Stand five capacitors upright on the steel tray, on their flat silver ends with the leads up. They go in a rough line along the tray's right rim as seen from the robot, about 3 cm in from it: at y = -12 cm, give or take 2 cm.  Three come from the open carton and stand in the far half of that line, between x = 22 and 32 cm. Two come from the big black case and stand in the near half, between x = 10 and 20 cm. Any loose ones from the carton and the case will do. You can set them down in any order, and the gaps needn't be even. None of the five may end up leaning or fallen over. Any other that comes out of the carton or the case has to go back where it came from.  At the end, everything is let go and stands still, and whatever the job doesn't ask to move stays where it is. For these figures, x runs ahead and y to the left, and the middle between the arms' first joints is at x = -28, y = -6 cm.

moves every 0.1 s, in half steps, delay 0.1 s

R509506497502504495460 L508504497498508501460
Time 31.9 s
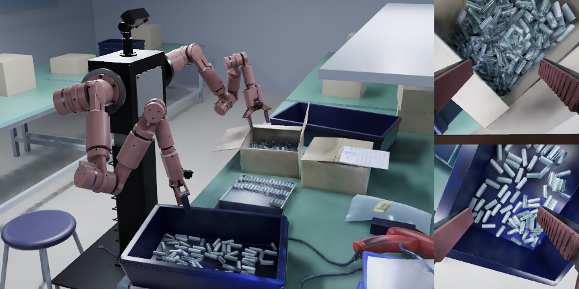C521 R476684586524597491532483407081e423653573 L551683794525596491414518453082e516656835

R521510495504508492460 L511512494496514501460
R514508497503506497460 L508510497498508501460
R515506499504504494466e481492481 L508510497498510501468e501486538
R521510495505508490482e474494480 L512512492496514501483e500482542
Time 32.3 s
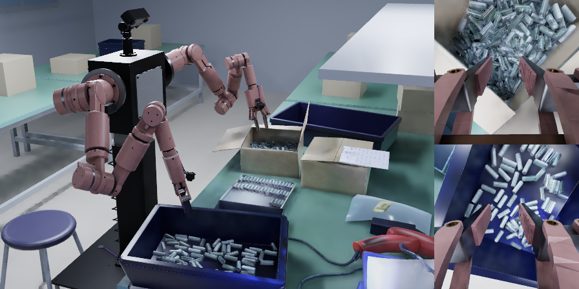C521 R480685585529595491526483405034e421655573 L553684793525596487410518459032e516655838

R520512491504508492492 L514514497499516503493
R521512493504508492500 L513512493496516501500
R523512494506510492500 L514512493496516501500
R523512494506510492500 L514512493496516501500
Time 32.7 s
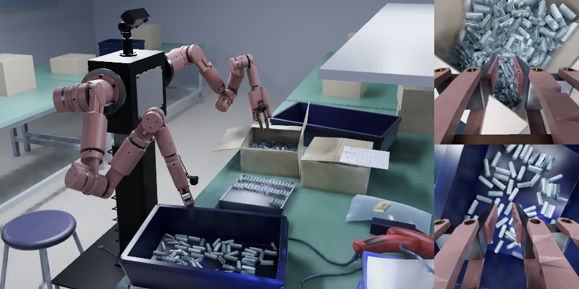C521 R484688582534594491518484403021e416656572 L557686791523596482406518471020e516653844

R523512494505510490500 L514512493496516501500
R523512494505510490500 L513512493496516501500
R523512494506508492500 L514510493494516502500
R524512496506508492500 L516510490494516502500
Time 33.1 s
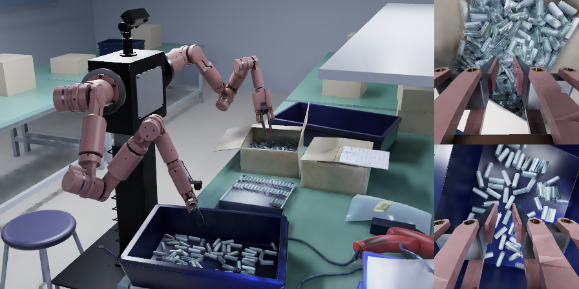C521 R489690580540591491508487401021e413659574 L560688790521595477403517483020e515652847

R524512496505510490500 L516512492496514501500
R523512494505510490500 L514512493496514501500
R523512494506510492500 L514510491496516501500
R524512496506510492500 L516508490496516501500
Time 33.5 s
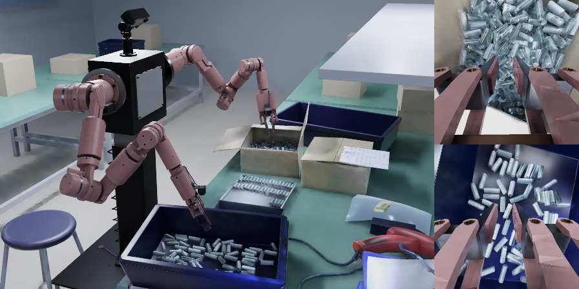C521 R494693578546588490498490401021e410663578 L563691788517595473401516495020e515651848

R524512496505510490500 L516508490496516501500
R524512496505510490500 L516510490494516502500
R524512496506510492500 L516512490494516502500
R524512496506508492500 L514512493496516501500
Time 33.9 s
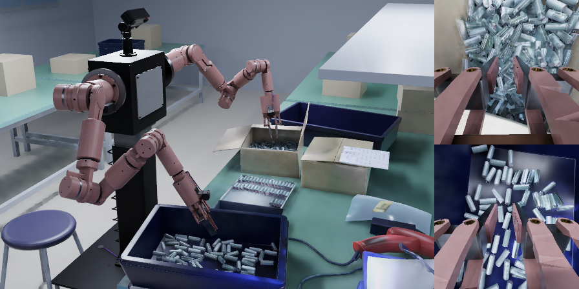C521 R499695575551585489488494401021e408666581 L567693786513594469402516508020e517649849

R524512496505508490500 L514512491496516501500
R525512498505510490500 L513512489496516501500
R525512498505510490500 L514510491494516502500
R525512498507510489500 L514510491494516502500
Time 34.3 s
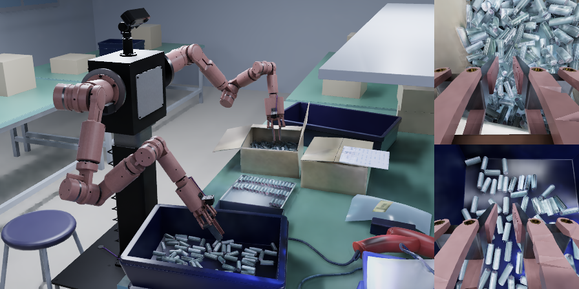C521 R504698573557581487480498402021e406669586 L570695785508593465403516520020e518647848

R522514496507510491500 L514510491496516501500
R522512496506508492500 L514510491496516501500
R515506501502504495500 L508506493496508501500
R516504503502504495500 L506506494496506501500
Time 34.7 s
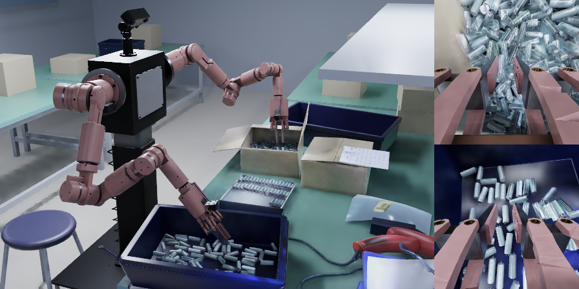C521 R509700571561578485472504404021e405671590 L573697784504593463406516531020e521644847

R523502498504506492500 L508508493496510501500
R522502501504506494500 L508508493496510501500
R517506500502504495500 L506508492498506501500
R515508501502504495500 L501510491498504501500
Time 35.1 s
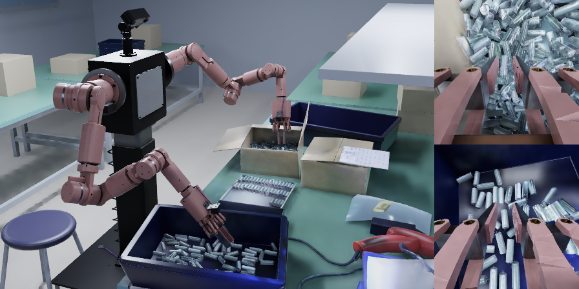C521 R511702570563576484467507406021e405673593 L575698783501592461408516537020e522643846

R511510502502504495500 L499512492
R510508503502502495500 L500510494496502501500
R506510504 L501510496
R506508504 L499512498
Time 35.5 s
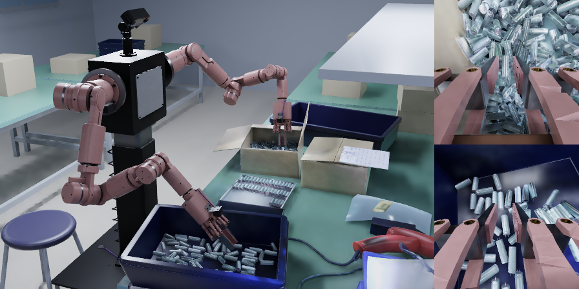C521 R514704569565574482464509407021e404674596 L576700782501592461409517539020e522643846

R504508505500500500500 L497512499
R505506507 L497510499
R505506507 L499510498
R504504505501500497500 L499510498
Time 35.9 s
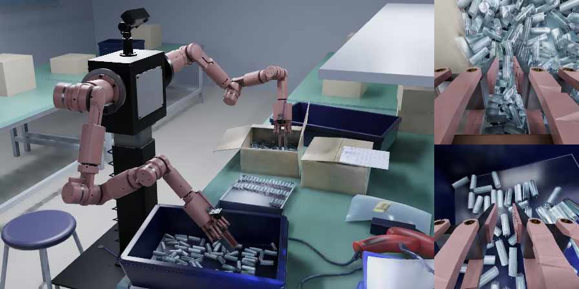C521 R514705569565574482463509407021e404674597 L576701782501592460409517539020e522644845

R504502505 L497506499
R505504507 L497506497
R505504507 L499506496
R505502507 L499504496
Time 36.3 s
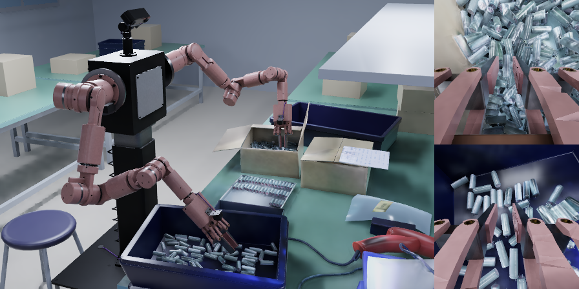C521 R514707569565573482463510408021e403675598 L576702782501592460409517538020e522644845

R504502505 L499504496
R502502506 L499504496
R503502508 L499504496
R505502507 L499504496
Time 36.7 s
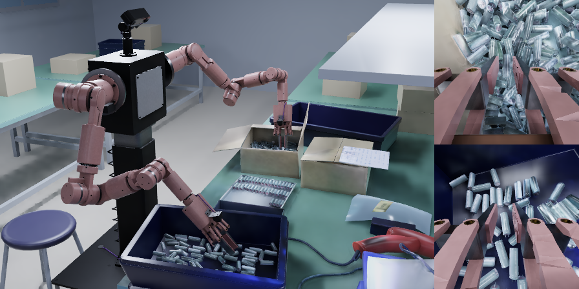C521 R514708569565574482462510408021e403675598 L576703782501592460409517538020e522644845

R504504505 L499504496
R502504506 L499504498
R502502506 L499504498
R504502505 L499504496
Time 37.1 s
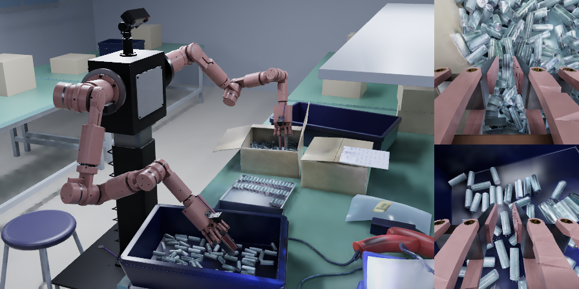C521 R514709569565573482462511408021e402675599 L577704782501592460409517538020e522644845

R505502507 L499504496
R505500507 L499504496
R504498505 L499502496
R504498505
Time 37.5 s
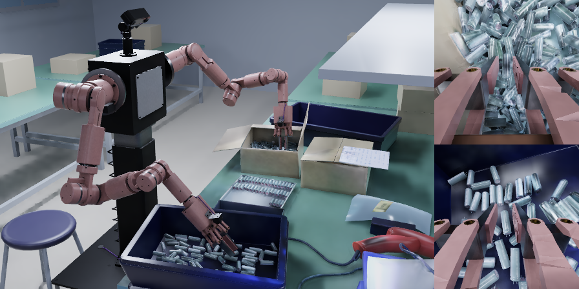C521 R514709570565573482462511408021e402675599 L577704782500592460409517538020e522644845

R504498505
R504496505 L497502499
R503498503
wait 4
R500506500 L499504498
R500512500501500502500 L499510498501502502500
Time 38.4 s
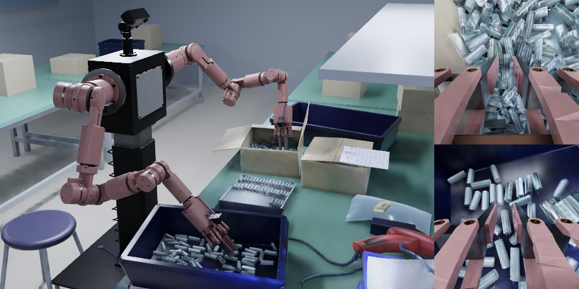C521 R514710570565574482463510408021e402675599 L577704781500592460409517538020e522645844

R498514501 L499514498
R501512502 L499514498
R499512503 L502512499
R499512503 L504510499
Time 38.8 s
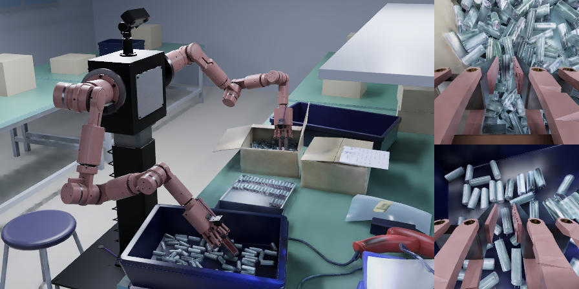C521 R514712570565574483463511408021e402675600 L577707781499592460409516539020e522645844

R498512501 L503510497
R498512501 L501510497
R498510501 L498510501
R498508501 L499510503
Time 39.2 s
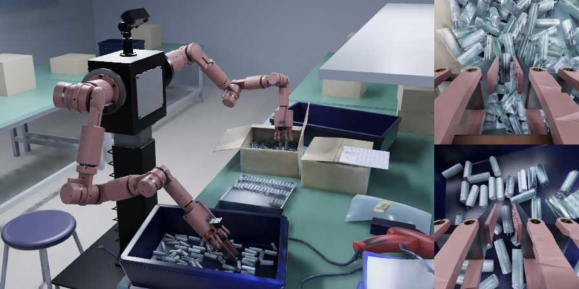C521 R514714571565574483463511408021e401676600 L577709781499592460409516539020e522646843

R500504500 L499506503
hold
R500502500500500500495 L500502500500500500495
R500502500500500500495 L500502500500500500495
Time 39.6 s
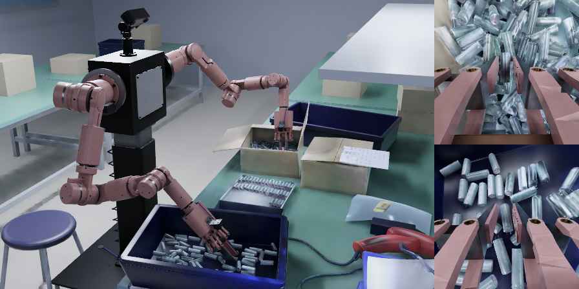C521 R514715571565574483463511408020e401676601 L577710781499592460409516539019e522646843

R500500500500500500495 L500500500500500500495
R500500500500500500495 L500500500500500500495
R500500500500500500495 L500500500500500500495
R500500500500500500495 L500500500500500500495
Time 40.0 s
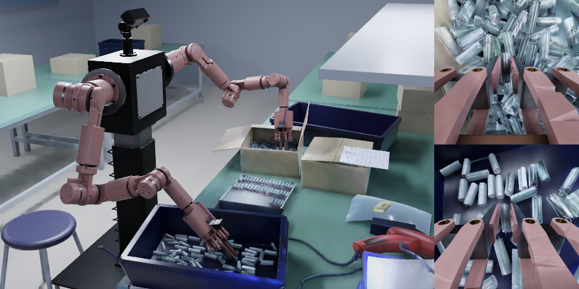C521 R514715571565574483463511408014e401676601 L577710781499592460409516539014e522646843

R500500500500500500495 L500500500500500500495
R500500500500500500495 L500500500500500500495
R497494499500500500507 L503494501500500500507
R497488499 L506486504
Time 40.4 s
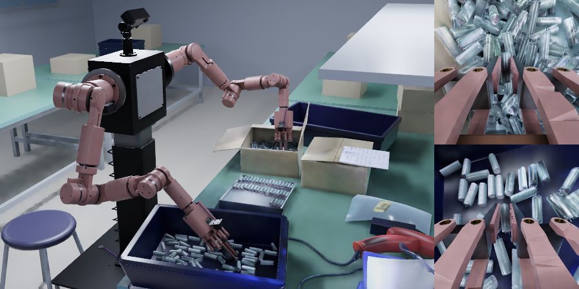C521 R514715571565574483463511408013e401676601 L577710781499592460409516539013e522646843

R496486499 L504482505
R494484502 L504482505
R492478503 L505478507
R492476503 L505474509
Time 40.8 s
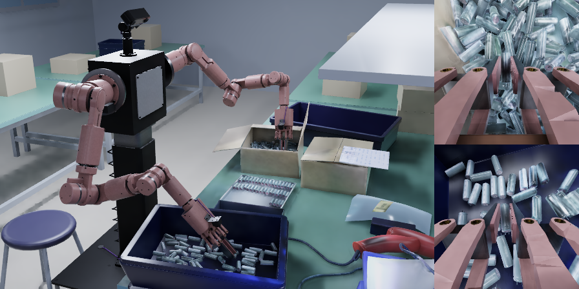C521 R513712572565574483463511408014e401676600 L577707782499592460409516539013e522644844

R496486499 L504484505
R499484503503502501500 L501488502502502495500
R498476507504504501500 L496486501504506492500
R502480506 L496490501502506495500
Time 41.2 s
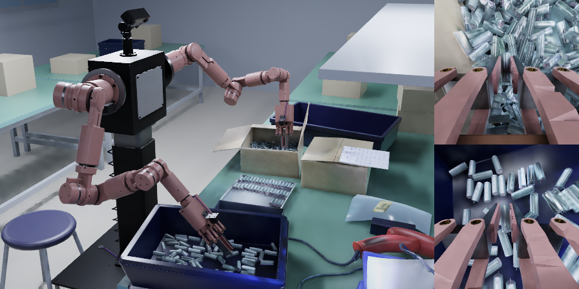C521 R511710573564575484462512408014e401676599 L578702782501592460410518541013e523643844

R501486508507504502500 L495492491504506492500
R500486513512508504500 L491490482506510487500
R503486509509506501500 L490492484505510490500
R503486509509506501500 L495490485505510490500
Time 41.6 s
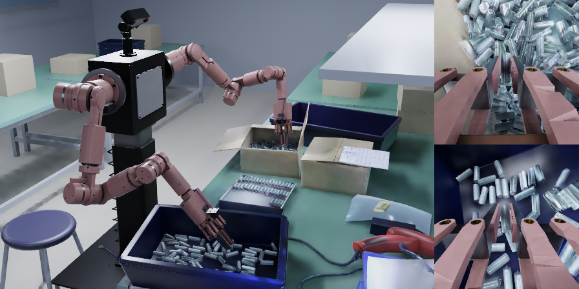C521 R511706574562577485458516410014e405675599 L577700781505593463414523546013e523643845

R502484512511508502500 L496484482508510487500
R506484511509506501500 L497486486505508490500
R504484511511508502500 L493490486505510490500
R503482514514510504500 L490490484507514485500
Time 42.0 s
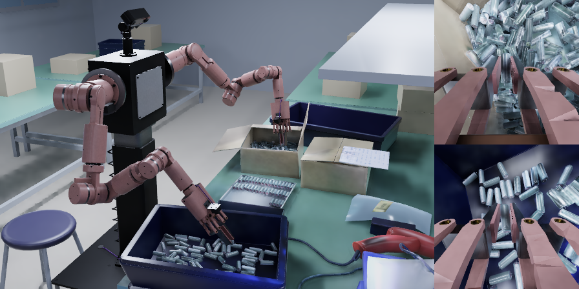C521 R511703576560579488454522414014e410674600 L576698778510594467420527553013e523644844

R505480515516510503500 L489488481508516482500
R505480515516510503500 L489486481509514484500
R505480515513510502500 L493484479507512485500
R505480515511508502500 L495482480507512485500
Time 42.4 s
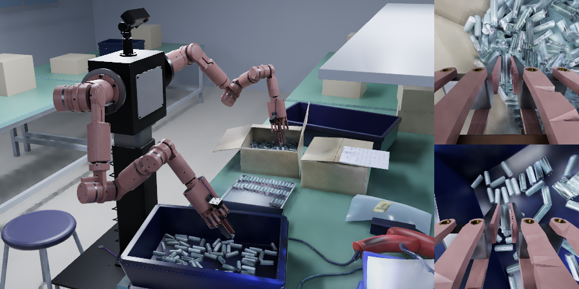C521 R512700579557581492447529420014e416672600 L574695774518594471428532562013e523644843

R502486512510506503500 L497486484505510490500
R504484511511508502500 L496486482505510490500
R503480516514510504500 L493484481507512485500
R505478515516510503500 L491482480508514482500
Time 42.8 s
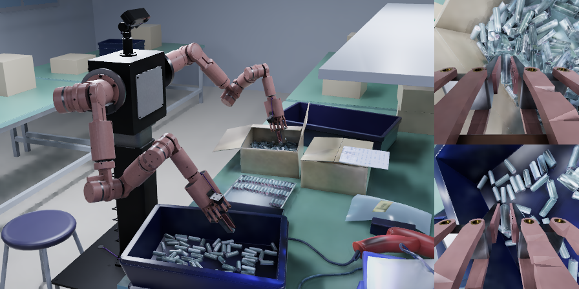C521 R512696582555583496441535427013e422670601 L573692770525593474438536570013e524644841

R506478517516510503500 L491482480509514484500
R504478518516510503500 L490484478509516484500
R504478518514510504500 L492482477508516482500
R505478515514510504500 L493482479507514483500
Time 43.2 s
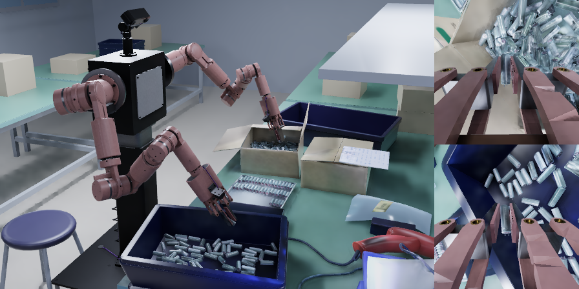C521 R513692586553585501436541436013e428668602 L572689767534591477449538577013e525644839

R506476517516510503500 L490484478507514485500
R504478518516512503500 L490484478509514484500
R504478518516512503500 L492482477509514484500
R504478518516510503500 L492482477509514484500
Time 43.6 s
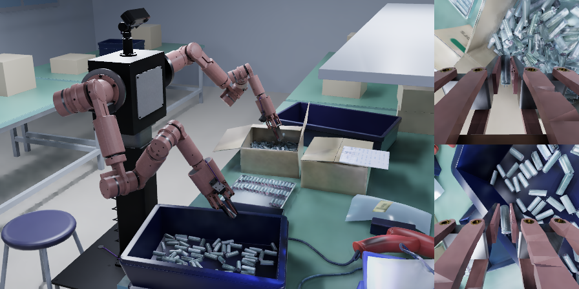C521 R514687590551586507428547448013e434664603 L570684762544587479464538585013e527643835

R505478515514510504500 L490482478507516483500
R506478517517510505500 L490484478507516483500
R504476518516510503500 L491484480509514484500
R503476516516510503500 L491484480509514484500
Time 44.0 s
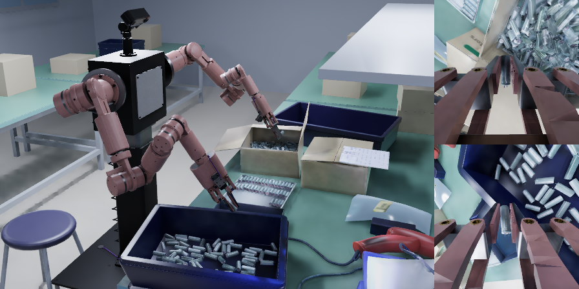C521 R514683593549586514423550460013e440661604 L568681757552583479479537590013e528643831

R504478518516510503500 L492482477508514482500
R504478518514510504500 L490484478508514482500
R504480518514510504500 L490482478507516485500
R506478517516510503500 L490482478509516484500e488522472
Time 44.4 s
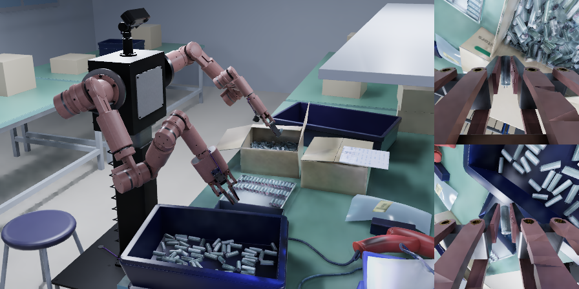C521 R515678597548585520419552472013e444657605 L567677753560577478493533594013e529643827

R504478518517510505500 L493482479508514482500e482532466
R504478518517512505500 L488486477507514485500
R504478518516512503500 L488486479507514485500
R503486509509506501500 L495492487504508492500e488516483
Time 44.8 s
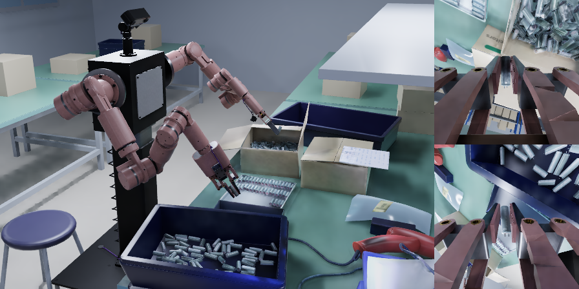C521 R516674600547584526416552485013e448654607 L565673749567570476507527596013e527646822

R501496502 L499498496e488518489
hold
hold
hold
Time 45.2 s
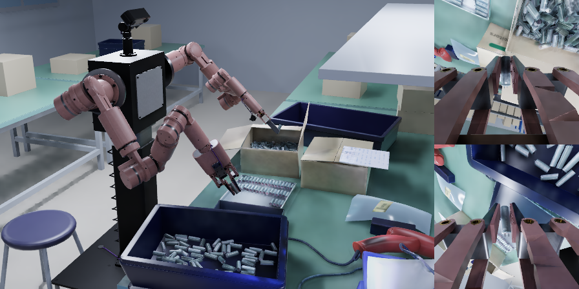C521 R516673601548584527415552488013e449653607 L565671747568568474510526596013e526648820

L501500497e499502496
L507502485499498496500e497504492
L515506469496498495500e495508487
L520508455494500494500e490512483
L527508444492500490500e488514477
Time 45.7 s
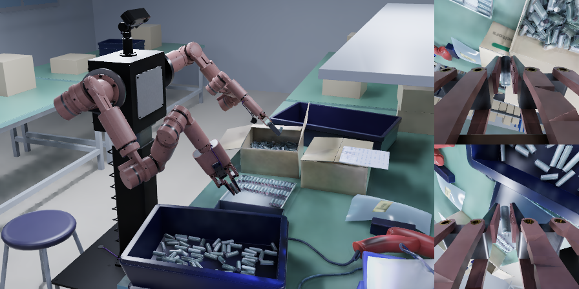C521 R516673601548584527415552488013e449653607 L567673742570566473510528596013e525649818

L530510434492500488500e485514471
L533512427493502486500e483516466
L535512420495504485500e480518461
L532514412495506485500e476518456
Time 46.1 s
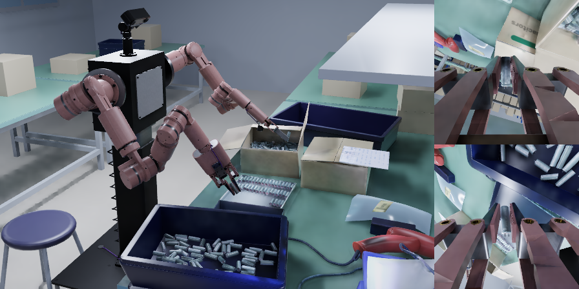C521 R516673601548584527415552488013e449653607 L573674730575559469514532594013e523651813

L528516407496508482500e473516454
L521520405500510481500e472516452
L514526404501514480500e470514451
L506532402504518482500e469512454
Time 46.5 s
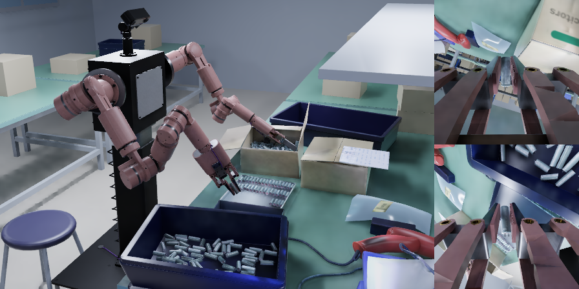C521 R516673601548584527415552488013e449653607 L579678707580546462526531591013e516655802

L493538403507520483500e468510452
L482544402509522484500e465508451
L471552406512524485500e466506453
L460560412515526488500e466504457
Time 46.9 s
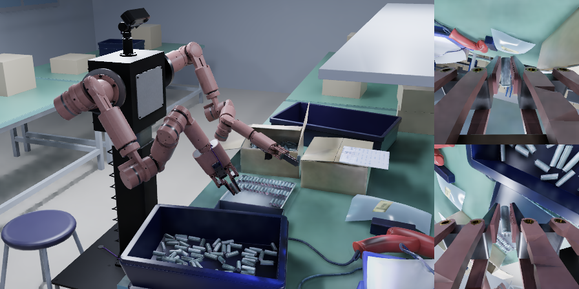C521 R516673601548584527415552488013e449653607 L577686686579537451544521587013e510657792

L452566419516528490500e467502461
L445568428514528493500e470500464
L442568440516526497500e471498466
L444564450516522497500e473498467
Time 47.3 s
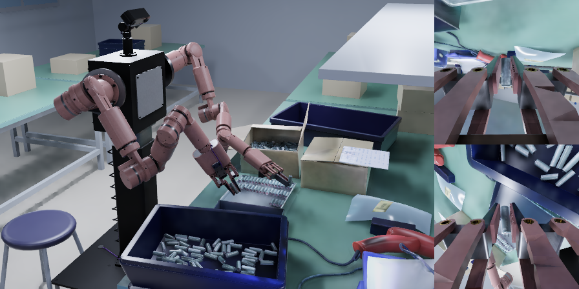C521 R516673601548584527415552488013e449653607 L567700669570538440562508578013e503658784

L445558460514520497500e477496472
L453548470511518500500e483498481
L465534480509512501500e486498486
L481520490504506501500e492498490
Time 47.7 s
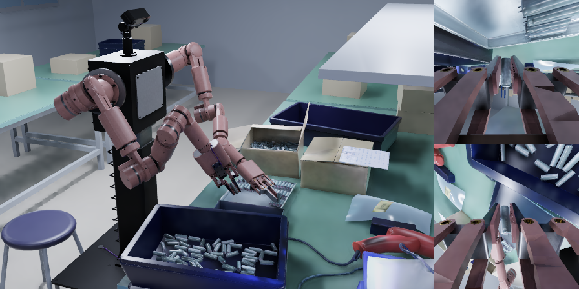C521 R516673601548584527415552488013e449653607 L557712661562544434573501569013e499657779

L492508494e497500497
hold
hold
hold
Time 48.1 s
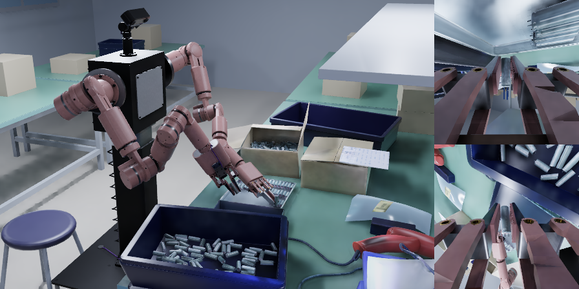C521 R516673601548584527415552488013e449653607 L555714660560545434574500567013e498657778

hold
L499508496503500501500
L498516494
L498518494
L499516498
L499512498e485502493
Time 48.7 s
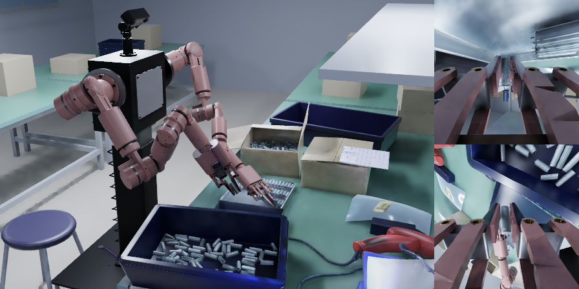C521 R516673601548584527415552488013e449653607 L554718660560546435574500567013e497656776

L499510498e485504495
L497512503
L498512505
L499506504
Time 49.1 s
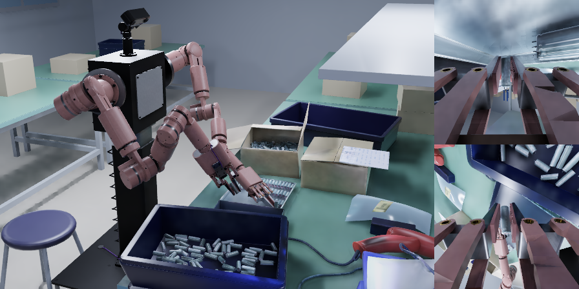C521 R516673601548584527415552488013e449653607 L554719660560545434574500567013e495656774

hold
L500500500501500502514
L500502500501500502513
L500500500500500500509
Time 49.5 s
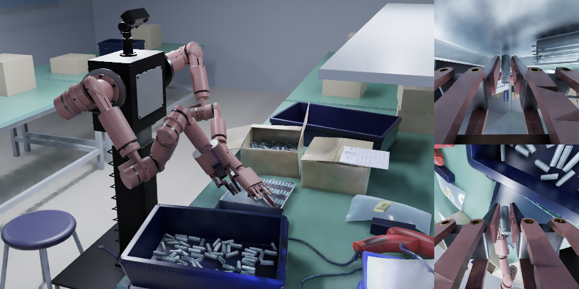C521 R516673601548584527415552488013e449653607 L554719660560546434574500567016e495656775

hold
hold
hold
L501496504
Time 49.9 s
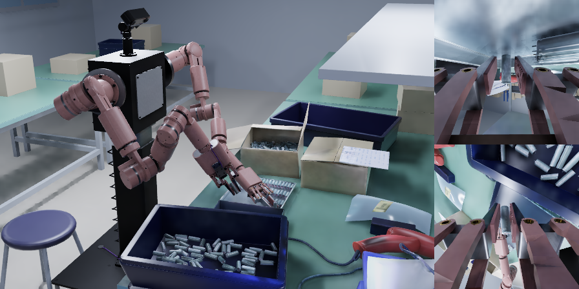C521 R516673601548584527415552488013e449653607 L554719660560546434574500567025e495656775

L501494508
L495490510
L489482512
L488480513
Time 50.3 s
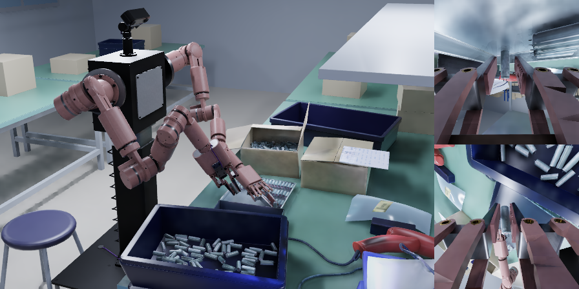C521 R516673601548584527415552488013e449653607 L553717661560546434574500567025e495659778

L488482513
L492490507
L492490507500500500495
L489482512500500500495
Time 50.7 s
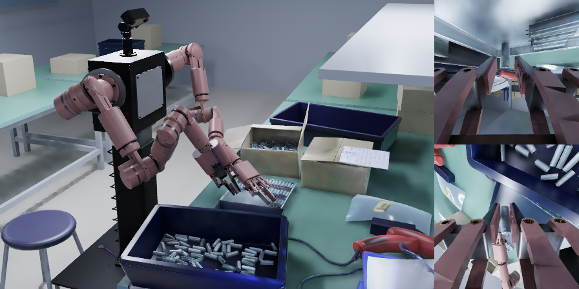C521 R516673601548584527415552488013e449653607 L552713663560546434574500567025e494662782

L492490507500500500495e485514512
Le486508503
hold
hold
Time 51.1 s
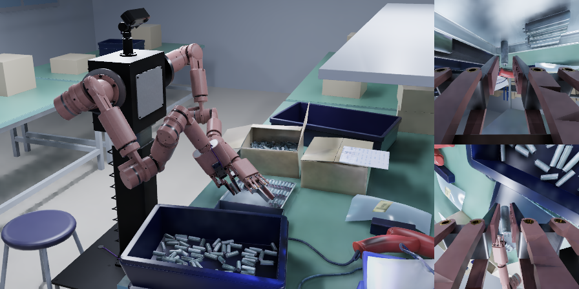C521 R516673601548584527415552488013e449653607 L551712665560546434574499567020e492664784

hold
L506494504500498500500e498502501
L524474515497490499500e499502503
L544450529495480498500e497502503
L562432548493474498500e496504506
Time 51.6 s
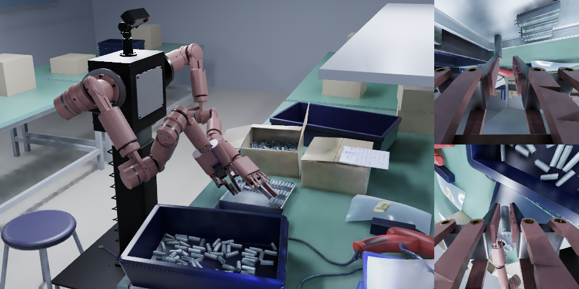C521 R516673601548584527415552488013e449653607 L554708667564545437570500571020e492664784

L572422572492466501500e496506508
L578420595492458503500e494506508
L575424616493456505500e494506506
L568432637494454508500e493508511
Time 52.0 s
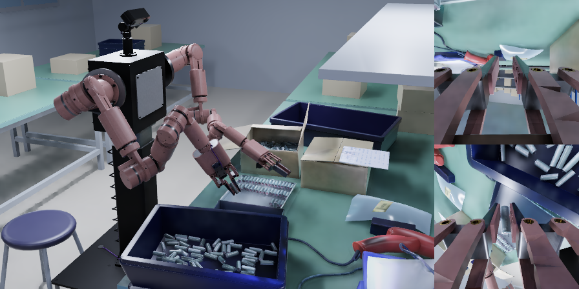C521 R516673601548584527415552488013e449653607 L570691685579542455548504588020e491665785

L554446653496454512500e493508509
L537460657497456516500e493508509
L519476655497460520500e493506509
L504488643497464520500e494506508
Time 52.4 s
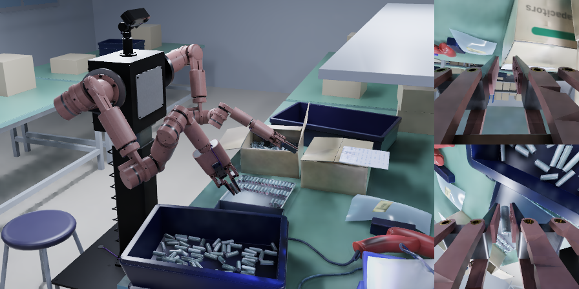C521 R516673601548584527415552488013e449653607 L580681714585548479519509598020e490667787

L493496623497470520500e494504506
L485500601496476518500e495504504
L484504574498482513500e495502504
L489504542499490509500e496502501
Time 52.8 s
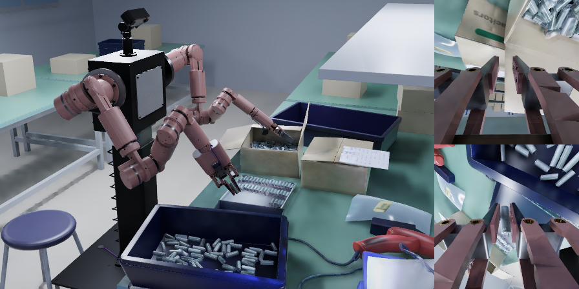C521 R516673601548584527415552488013e449653607 L579679741580560497494513599019e489668789

L497502516e498500501
hold
hold
hold
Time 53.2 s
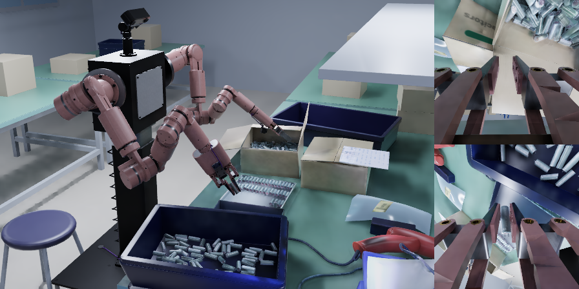C521 R516673601548584527415552488013e449653607 L578680746577563500490513599019e489668790

hold
L513530529501496504500e500508519
L541596602504484511500e504522558
L554636663504472518500e504528588
L538608643503474514500e502520571
L515544567502488506500e501508532
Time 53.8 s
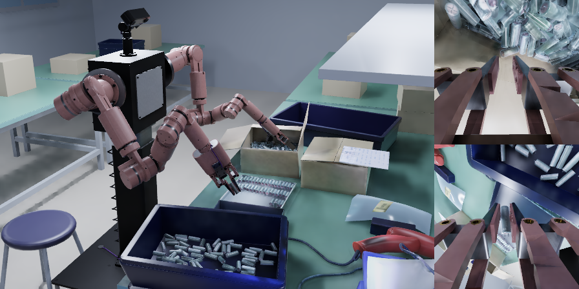C521 R516673601548584527415552488013e449653607 L586699768571570511476510597019e489672800

L503508514
hold
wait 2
R505504509503500501500e501500502
R520516531508500504500e501500508
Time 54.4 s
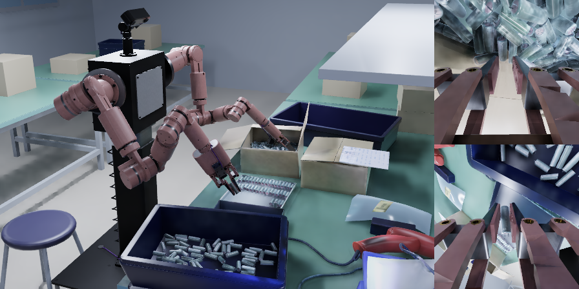C521 R516673601547584528415552489013e449653608 L586703774569571514472508596019e489673804

R533530563516500509500e500502517
R540546594522500515500e500504523
R541560621526502520500e500506530
R533574641528506526500e497506533
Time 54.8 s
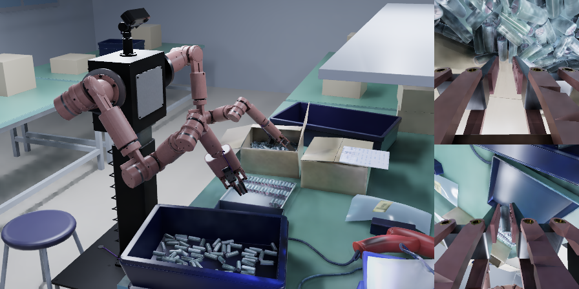C521 R523681617541583538411545497013e449654611 L586703774569571514472508596019e489673804

R520584652530508530500e496506536
R504590656527508535500e498504535
R490592650522510537500e496502531
R477586633517512536500e495504527
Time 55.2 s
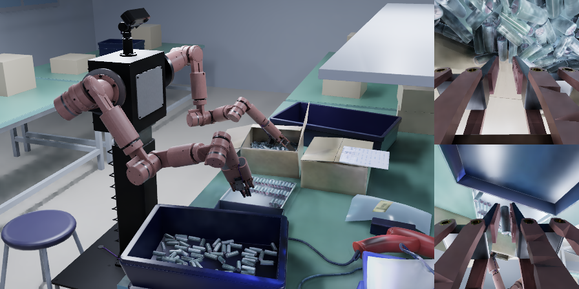C521 R528697645527581552404526510013e448655618 L586703774569571514472508596019e489673804

R468576607511512532500e495504523
R471560578506508523500e494504519
R480536545505504513500e498502511
R492512518502502506500e499500504
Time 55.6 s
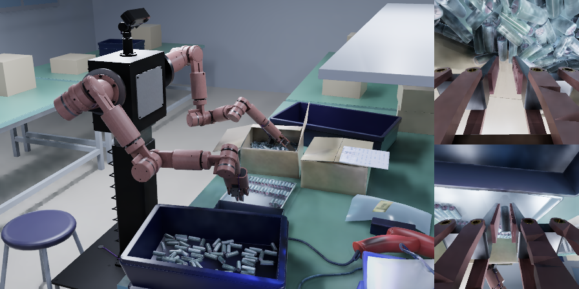C521 R522714669513580558402501520013e447656623 L586703774569571514472508596019e489673804

R499502503
hold
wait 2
R500508500492500501500
R502516499484500503500
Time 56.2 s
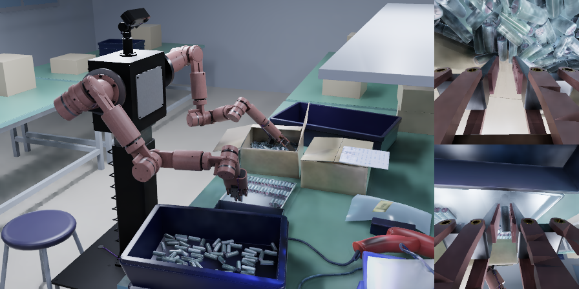C521 R521715670512581558402500521013e447655624 L586703774569571514472508596019e489673804

R502516499490500501500
R503514497
R501514497
R502510499
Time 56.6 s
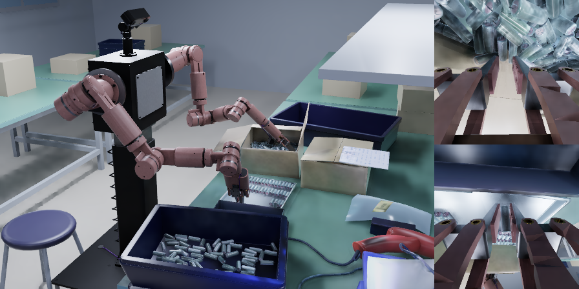C521 R523717670512584553402501521013e449654625 L586703774569571514472508596019e489673804

R502508499
R500506500
hold
hold
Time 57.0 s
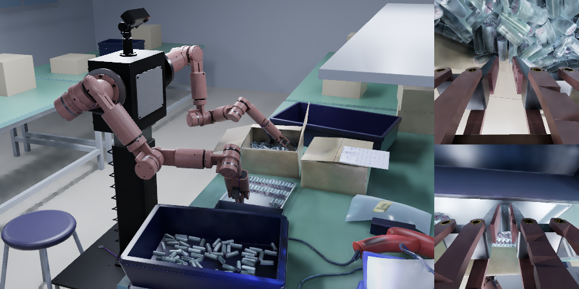C521 R523719670512584553402501521013e449654625 L586703774569571514472508596019e489673804

R500500500500500500514
R500500500500500500514
R500500500500500500511
hold
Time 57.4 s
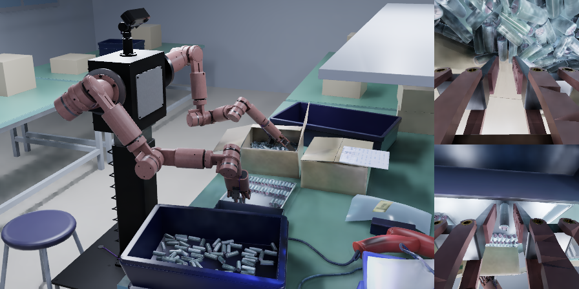C521 R523719670512584553402501521024e449654625 L586703774569571514472508596019e489673804

hold
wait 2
R499494498
R499488496
R498482494
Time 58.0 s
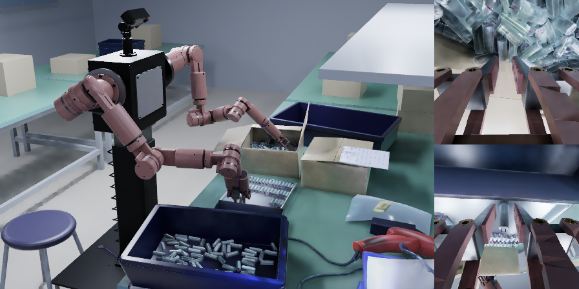C521 R523718670512584553402501521025e449654625 L586703774569571514472508596019e489673804

R495478493
R499476490
R500474489
R500482494
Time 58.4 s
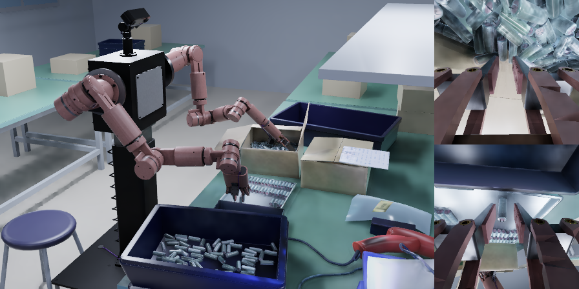C521 R521714669511584553402500520025e449654624 L586703774569571514472508596019e489673804

R500482494500500500495
R499478492500500500495
R501486496500500500495
R502496499
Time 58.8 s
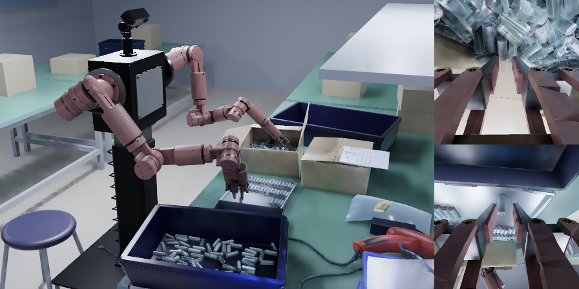C521 R521710668511584553402500520022e449654623 L586703774569571514472508596019e489673804

hold
hold
hold
R502494487e497502492
R505480454502500493500e493508475
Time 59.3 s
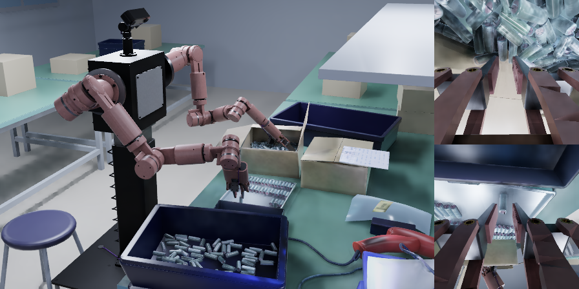C521 R522710667511584553402500520021e449654622 L586703774569571514472508596019e489673804

R508460408500498483500e484516450
R506442368498496475500e479516429
R491434344491494469500e469516413
R472426332483488466500e462512405
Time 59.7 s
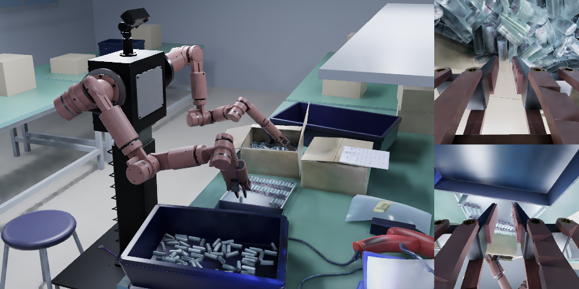C521 R523699646522582553403515517021e446655611 L586703774569571514472508596019e489673804

R452426330475484466500e459504404
R439428346468480469500e458496407
R430436368463478475500e456490414
R432450393465478480500e462488429
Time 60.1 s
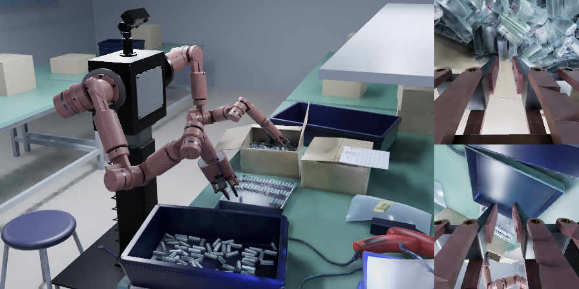C521 R514685616534583543407537501021e439656593 L586703774569571514472508596019e489673804

R443466423470482487500e469490448
R466480457481490494500e480492469
R488494483493496498500e492498488
R499498496
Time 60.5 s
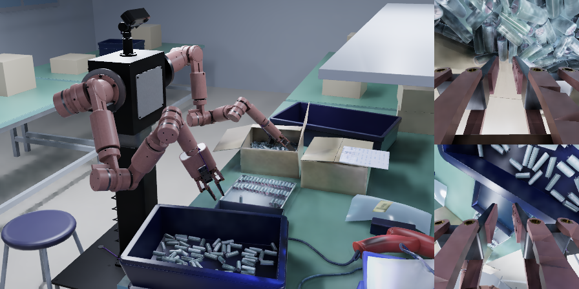C521 R502676599538588529413545480021e433654581 L586703774569571514472508596019e489673804

hold
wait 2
R501506496497500499500e494506500
R505520483492498494500e480512497
R509538465481494490500e461520491
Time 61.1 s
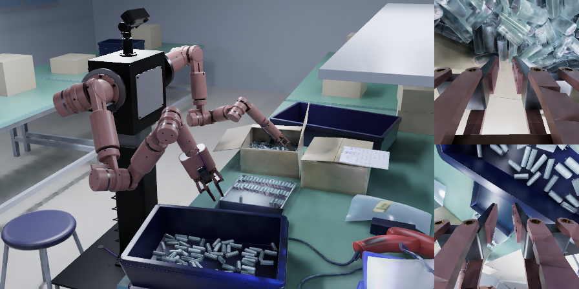C521 R502677598539588529413545479021e431655581 L586703774569571514472508596019e489673804

R508556450472490487500e445524488
R506566439465486485500e431526484
R499570432459480485500e419524482
R492570431453474487500e410520481
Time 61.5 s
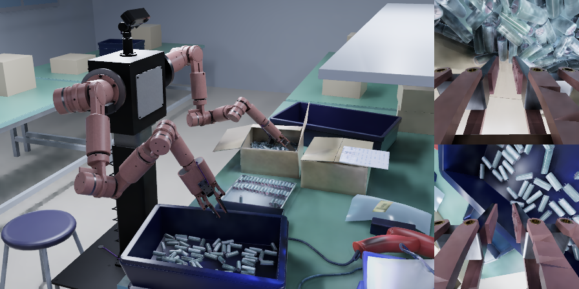C521 R505687589546587515420549464021e421659579 L586703774569571514472508596019e489673804

R486568437448468486500e404514481
R480560450447464487500e398510483
R473552465450460490500e401500484
R472544480452458491500e408494486
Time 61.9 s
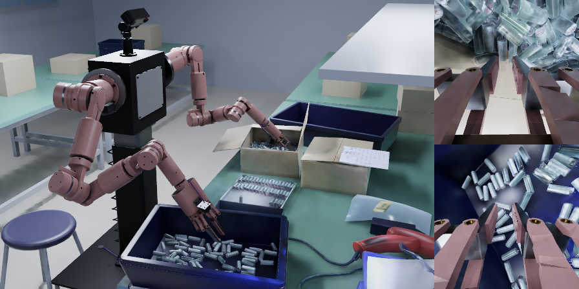C521 R503701574557582492441534426021e399662575 L586703774569571514472508596019e489673804

R470536494457458494500e416488490
R470528506464462496500e428484489
R475520513471468496500e440484492
R478516514478476497500e456486495
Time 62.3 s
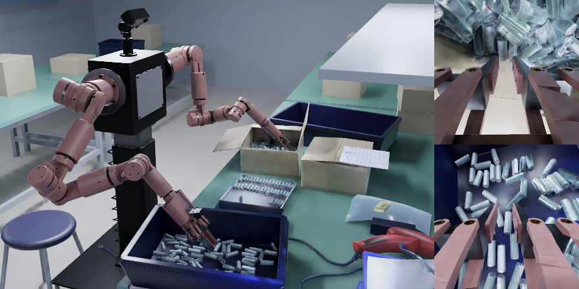C521 R498706573564576486466513407021e383661573 L586703774569571514472508596019e489673804

R486510509489486498500e474492499
R493504505496494499500e491498499
hold
hold
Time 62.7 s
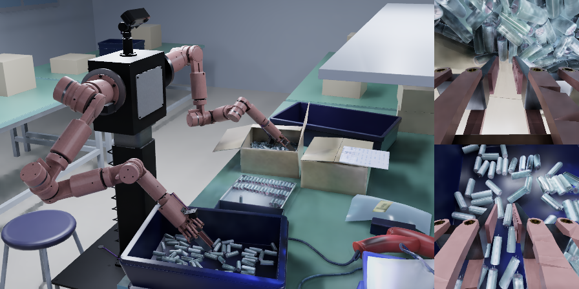C521 R495709576567573487478503403021e377659572 L586703774569571514472508596019e489673804

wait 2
R500504500 L500502500
R499506498 L503504501
R497506499 L503504501
R497506499
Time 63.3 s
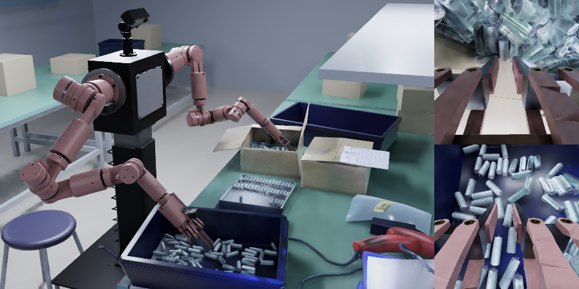C521 R495709576567573487478502403021e377659572 L587703773569571513473509596019e489673804

R497506499 L500504500
R497506499 L502504499
R498506501
R498504501 L500502500
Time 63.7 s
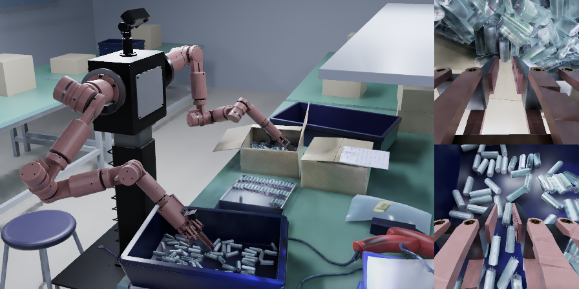C521 R495710575567573486478502402021e376659572 L587704773569571513473509596019e489673804

R497504499 L500504500
R497506499498502501500 L503504501
R497506499
R500504500 L502502499
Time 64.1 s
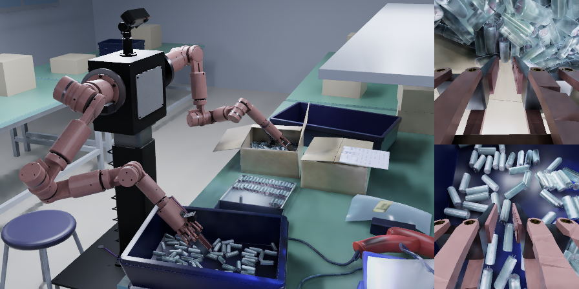C521 R494711574567573485477501403021e375659573 L587704773569571513473509596019e489673804

R500504500 L502504499499500498500
R498504501 L500504500
R498504501
hold
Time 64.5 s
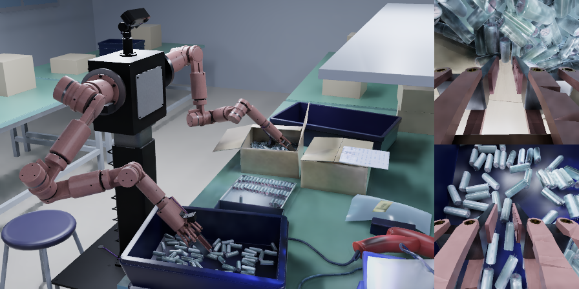C521 R494712575567573485477501403021e375659573 L588704773570570513473510596019e489673804

hold
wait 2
R500506500 L501506502
R500512500503502501500 L499514503503498501500
R498512501 L498512505
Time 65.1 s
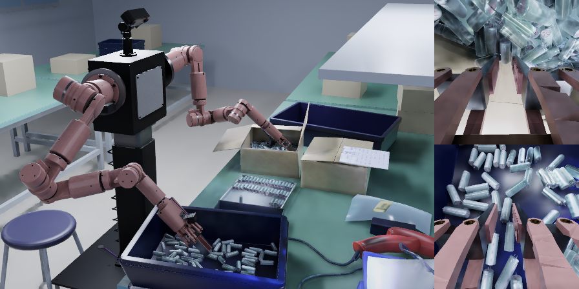C521 R494713575567573485477501403021e375660574 L588706773570570513473509596019e489673805

R498510501 L499504504
R500510500 L500504500
R500508500 L503504497
R500504500 L503508501
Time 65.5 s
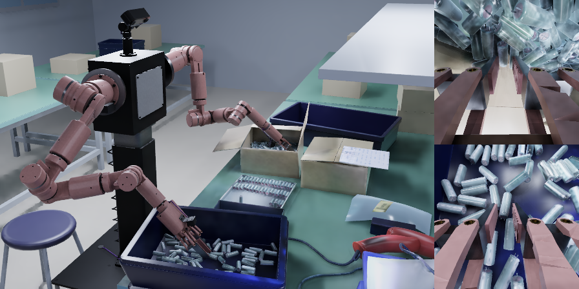C521 R494715575566574485476502403021e375660575 L588707773570570514472508596019e488673805

L499510504
L497508503
L498504501
R498500501500500500495 L498504501500502500495
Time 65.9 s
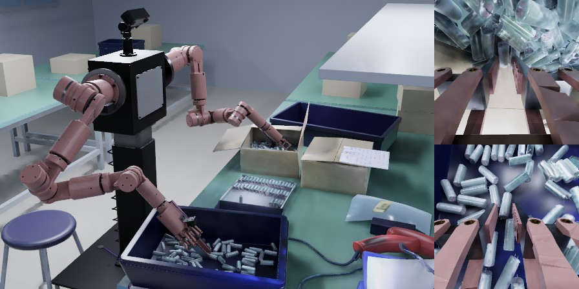C521 R494715575566573485476502403021e375660575 L588707773571570514472510596019e488673805

R500500500500500500495 L498502501500502500495
R500500500500500500495 L498504501501500502495
R500500500500500500495 L498504501501500502495
R500500500500500500495 L498502501500500500495
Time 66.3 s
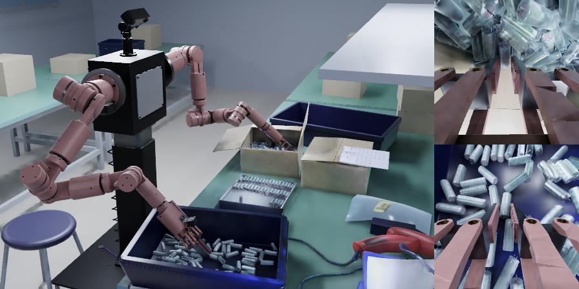C521 R494715575566573485476502403016e375660575 L588707773571570513473510596014e488673805

R500500500500500500495 L499502503500500500495
R500500500500500500495 L499502503501500502495
R500500500500500500495 L498502501503500501495
R500494500500500500507 L499496496502500499507
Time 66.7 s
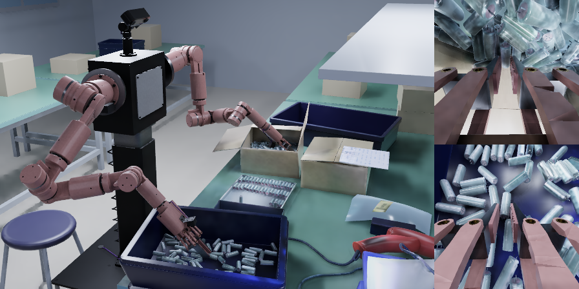C521 R494715575566573485476502403016e375660575 L588707773571570513473510596013e488673805

R500488500 L497488491
R496486499 L492488494
R492486501 L489490500
R490482501 L493486498
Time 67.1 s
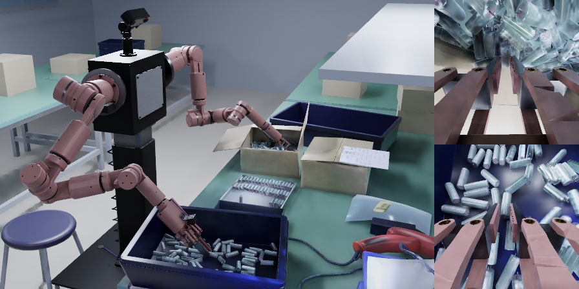C521 R494713575566573486476502403014e375660574 L587706773570570514472509596013e488673804

R488476502 L497480492
R493474505503502501500 L494484496
R496474506505504502500 L493488498498500501500
R499482504 L496494499
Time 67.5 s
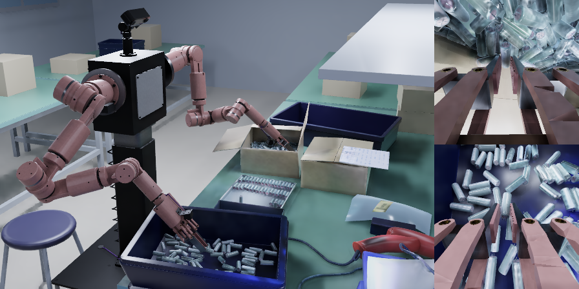C521 R491709576565575486475504403014e374659572 L585703773570570514472508596013e488673803

R503484508507506502500 L496494499496500501500
R501480515515510505500 L492490501494498502500
R503474516517510507500 L488490502492496503500
R503476516515512507500 L486494503491496503500
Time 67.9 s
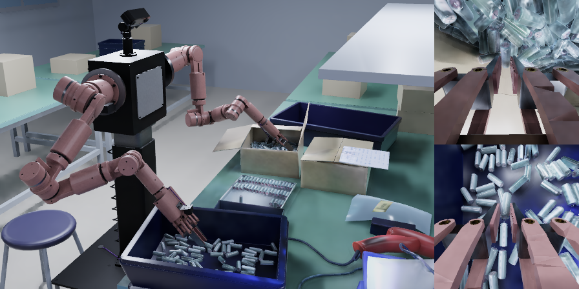C521 R490706579562578489469511405014e379659571 L584701772569571513471511595013e487673803

R503476516515512505500 L489490500489496504500
R505476515517512505500 L492484496487496507500
R503480516517512507500 L489488500485494505500
R503480520517512507500 L486494503485494505500
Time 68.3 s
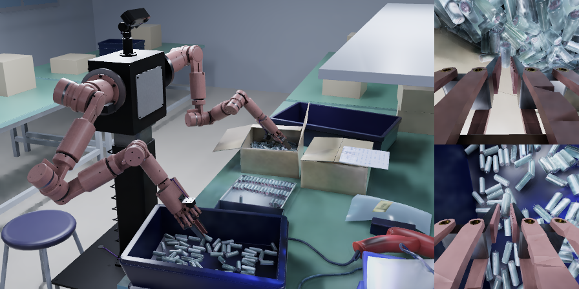C521 R490701582557582493460520410014e387659570 L581699773566575508468518593013e487673801

R502488512510506503500 L491500503491496503500
R504486511507506502500 L496492499491496503500
R501480515513512506500 L492488496487496505500
R505484509510506503500 L495490498492498503500
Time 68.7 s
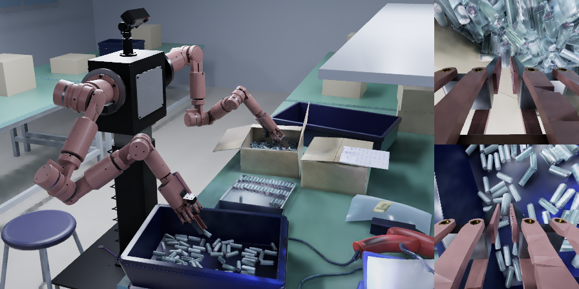C521 R490698585553585497453526416014e393658569 L579698773563578504463525590013e486673800

R505484509510506503500 L494494500492496503500
R501480515515512507500 L489492500487494505500
R504476518517512507500 L487490500486494507500
R502476518517512505500 L487490500485494505500
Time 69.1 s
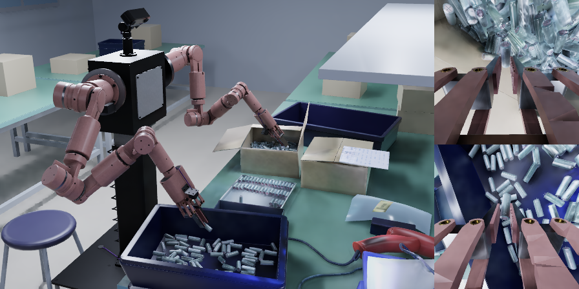C521 R491694588549587501446532422014e399658569 L577696773560580500460531586013e486672799

R502476516517512505500 L487490500483494506500
R502478516517512507500 L487492500485494505500
R502478518517512507500 L490488501485494505500
R502478518515512507500 L487490500485494505500
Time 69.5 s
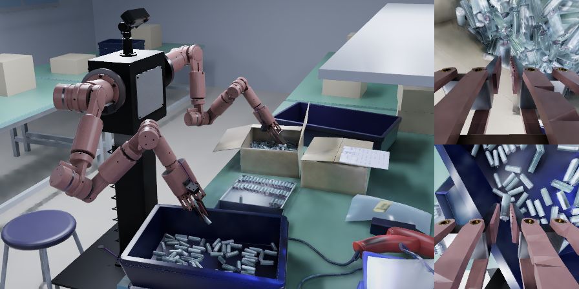C521 R491691591546589507438538431014e405657569 L575695773557582494455538581013e485672797

R504476518515512507500 L489490500485494505500
R504476518517512507500 L487490500485494505500
R503476516517512507500 L488488502485494505500
R502476516517512507500 L487490500485494505500e508498506
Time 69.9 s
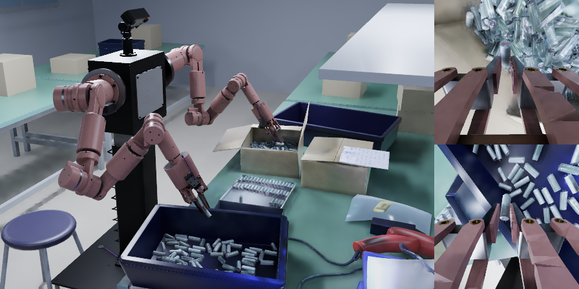C521 R491685595542590515429542444014e413655570 L572693773554583486449545574013e486671796

R502476518517512507500 L489490500485494505500e509500507
R504478518517512507500 L490492501485496505500
R503476516517512505500 L490490501485494505500
R502478516515512505500 L488490502487494507500
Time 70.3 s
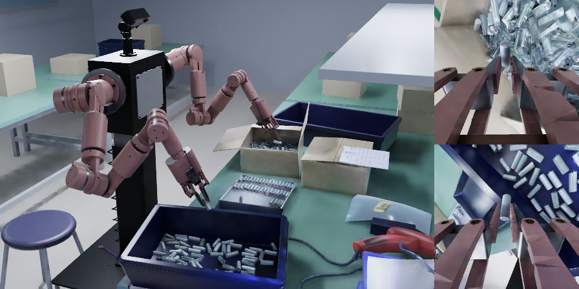C521 R491681599538589523422545457014e418654571 L569691773551583478444551566013e486671796

R501486510510506503500 L494494500491496503500
R501486510510506503500 L496494499491496503500
R501486510513510506500 L492494501491496503500
R503486509510508505500 L494492500491498503500
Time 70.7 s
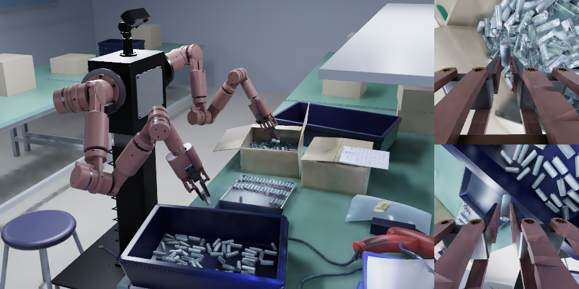C521 R491678601537588528418546465014e421654572 L567690774549583474441553561013e487670795

R501486510508506504500 L492494503491498503500
R500486511510506503500 L497492503492496503500
R501488508510506503500 L497494503492496503500
R500490506508506504500 L496494501492498503500
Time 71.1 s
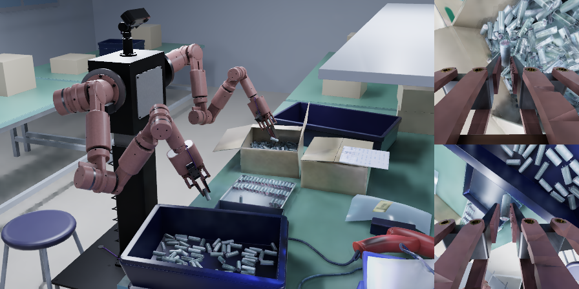C521 R491675604536587533415545474014e424653573 L566688774547583469438556555013e487669795

R502486512510508505500e504492494 L488490502485494505500
R502480516515512505500e504490494 L482484502477490508500
R501478515517512507500 L480484503476490509500
R502478516517512507500 L481484500476490509500
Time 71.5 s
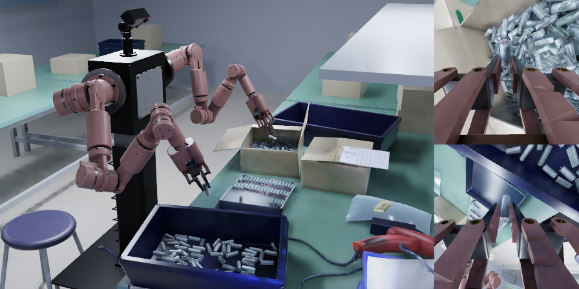C521 R492671607535585539411544484014e425652573 L563686774545580461433559544013e488669794

R501488510510506503500 L490490501485494505500
R501496504 L498496501
hold
hold
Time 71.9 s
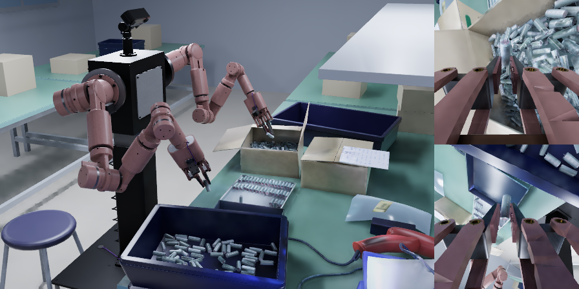C521 R492669608535584542410542491014e426652574 L561684774544578455429561537013e488668793

hold
L502500495e502498499
L510498481496500501500e504498499
L522498460492498503500e508496497
L529496439491498505500e509496497
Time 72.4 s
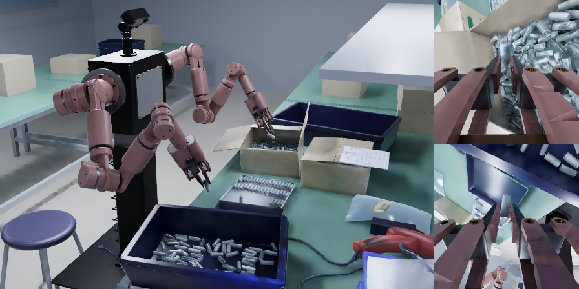C521 R492669608535584542410542491014e426652574 L563684771544577454429561535012e488668793

L530496417487498507500e511494496
L532496399486496507500e511494494
L529500384483496510500e512494492
L523504369481498511500e514492491
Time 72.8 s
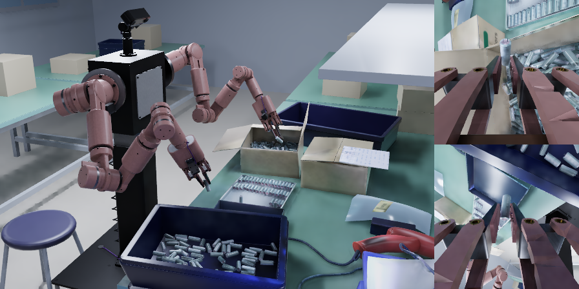C521 R492669608535584542410542491014e426652574 L570683752541575448424560526012e491667792

L513508357480496516500e514490491
L500512351480496520500e515490488
L489518349480496522500e515488488
L475526352481494524500e513490489
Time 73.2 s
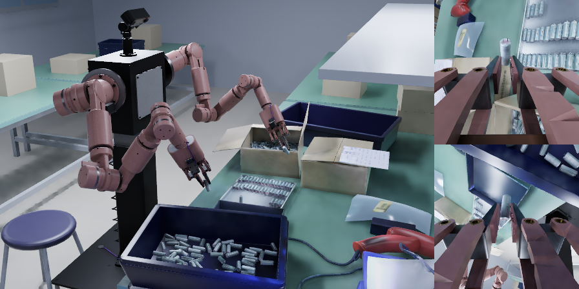C521 R492669608535584542410542491014e426652574 L572685721534570437416553513012e494665790

L464534356482492526500e513490489
L455542367484492527500e512488487
L449548380487492528500e514488486
L447552394489490529500e514486486
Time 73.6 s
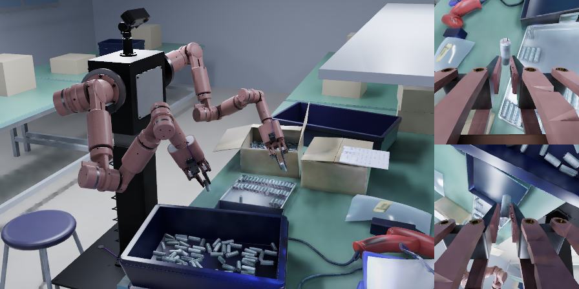C521 R492669608535584542410542491014e426652574 L564693691525566429407536501012e497662787

L447554411491490529500e512488487
L450554426492490526500e509490488
L456554441494488524500e507490491
L463550456497488520500e507492491
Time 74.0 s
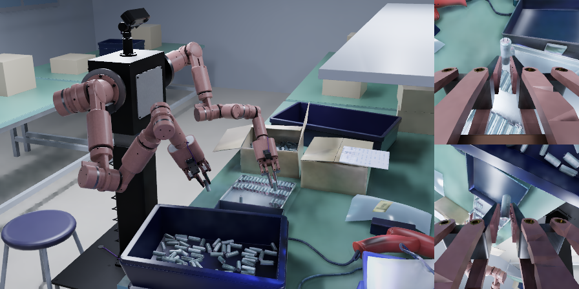C521 R492669608535584542410542491014e426652574 L554704673517565426402514490012e499660785

L468544469498490518500e506492492
L477534476498492513500e504494494
L484526485499496509500e504494494
L490514491499498504500e501498497
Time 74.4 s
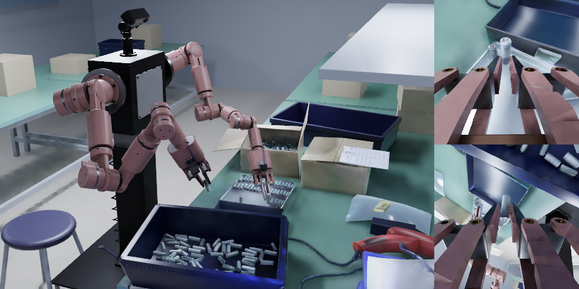C521 R492669608535584542410542491014e426652574 L548713666514566426402502483011e500658783

L497506497e500500500
hold
hold
hold
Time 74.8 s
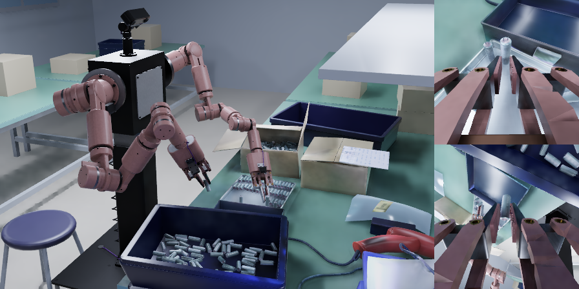C521 R492669608535584542410542491014e426652574 L547714665514566426402501482011e501658783

hold
L498510501504500501500
L496520501510500503500
L499520503507500502500
L504518505
L499516503
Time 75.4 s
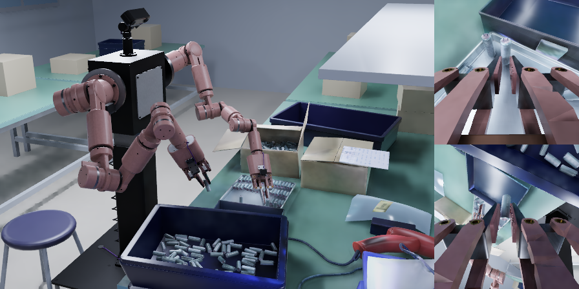C521 R492669608535584542410542491014e426652574 L547717666514569429402501482011e501656781

L495510498
L499506498
L506502500
L507500502
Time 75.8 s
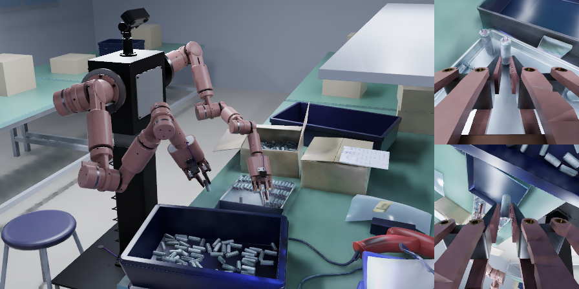C521 R492669608535584542410542491014e426652574 L547719665514569429402501482011e501656781

hold
L500500500500500500515
L500500500500500500515
L500500500500500500510
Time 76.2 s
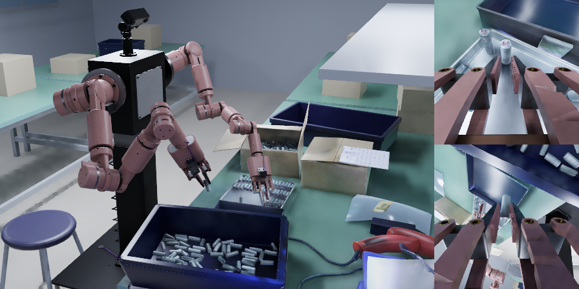C521 R492669608535584542410542491014e426652574 L547719665513569429402500482019e501656780

hold
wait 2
L497500503
L494498506
L495488510
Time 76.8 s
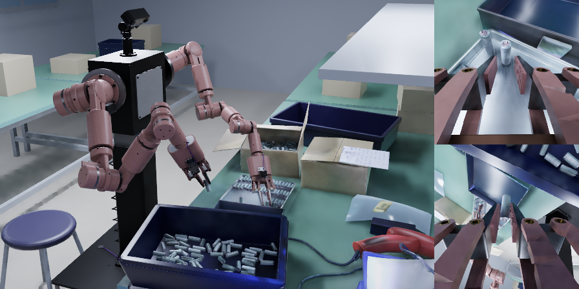C521 R492669608535584542410542491014e426652574 L547718665513569429402501482025e501656781

L496482512e505512521
L498476511e507510521
L499478515
L498476513500500500495
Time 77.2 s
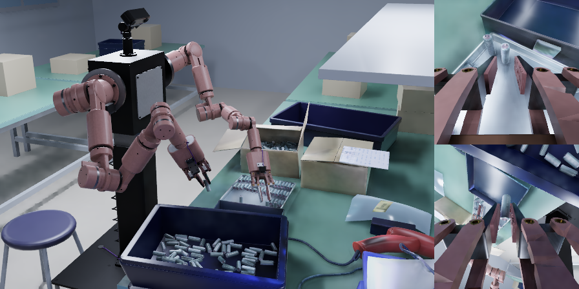C521 R492669608535584542410542491014e426652574 L546714668513569429402501482025e502658784

L498476513500500500495
L498486507500500500495
hold
hold
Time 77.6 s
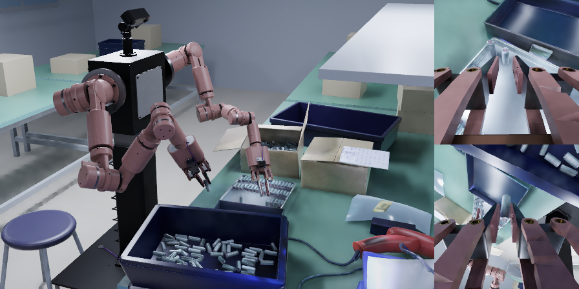C521 R492669608535584542410542491014e426652574 L546710670513569428402501482020e502659786

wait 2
L504498505501502496500e501502504
L511494519508510487500e510500509
L522488537517518475500e520494514
L533480556523526464500e531490521
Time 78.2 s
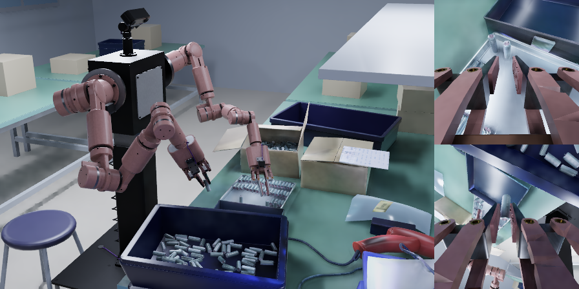C521 R492669608535584542410542491014e426652574 L546711672514570430401505485019e503659787

L541474574531534455500e538488529
L549466589539538448500e544482533
L552460605544540446500e547478536
L554454617548542445500e548476540
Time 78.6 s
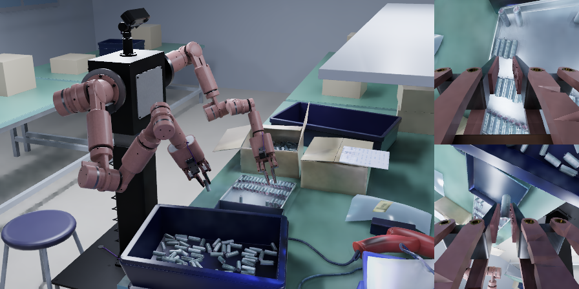C521 R492669608535584542410542491014e426652574 L556705691525581447411541520019e511656794

L555448625551540448500e546472541
L551442626551538452500e544470540
L546438624550534457500e540470541
L540440619550528461500e536470536
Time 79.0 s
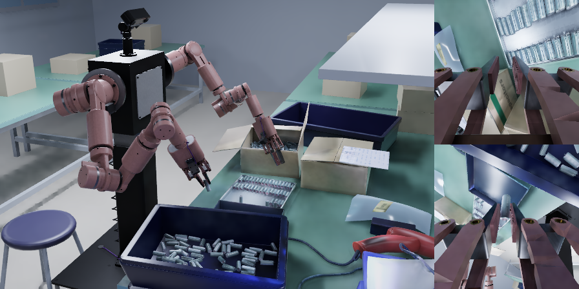C521 R492669608535584542410542491014e426652574 L565695715541584466438553558019e520651801

L533442605544524467500e531472534
L525448587536520475500e523476530
L517460566527514482500e516482522
L510478539516508490500e508490512
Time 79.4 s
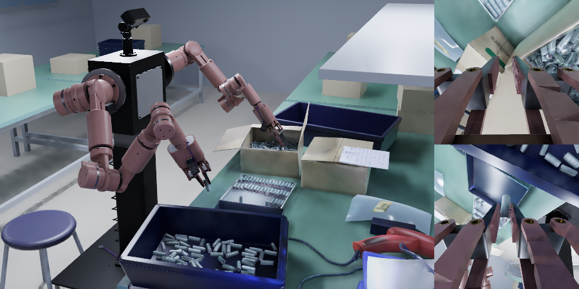C521 R492669608535584542410542491014e426652574 L573683739558580486465540585019e527645808

L503492514505502496500e504496505
hold
hold
hold
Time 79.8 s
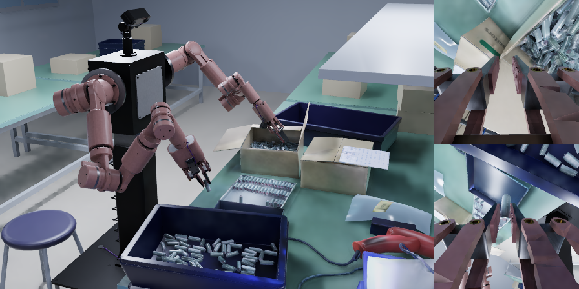C521 R492669608535584542410542491014e426652574 L573681743561579488468537587019e528644810

hold
L509514514508504497500e500504513
L528552549524514489500e495516544
L544592588541524483500e487528577
L539612609551532482500e482530593
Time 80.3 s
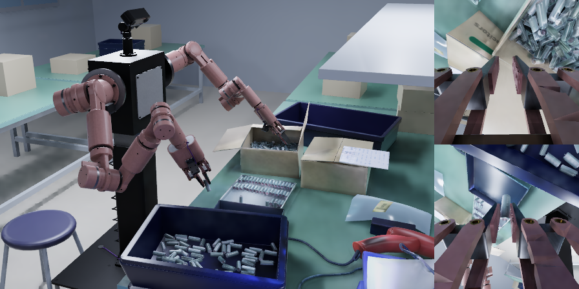C521 R492669608535584542410542491014e426652574 L578687749565576492478529593019e527646815

L524604604550534486500e480524588
L511570573535524492500e485514559
L503528533514508497500e494504525
L498506507
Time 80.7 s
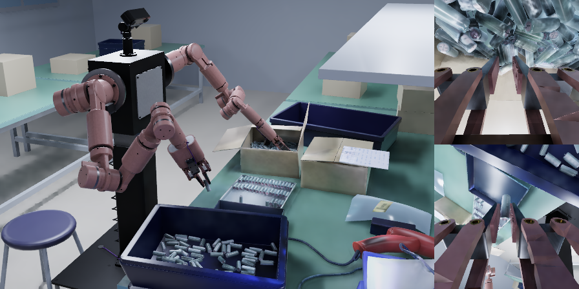C521 R492669608535584542410542491014e426652574 L583705766571571501498501600019e524650830

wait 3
L502502499
L503504501
L503504501e477528500
L503506501e470536498
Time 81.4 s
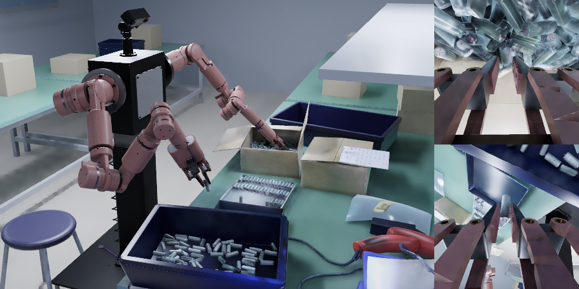C521 R492669608535584542410542491014e426652574 L583705766571570501499500600019e523651830

L498510501
L500506500
L501506502
L503506501e478522499
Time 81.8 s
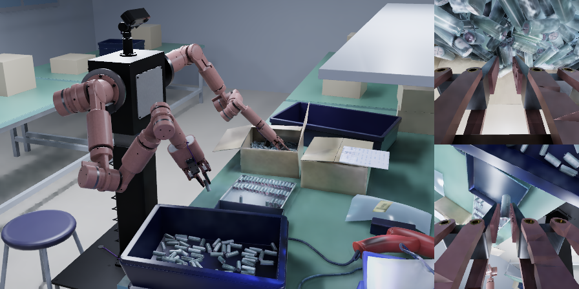C521 R492669608535584542410542491014e426652574 L583706766571571501499500600019e520655830

L503504501e474526499
L498508501
L500506500
hold
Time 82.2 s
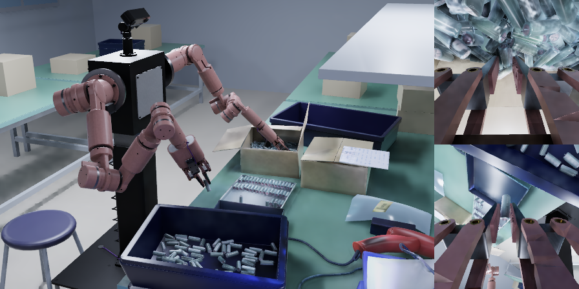C521 R492669608535584542410542491014e426652574 L584707767571571501499500600019e517658829

hold
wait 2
R510506511505504502500e505504509
R537524540518510508500e513518531
R565550581531518516500e524534562
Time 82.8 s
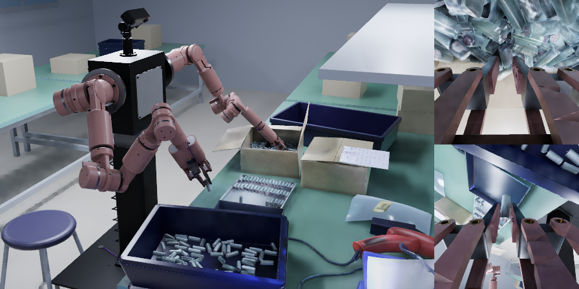C521 R494670610535582545409541494014e428653577 L584707767571571501499500600019e517658829

R580578622538522525500e532542590
R578600659537520532500e535540611
R560616687530514536500e537532621
R535618700521508535500e531522623
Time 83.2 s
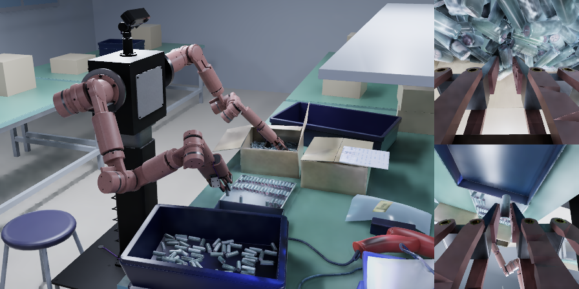C521 R510689637528575559404521518014e434660595 L584707767571571501499500600019e517658829

R508604690511502530500e525510612
R491578654502498523500e518502587
R487546596500496513500e511498554
R494516538e504498522
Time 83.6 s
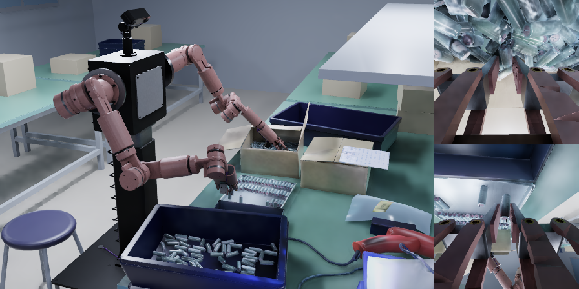C521 R512709673514575564402501521014e438663615 L584707767571571501499500600019e517658829

R498502507
hold
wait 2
R504508492 L500504500
R508514487 L499510503499500498500
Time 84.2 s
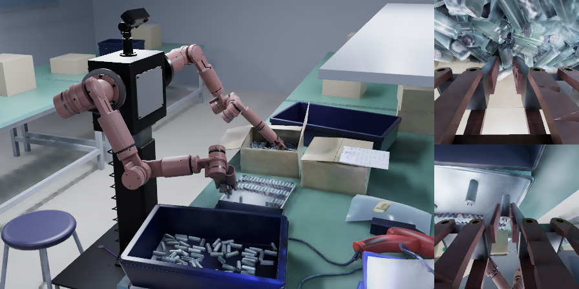C521 R512710675513575565402499520014e439663618 L584707767571571501499500600019e517658829

R502518493 L499510503
R495520504 L501510502
R497516503 L503508501e484514497
R501508497 L501508502e482516498
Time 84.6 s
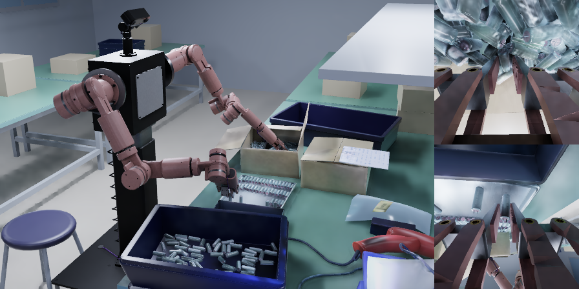C521 R513713674514575564402501521014e439663617 L584709767572570501499501600019e516659830

R503504497 L499508503
R501504497
L494508502
L496500501
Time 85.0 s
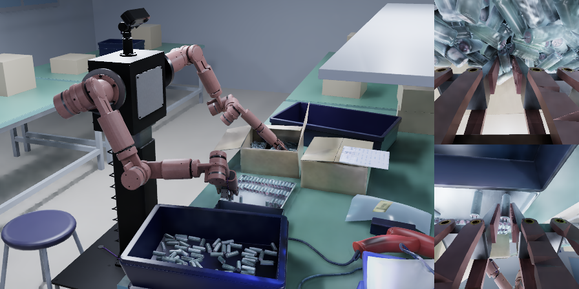C521 R513714673513575564402500520014e438663617 L584708767572569500499501600019e514660829

L500500500500500500500
L500500500500500500500
L498506501
hold
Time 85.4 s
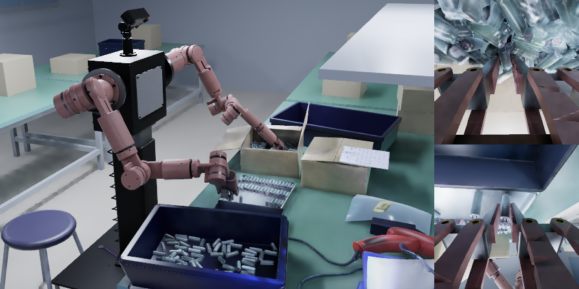C521 R513714673513575564402500520014e438663617 L584708767572569500499501600018e514660830

hold
hold
hold
R500500500500500500514 L504498499
R500500500500500500513 L508494497
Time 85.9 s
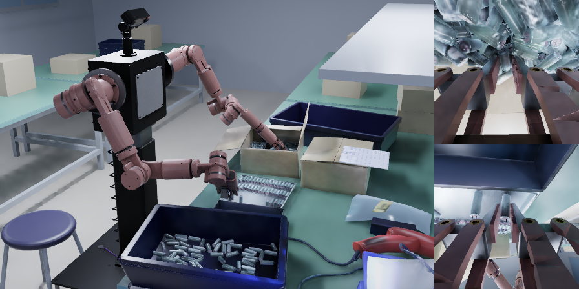C521 R513714673513575564402500520015e438663617 L584709767572570500499501600018e514660830

R500500500500500500510 L506498498
L504502499
R499496498
R498490494 L500502500
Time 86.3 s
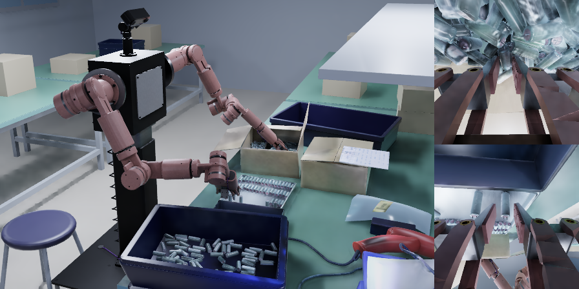C521 R513714673513575564402500520025e438663617 L584709767572570500499500600018e514660829

R499482492 L496498501
R500500500 L500500500500500500500
R500500500 L500500500
R497496499
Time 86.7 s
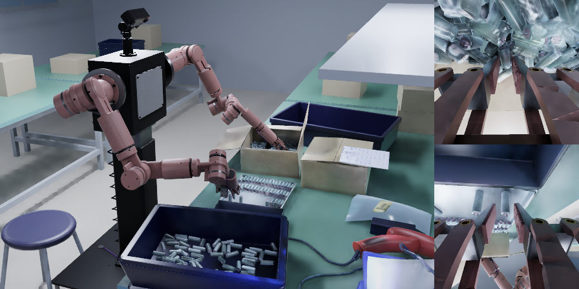C521 R513713673513575564402500520025e438663616 L584708766572569500499501600018e514660829

hold
hold
hold
R501492497 L501502502
R500484494 L501504502
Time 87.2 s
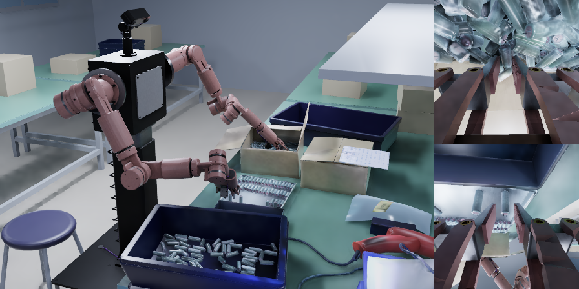C521 R512713673513575564402500520025e438663616 L584708766572569500499501600018e514660830

R499478492
R500476489 L503502501
R500484494
R500488494 L501502502
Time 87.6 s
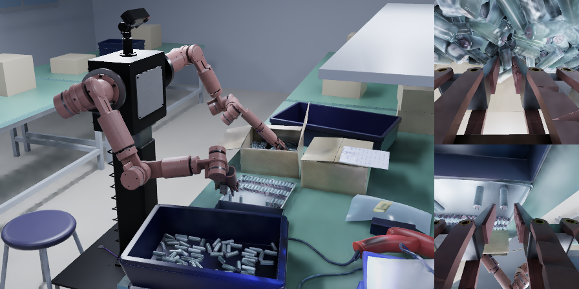C521 R512709671513575564402500520025e439662615 L585708766572569500500501600018e514660830

R499484492 L500504500e490508497
R499484492 Le490508495
R500484494
R498486494
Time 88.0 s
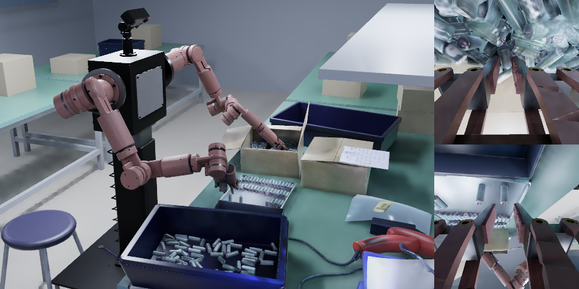C521 R511706670513575564402500520025e439662614 L585708767572569500500500600018e513661830

R500486494
R500488494
R500490494
R499490496
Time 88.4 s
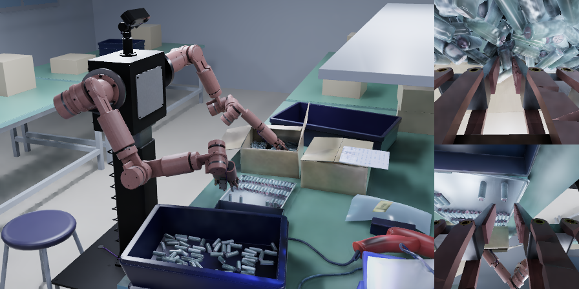C521 R511703669513575564402500520025e440661613 L585708767572569500500500600018e513661830

R499492496
R499492496
R501492496
R501494497
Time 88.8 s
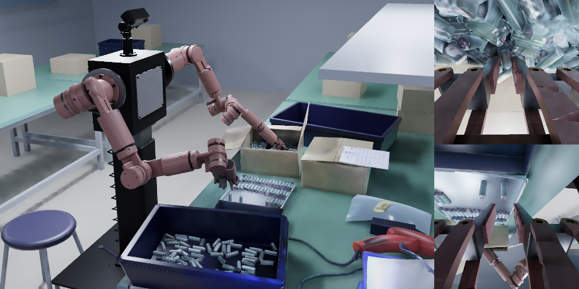C521 R511701668513575564402500520025e440661613 L585708767572569500500500600018e513661830

R499496498
R499494498
R499494498
R499496498
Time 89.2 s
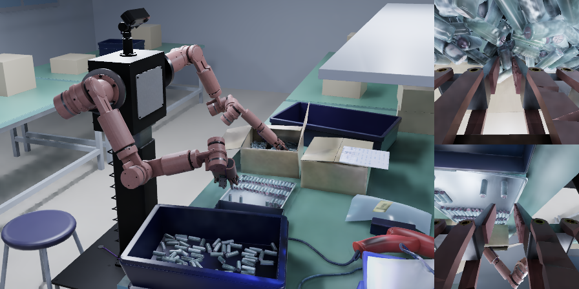C521 R511700667513575564402500520025e441661612 L585708767572569500500500600018e513661830

R499496498
R499496498
R501496497
R501496497
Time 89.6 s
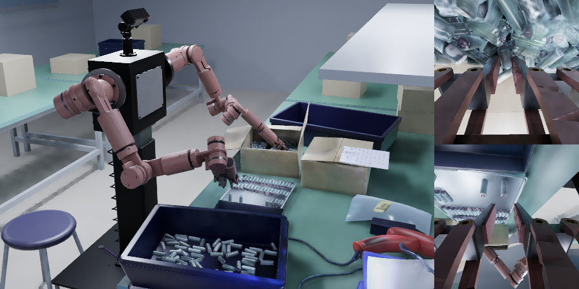C521 R511699667513575564402500520025e441660612 L585708767572569500500500600018e513661830

R499494498
R499494498
R499496498
R499496498
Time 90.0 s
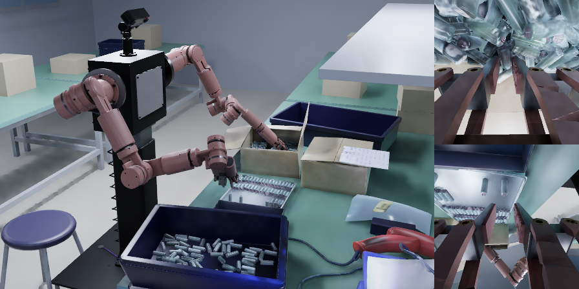C521 R511698667513575564402500520025e441660612 L585708767572569500500500600018e513661830

R501496497
hold
hold
hold
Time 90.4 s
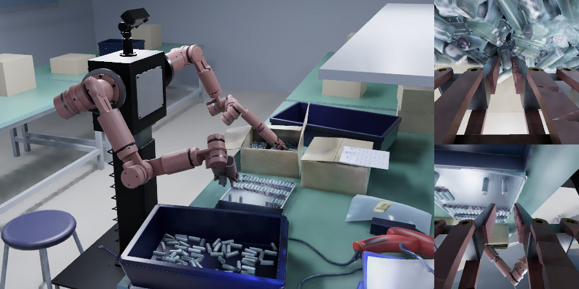C521 R511697666513575564402500520025e441660612 L585708767572569500500500600018e513661830

hold
L500504500
L498506501
L498506501
L500506500
L500504500501500502495
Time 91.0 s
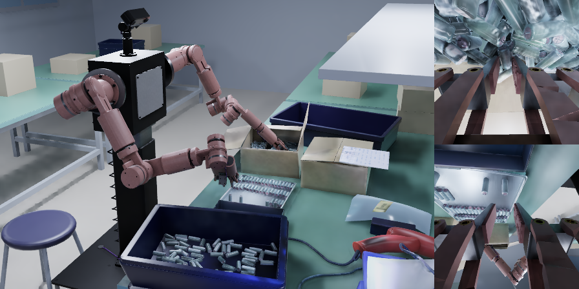C521 R511697666513575564402500520025e441660612 L585708767573568500499501600018e513661830

L500500500500500500495
L500500500500500500495
L501512504501500502495
L499502503500500500495
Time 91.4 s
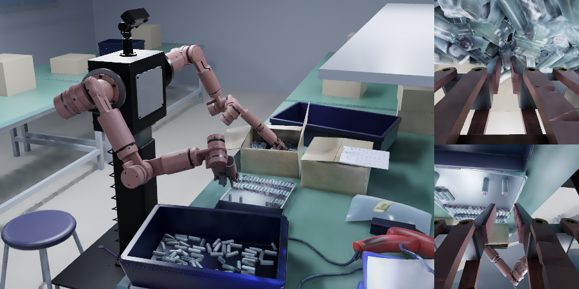C521 R511697666513575564402500520025e441660612 L585708766573569499500501600013e513661830

L498502501500500500495
L500500500500500500507
hold
L500502500500500500514
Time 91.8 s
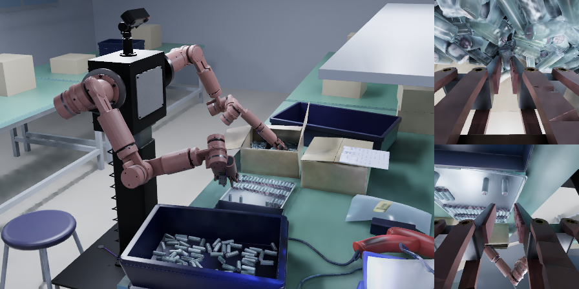C521 R511697666513575564402500520025e441660612 L585708766573569499500501600012e513661830

L500500500500500500505
hold
hold
hold
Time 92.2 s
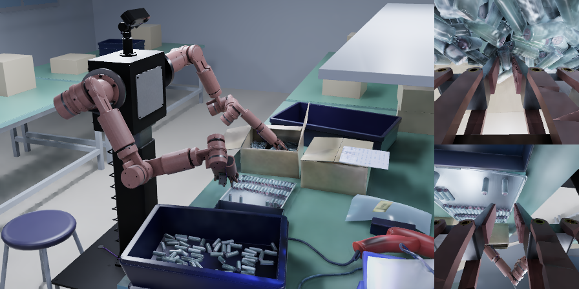C521 R511697666513575564402500520025e441660612 L585708767573569500499501600018e513661830

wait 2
L498502501
L498504501
L498504501
L498504501
L498504501
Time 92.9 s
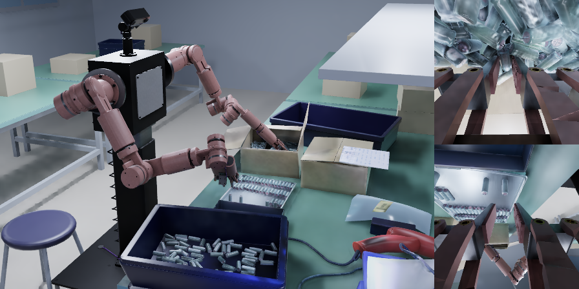C521 R511697666513575564402500520025e441660612 L584709767572569500500501600018e513661830

hold
hold
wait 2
L500502500500500500495
L500500500500500500495
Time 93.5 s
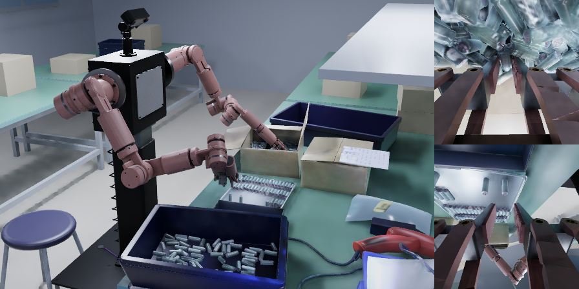C521 R511697666513575564402500520025e441660612 L584709767573569499500501600017e513661830

L500500500500500500495
L500502500500500500495
L500500500500500500495
L500500500500500500495
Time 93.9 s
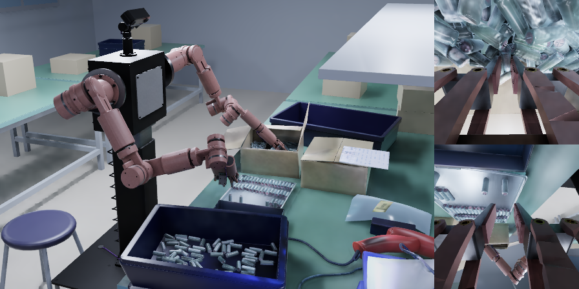C521 R511697666513575564402500520025e441660612 L584709766573569499500502600013e513661830

L498498501501500502507
L496494501
L496488499
L494486500
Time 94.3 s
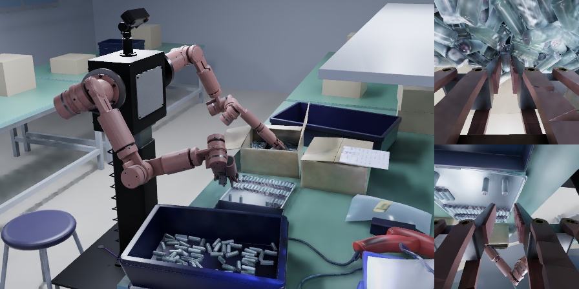C521 R511697666513575564402500520025e441660612 L584709767572569500499501600013e513661830

L491480499
L491474499
L490476495495498504500e495504491
L490476491490496508500e496504489
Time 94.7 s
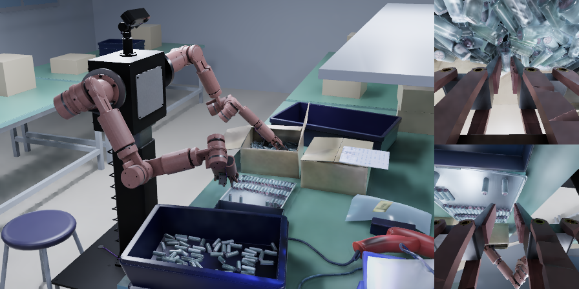C521 R511697666513575564402500520025e441660612 L581705767571570500499501600013e513661830

L491478486483492512500
L494478483477490519500
L495478480474490522500
L497476480474490522500
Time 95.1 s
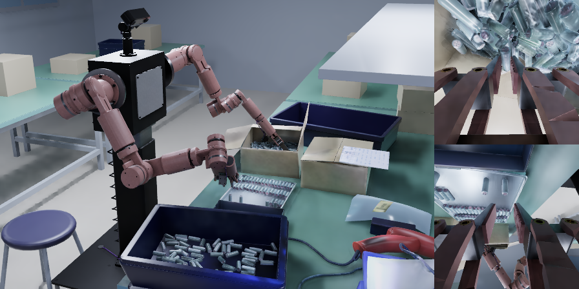C521 R511697666513575564402500520025e441660612 L579701765563578494492514599013e513661828

L495476480474488522500
L495476480473488520500
L497478480475490519500
L497478480476488521500
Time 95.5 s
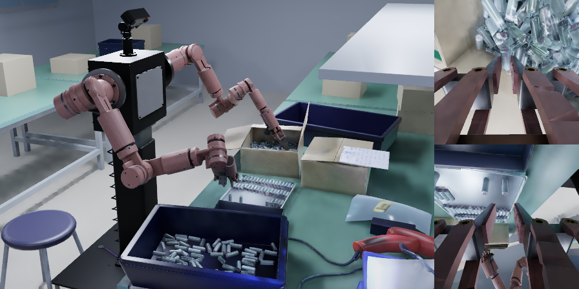C521 R511697666513575564402500520025e441660612 L578697761550585483481530594013e515659826

L497476480474488522500
L495476480474490522500
L496476482474488522500
L498476482474488522500
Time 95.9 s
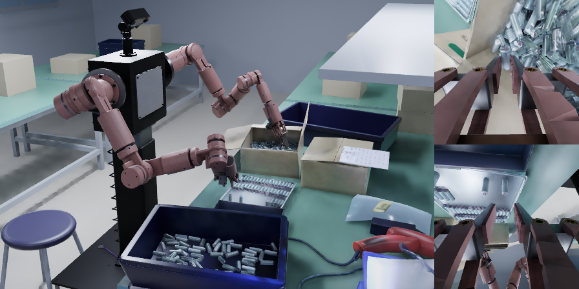C521 R511697666513575564402500520025e441660612 L576692757537588470468542585013e516657824

L497478480474488522500
L495478480474488522500
L495478480476490521500
L496478482476490521500
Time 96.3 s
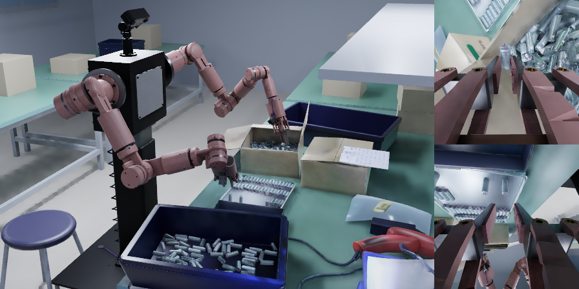C521 R511697666513575564402500520025e441660612 L575688753525586456453551572013e517656823

L498476482474488522500
L498476482474488522500
L495476480474488522500
L495478480474488522500
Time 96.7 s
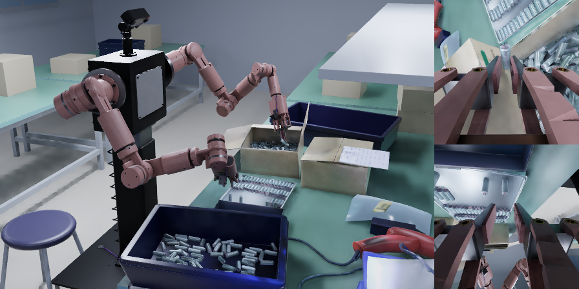C521 R511697666513575564402500520025e441660612 L574683749515580442439554558013e517656822

L499488490485494512500
hold
hold
hold
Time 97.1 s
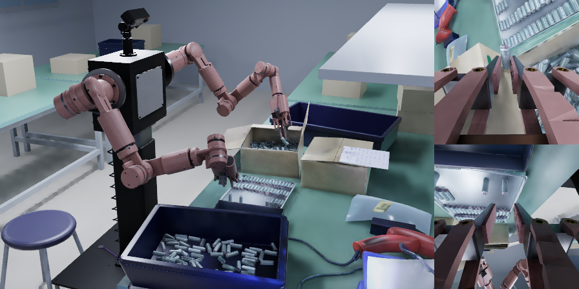C521 R511697666513575564402500520025e441660612 L574681747512575435432554550013e516657821

L499504492499498503500e499500496
L497516467497492510500e496504489
L492532435492486518500e492510477
L486548407488480526500e483514466
L476560385487476530500e480516456
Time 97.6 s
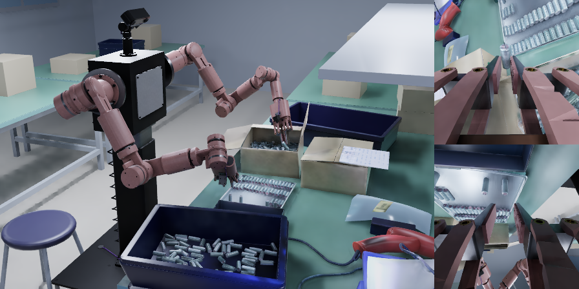C521 R511697666513575564402500520025e441660612 L573685736511573432424550541013e515658817

L462568369487476534500e476518451
L450574359487474536500e470516447
L438572355487474534500e467516444
L426566357486476533500e463516445
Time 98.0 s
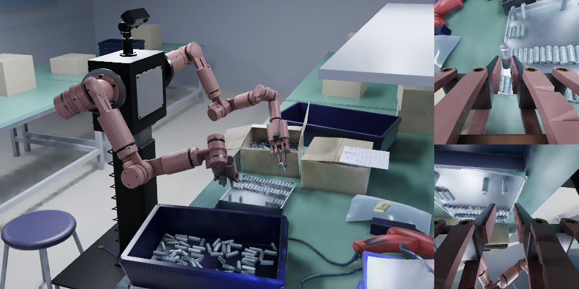C521 R511697666513575564402500520025e441660612 L566699708507567426407531519013e510661807

L416558364488478532500e463510445
L413544374489482527500e467506448
L416532390487486524500e469504454
L425522410490490519500e471502461
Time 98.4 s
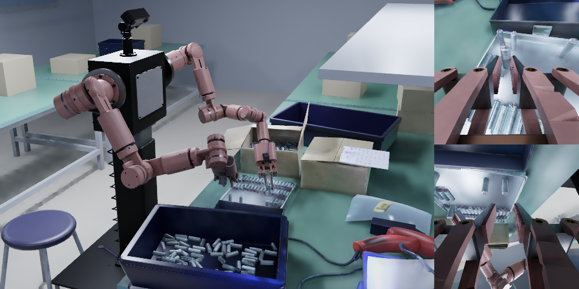C521 R511697666513575564402500520025e441660612 L549710680505561421401510501013e503663796

L443512435492492513500e479500471
L463506462494496508500e488500483
L485504486e495500493
hold
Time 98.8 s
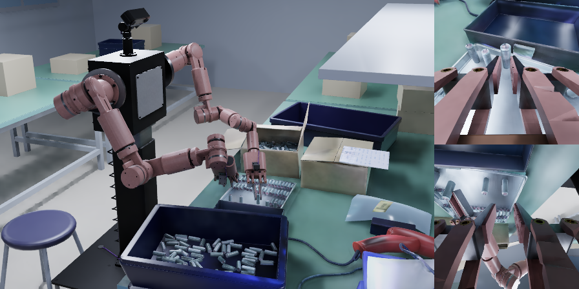C521 R511697666513575564402500520025e441660612 L539713668504557418400501496013e499664791

hold
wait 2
L500506500
L503514501
L500518500
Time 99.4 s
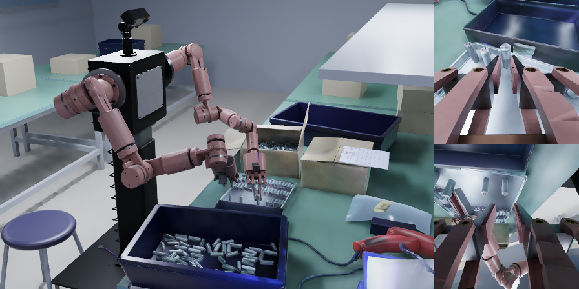C521 R511697666513575564402500520025e441660612 L539714668504557418400501496013e499664790

L498520501
L498516501
L498512501
L501504497
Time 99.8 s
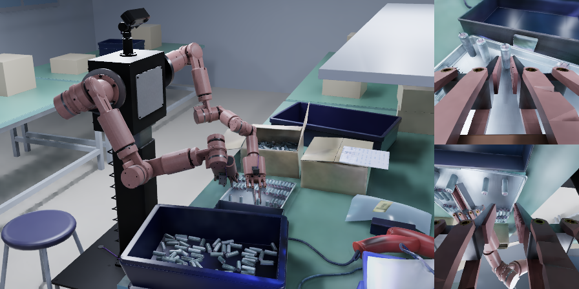C521 R511697666513575564402500520025e441660612 L539717668504557418400501496013e498664790

L505498496
L504496499
hold
L500500500500500500516
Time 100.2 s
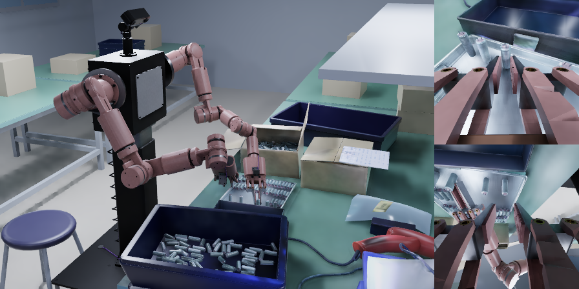C521 R511697666513575564402500520025e441660612 L539718668504557418400501496013e499663790

L500502500500500500516
L500500500500500500511
hold
hold
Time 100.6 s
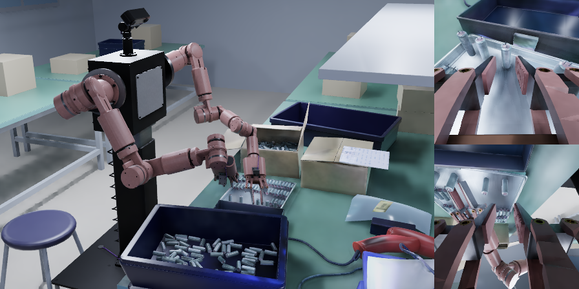C521 R511697666513575564402500520025e441660612 L539718668504557418400500496027e499663790

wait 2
L498500505
L498498511
L498490513
L499484515
L498478513
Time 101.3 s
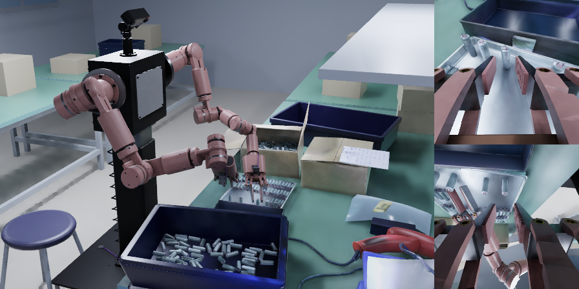C521 R511697666513575564402500520025e441660612 L539715669504557418400501496027e498664792

L499478515
L499488509
L499486509
L500480513
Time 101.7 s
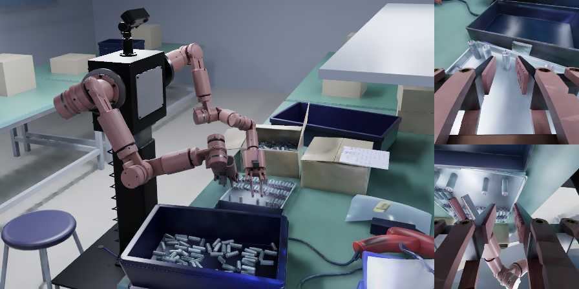C521 R511697666513575564402500520025e441660612 L538711672504557418400501496027e498666794

L501486508
L500488511
L499480515
L501488508
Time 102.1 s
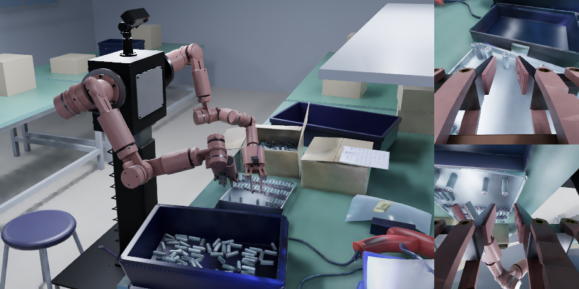C521 R511697666513575564402500520025e441660612 L538708674504557418400501496027e497667796

L501488508
L498480513
L501486508
L501488510
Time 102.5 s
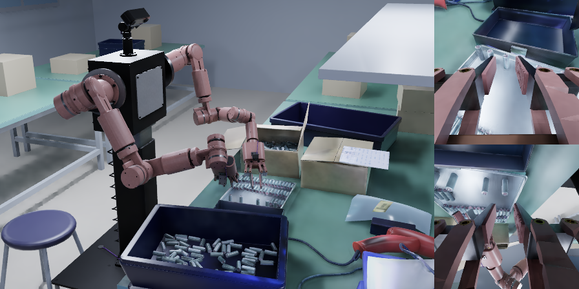C521 R511697666513575564402500520025e441660612 L538704676504557418400501496027e497667798

L501480515
L501486508
hold
hold
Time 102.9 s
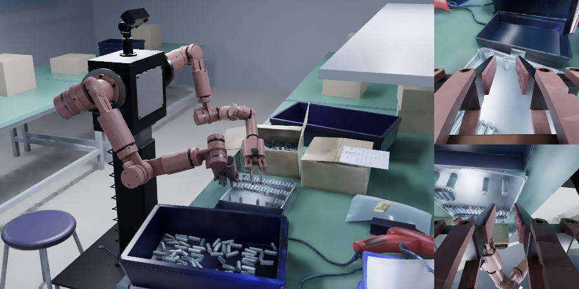C521 R511697666513575564402500520025e441660612 L538701678504556418400501496027e498667799

hold
hold
hold
hold
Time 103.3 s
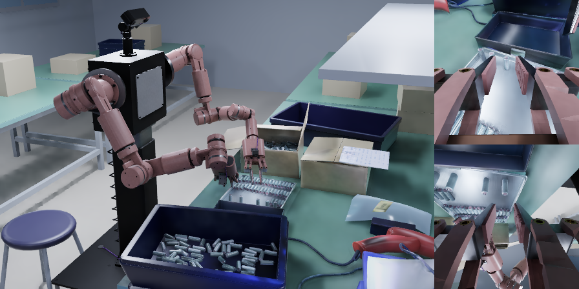C521 R511697666513575564402500520025e441660612 L538701678504556418400501496027e498667799

hold
hold
hold
hold
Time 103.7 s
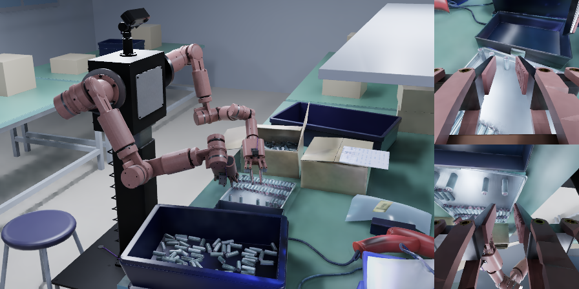C521 R511697666513575564402500520025e441660612 L538701678504556418400501496027e498668799

hold
hold
hold
hold
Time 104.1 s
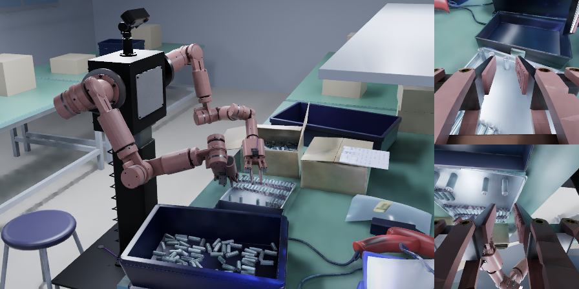C521 R511697666513575564402500520025e441660612 L538701678504556418400501496027e498668799

done
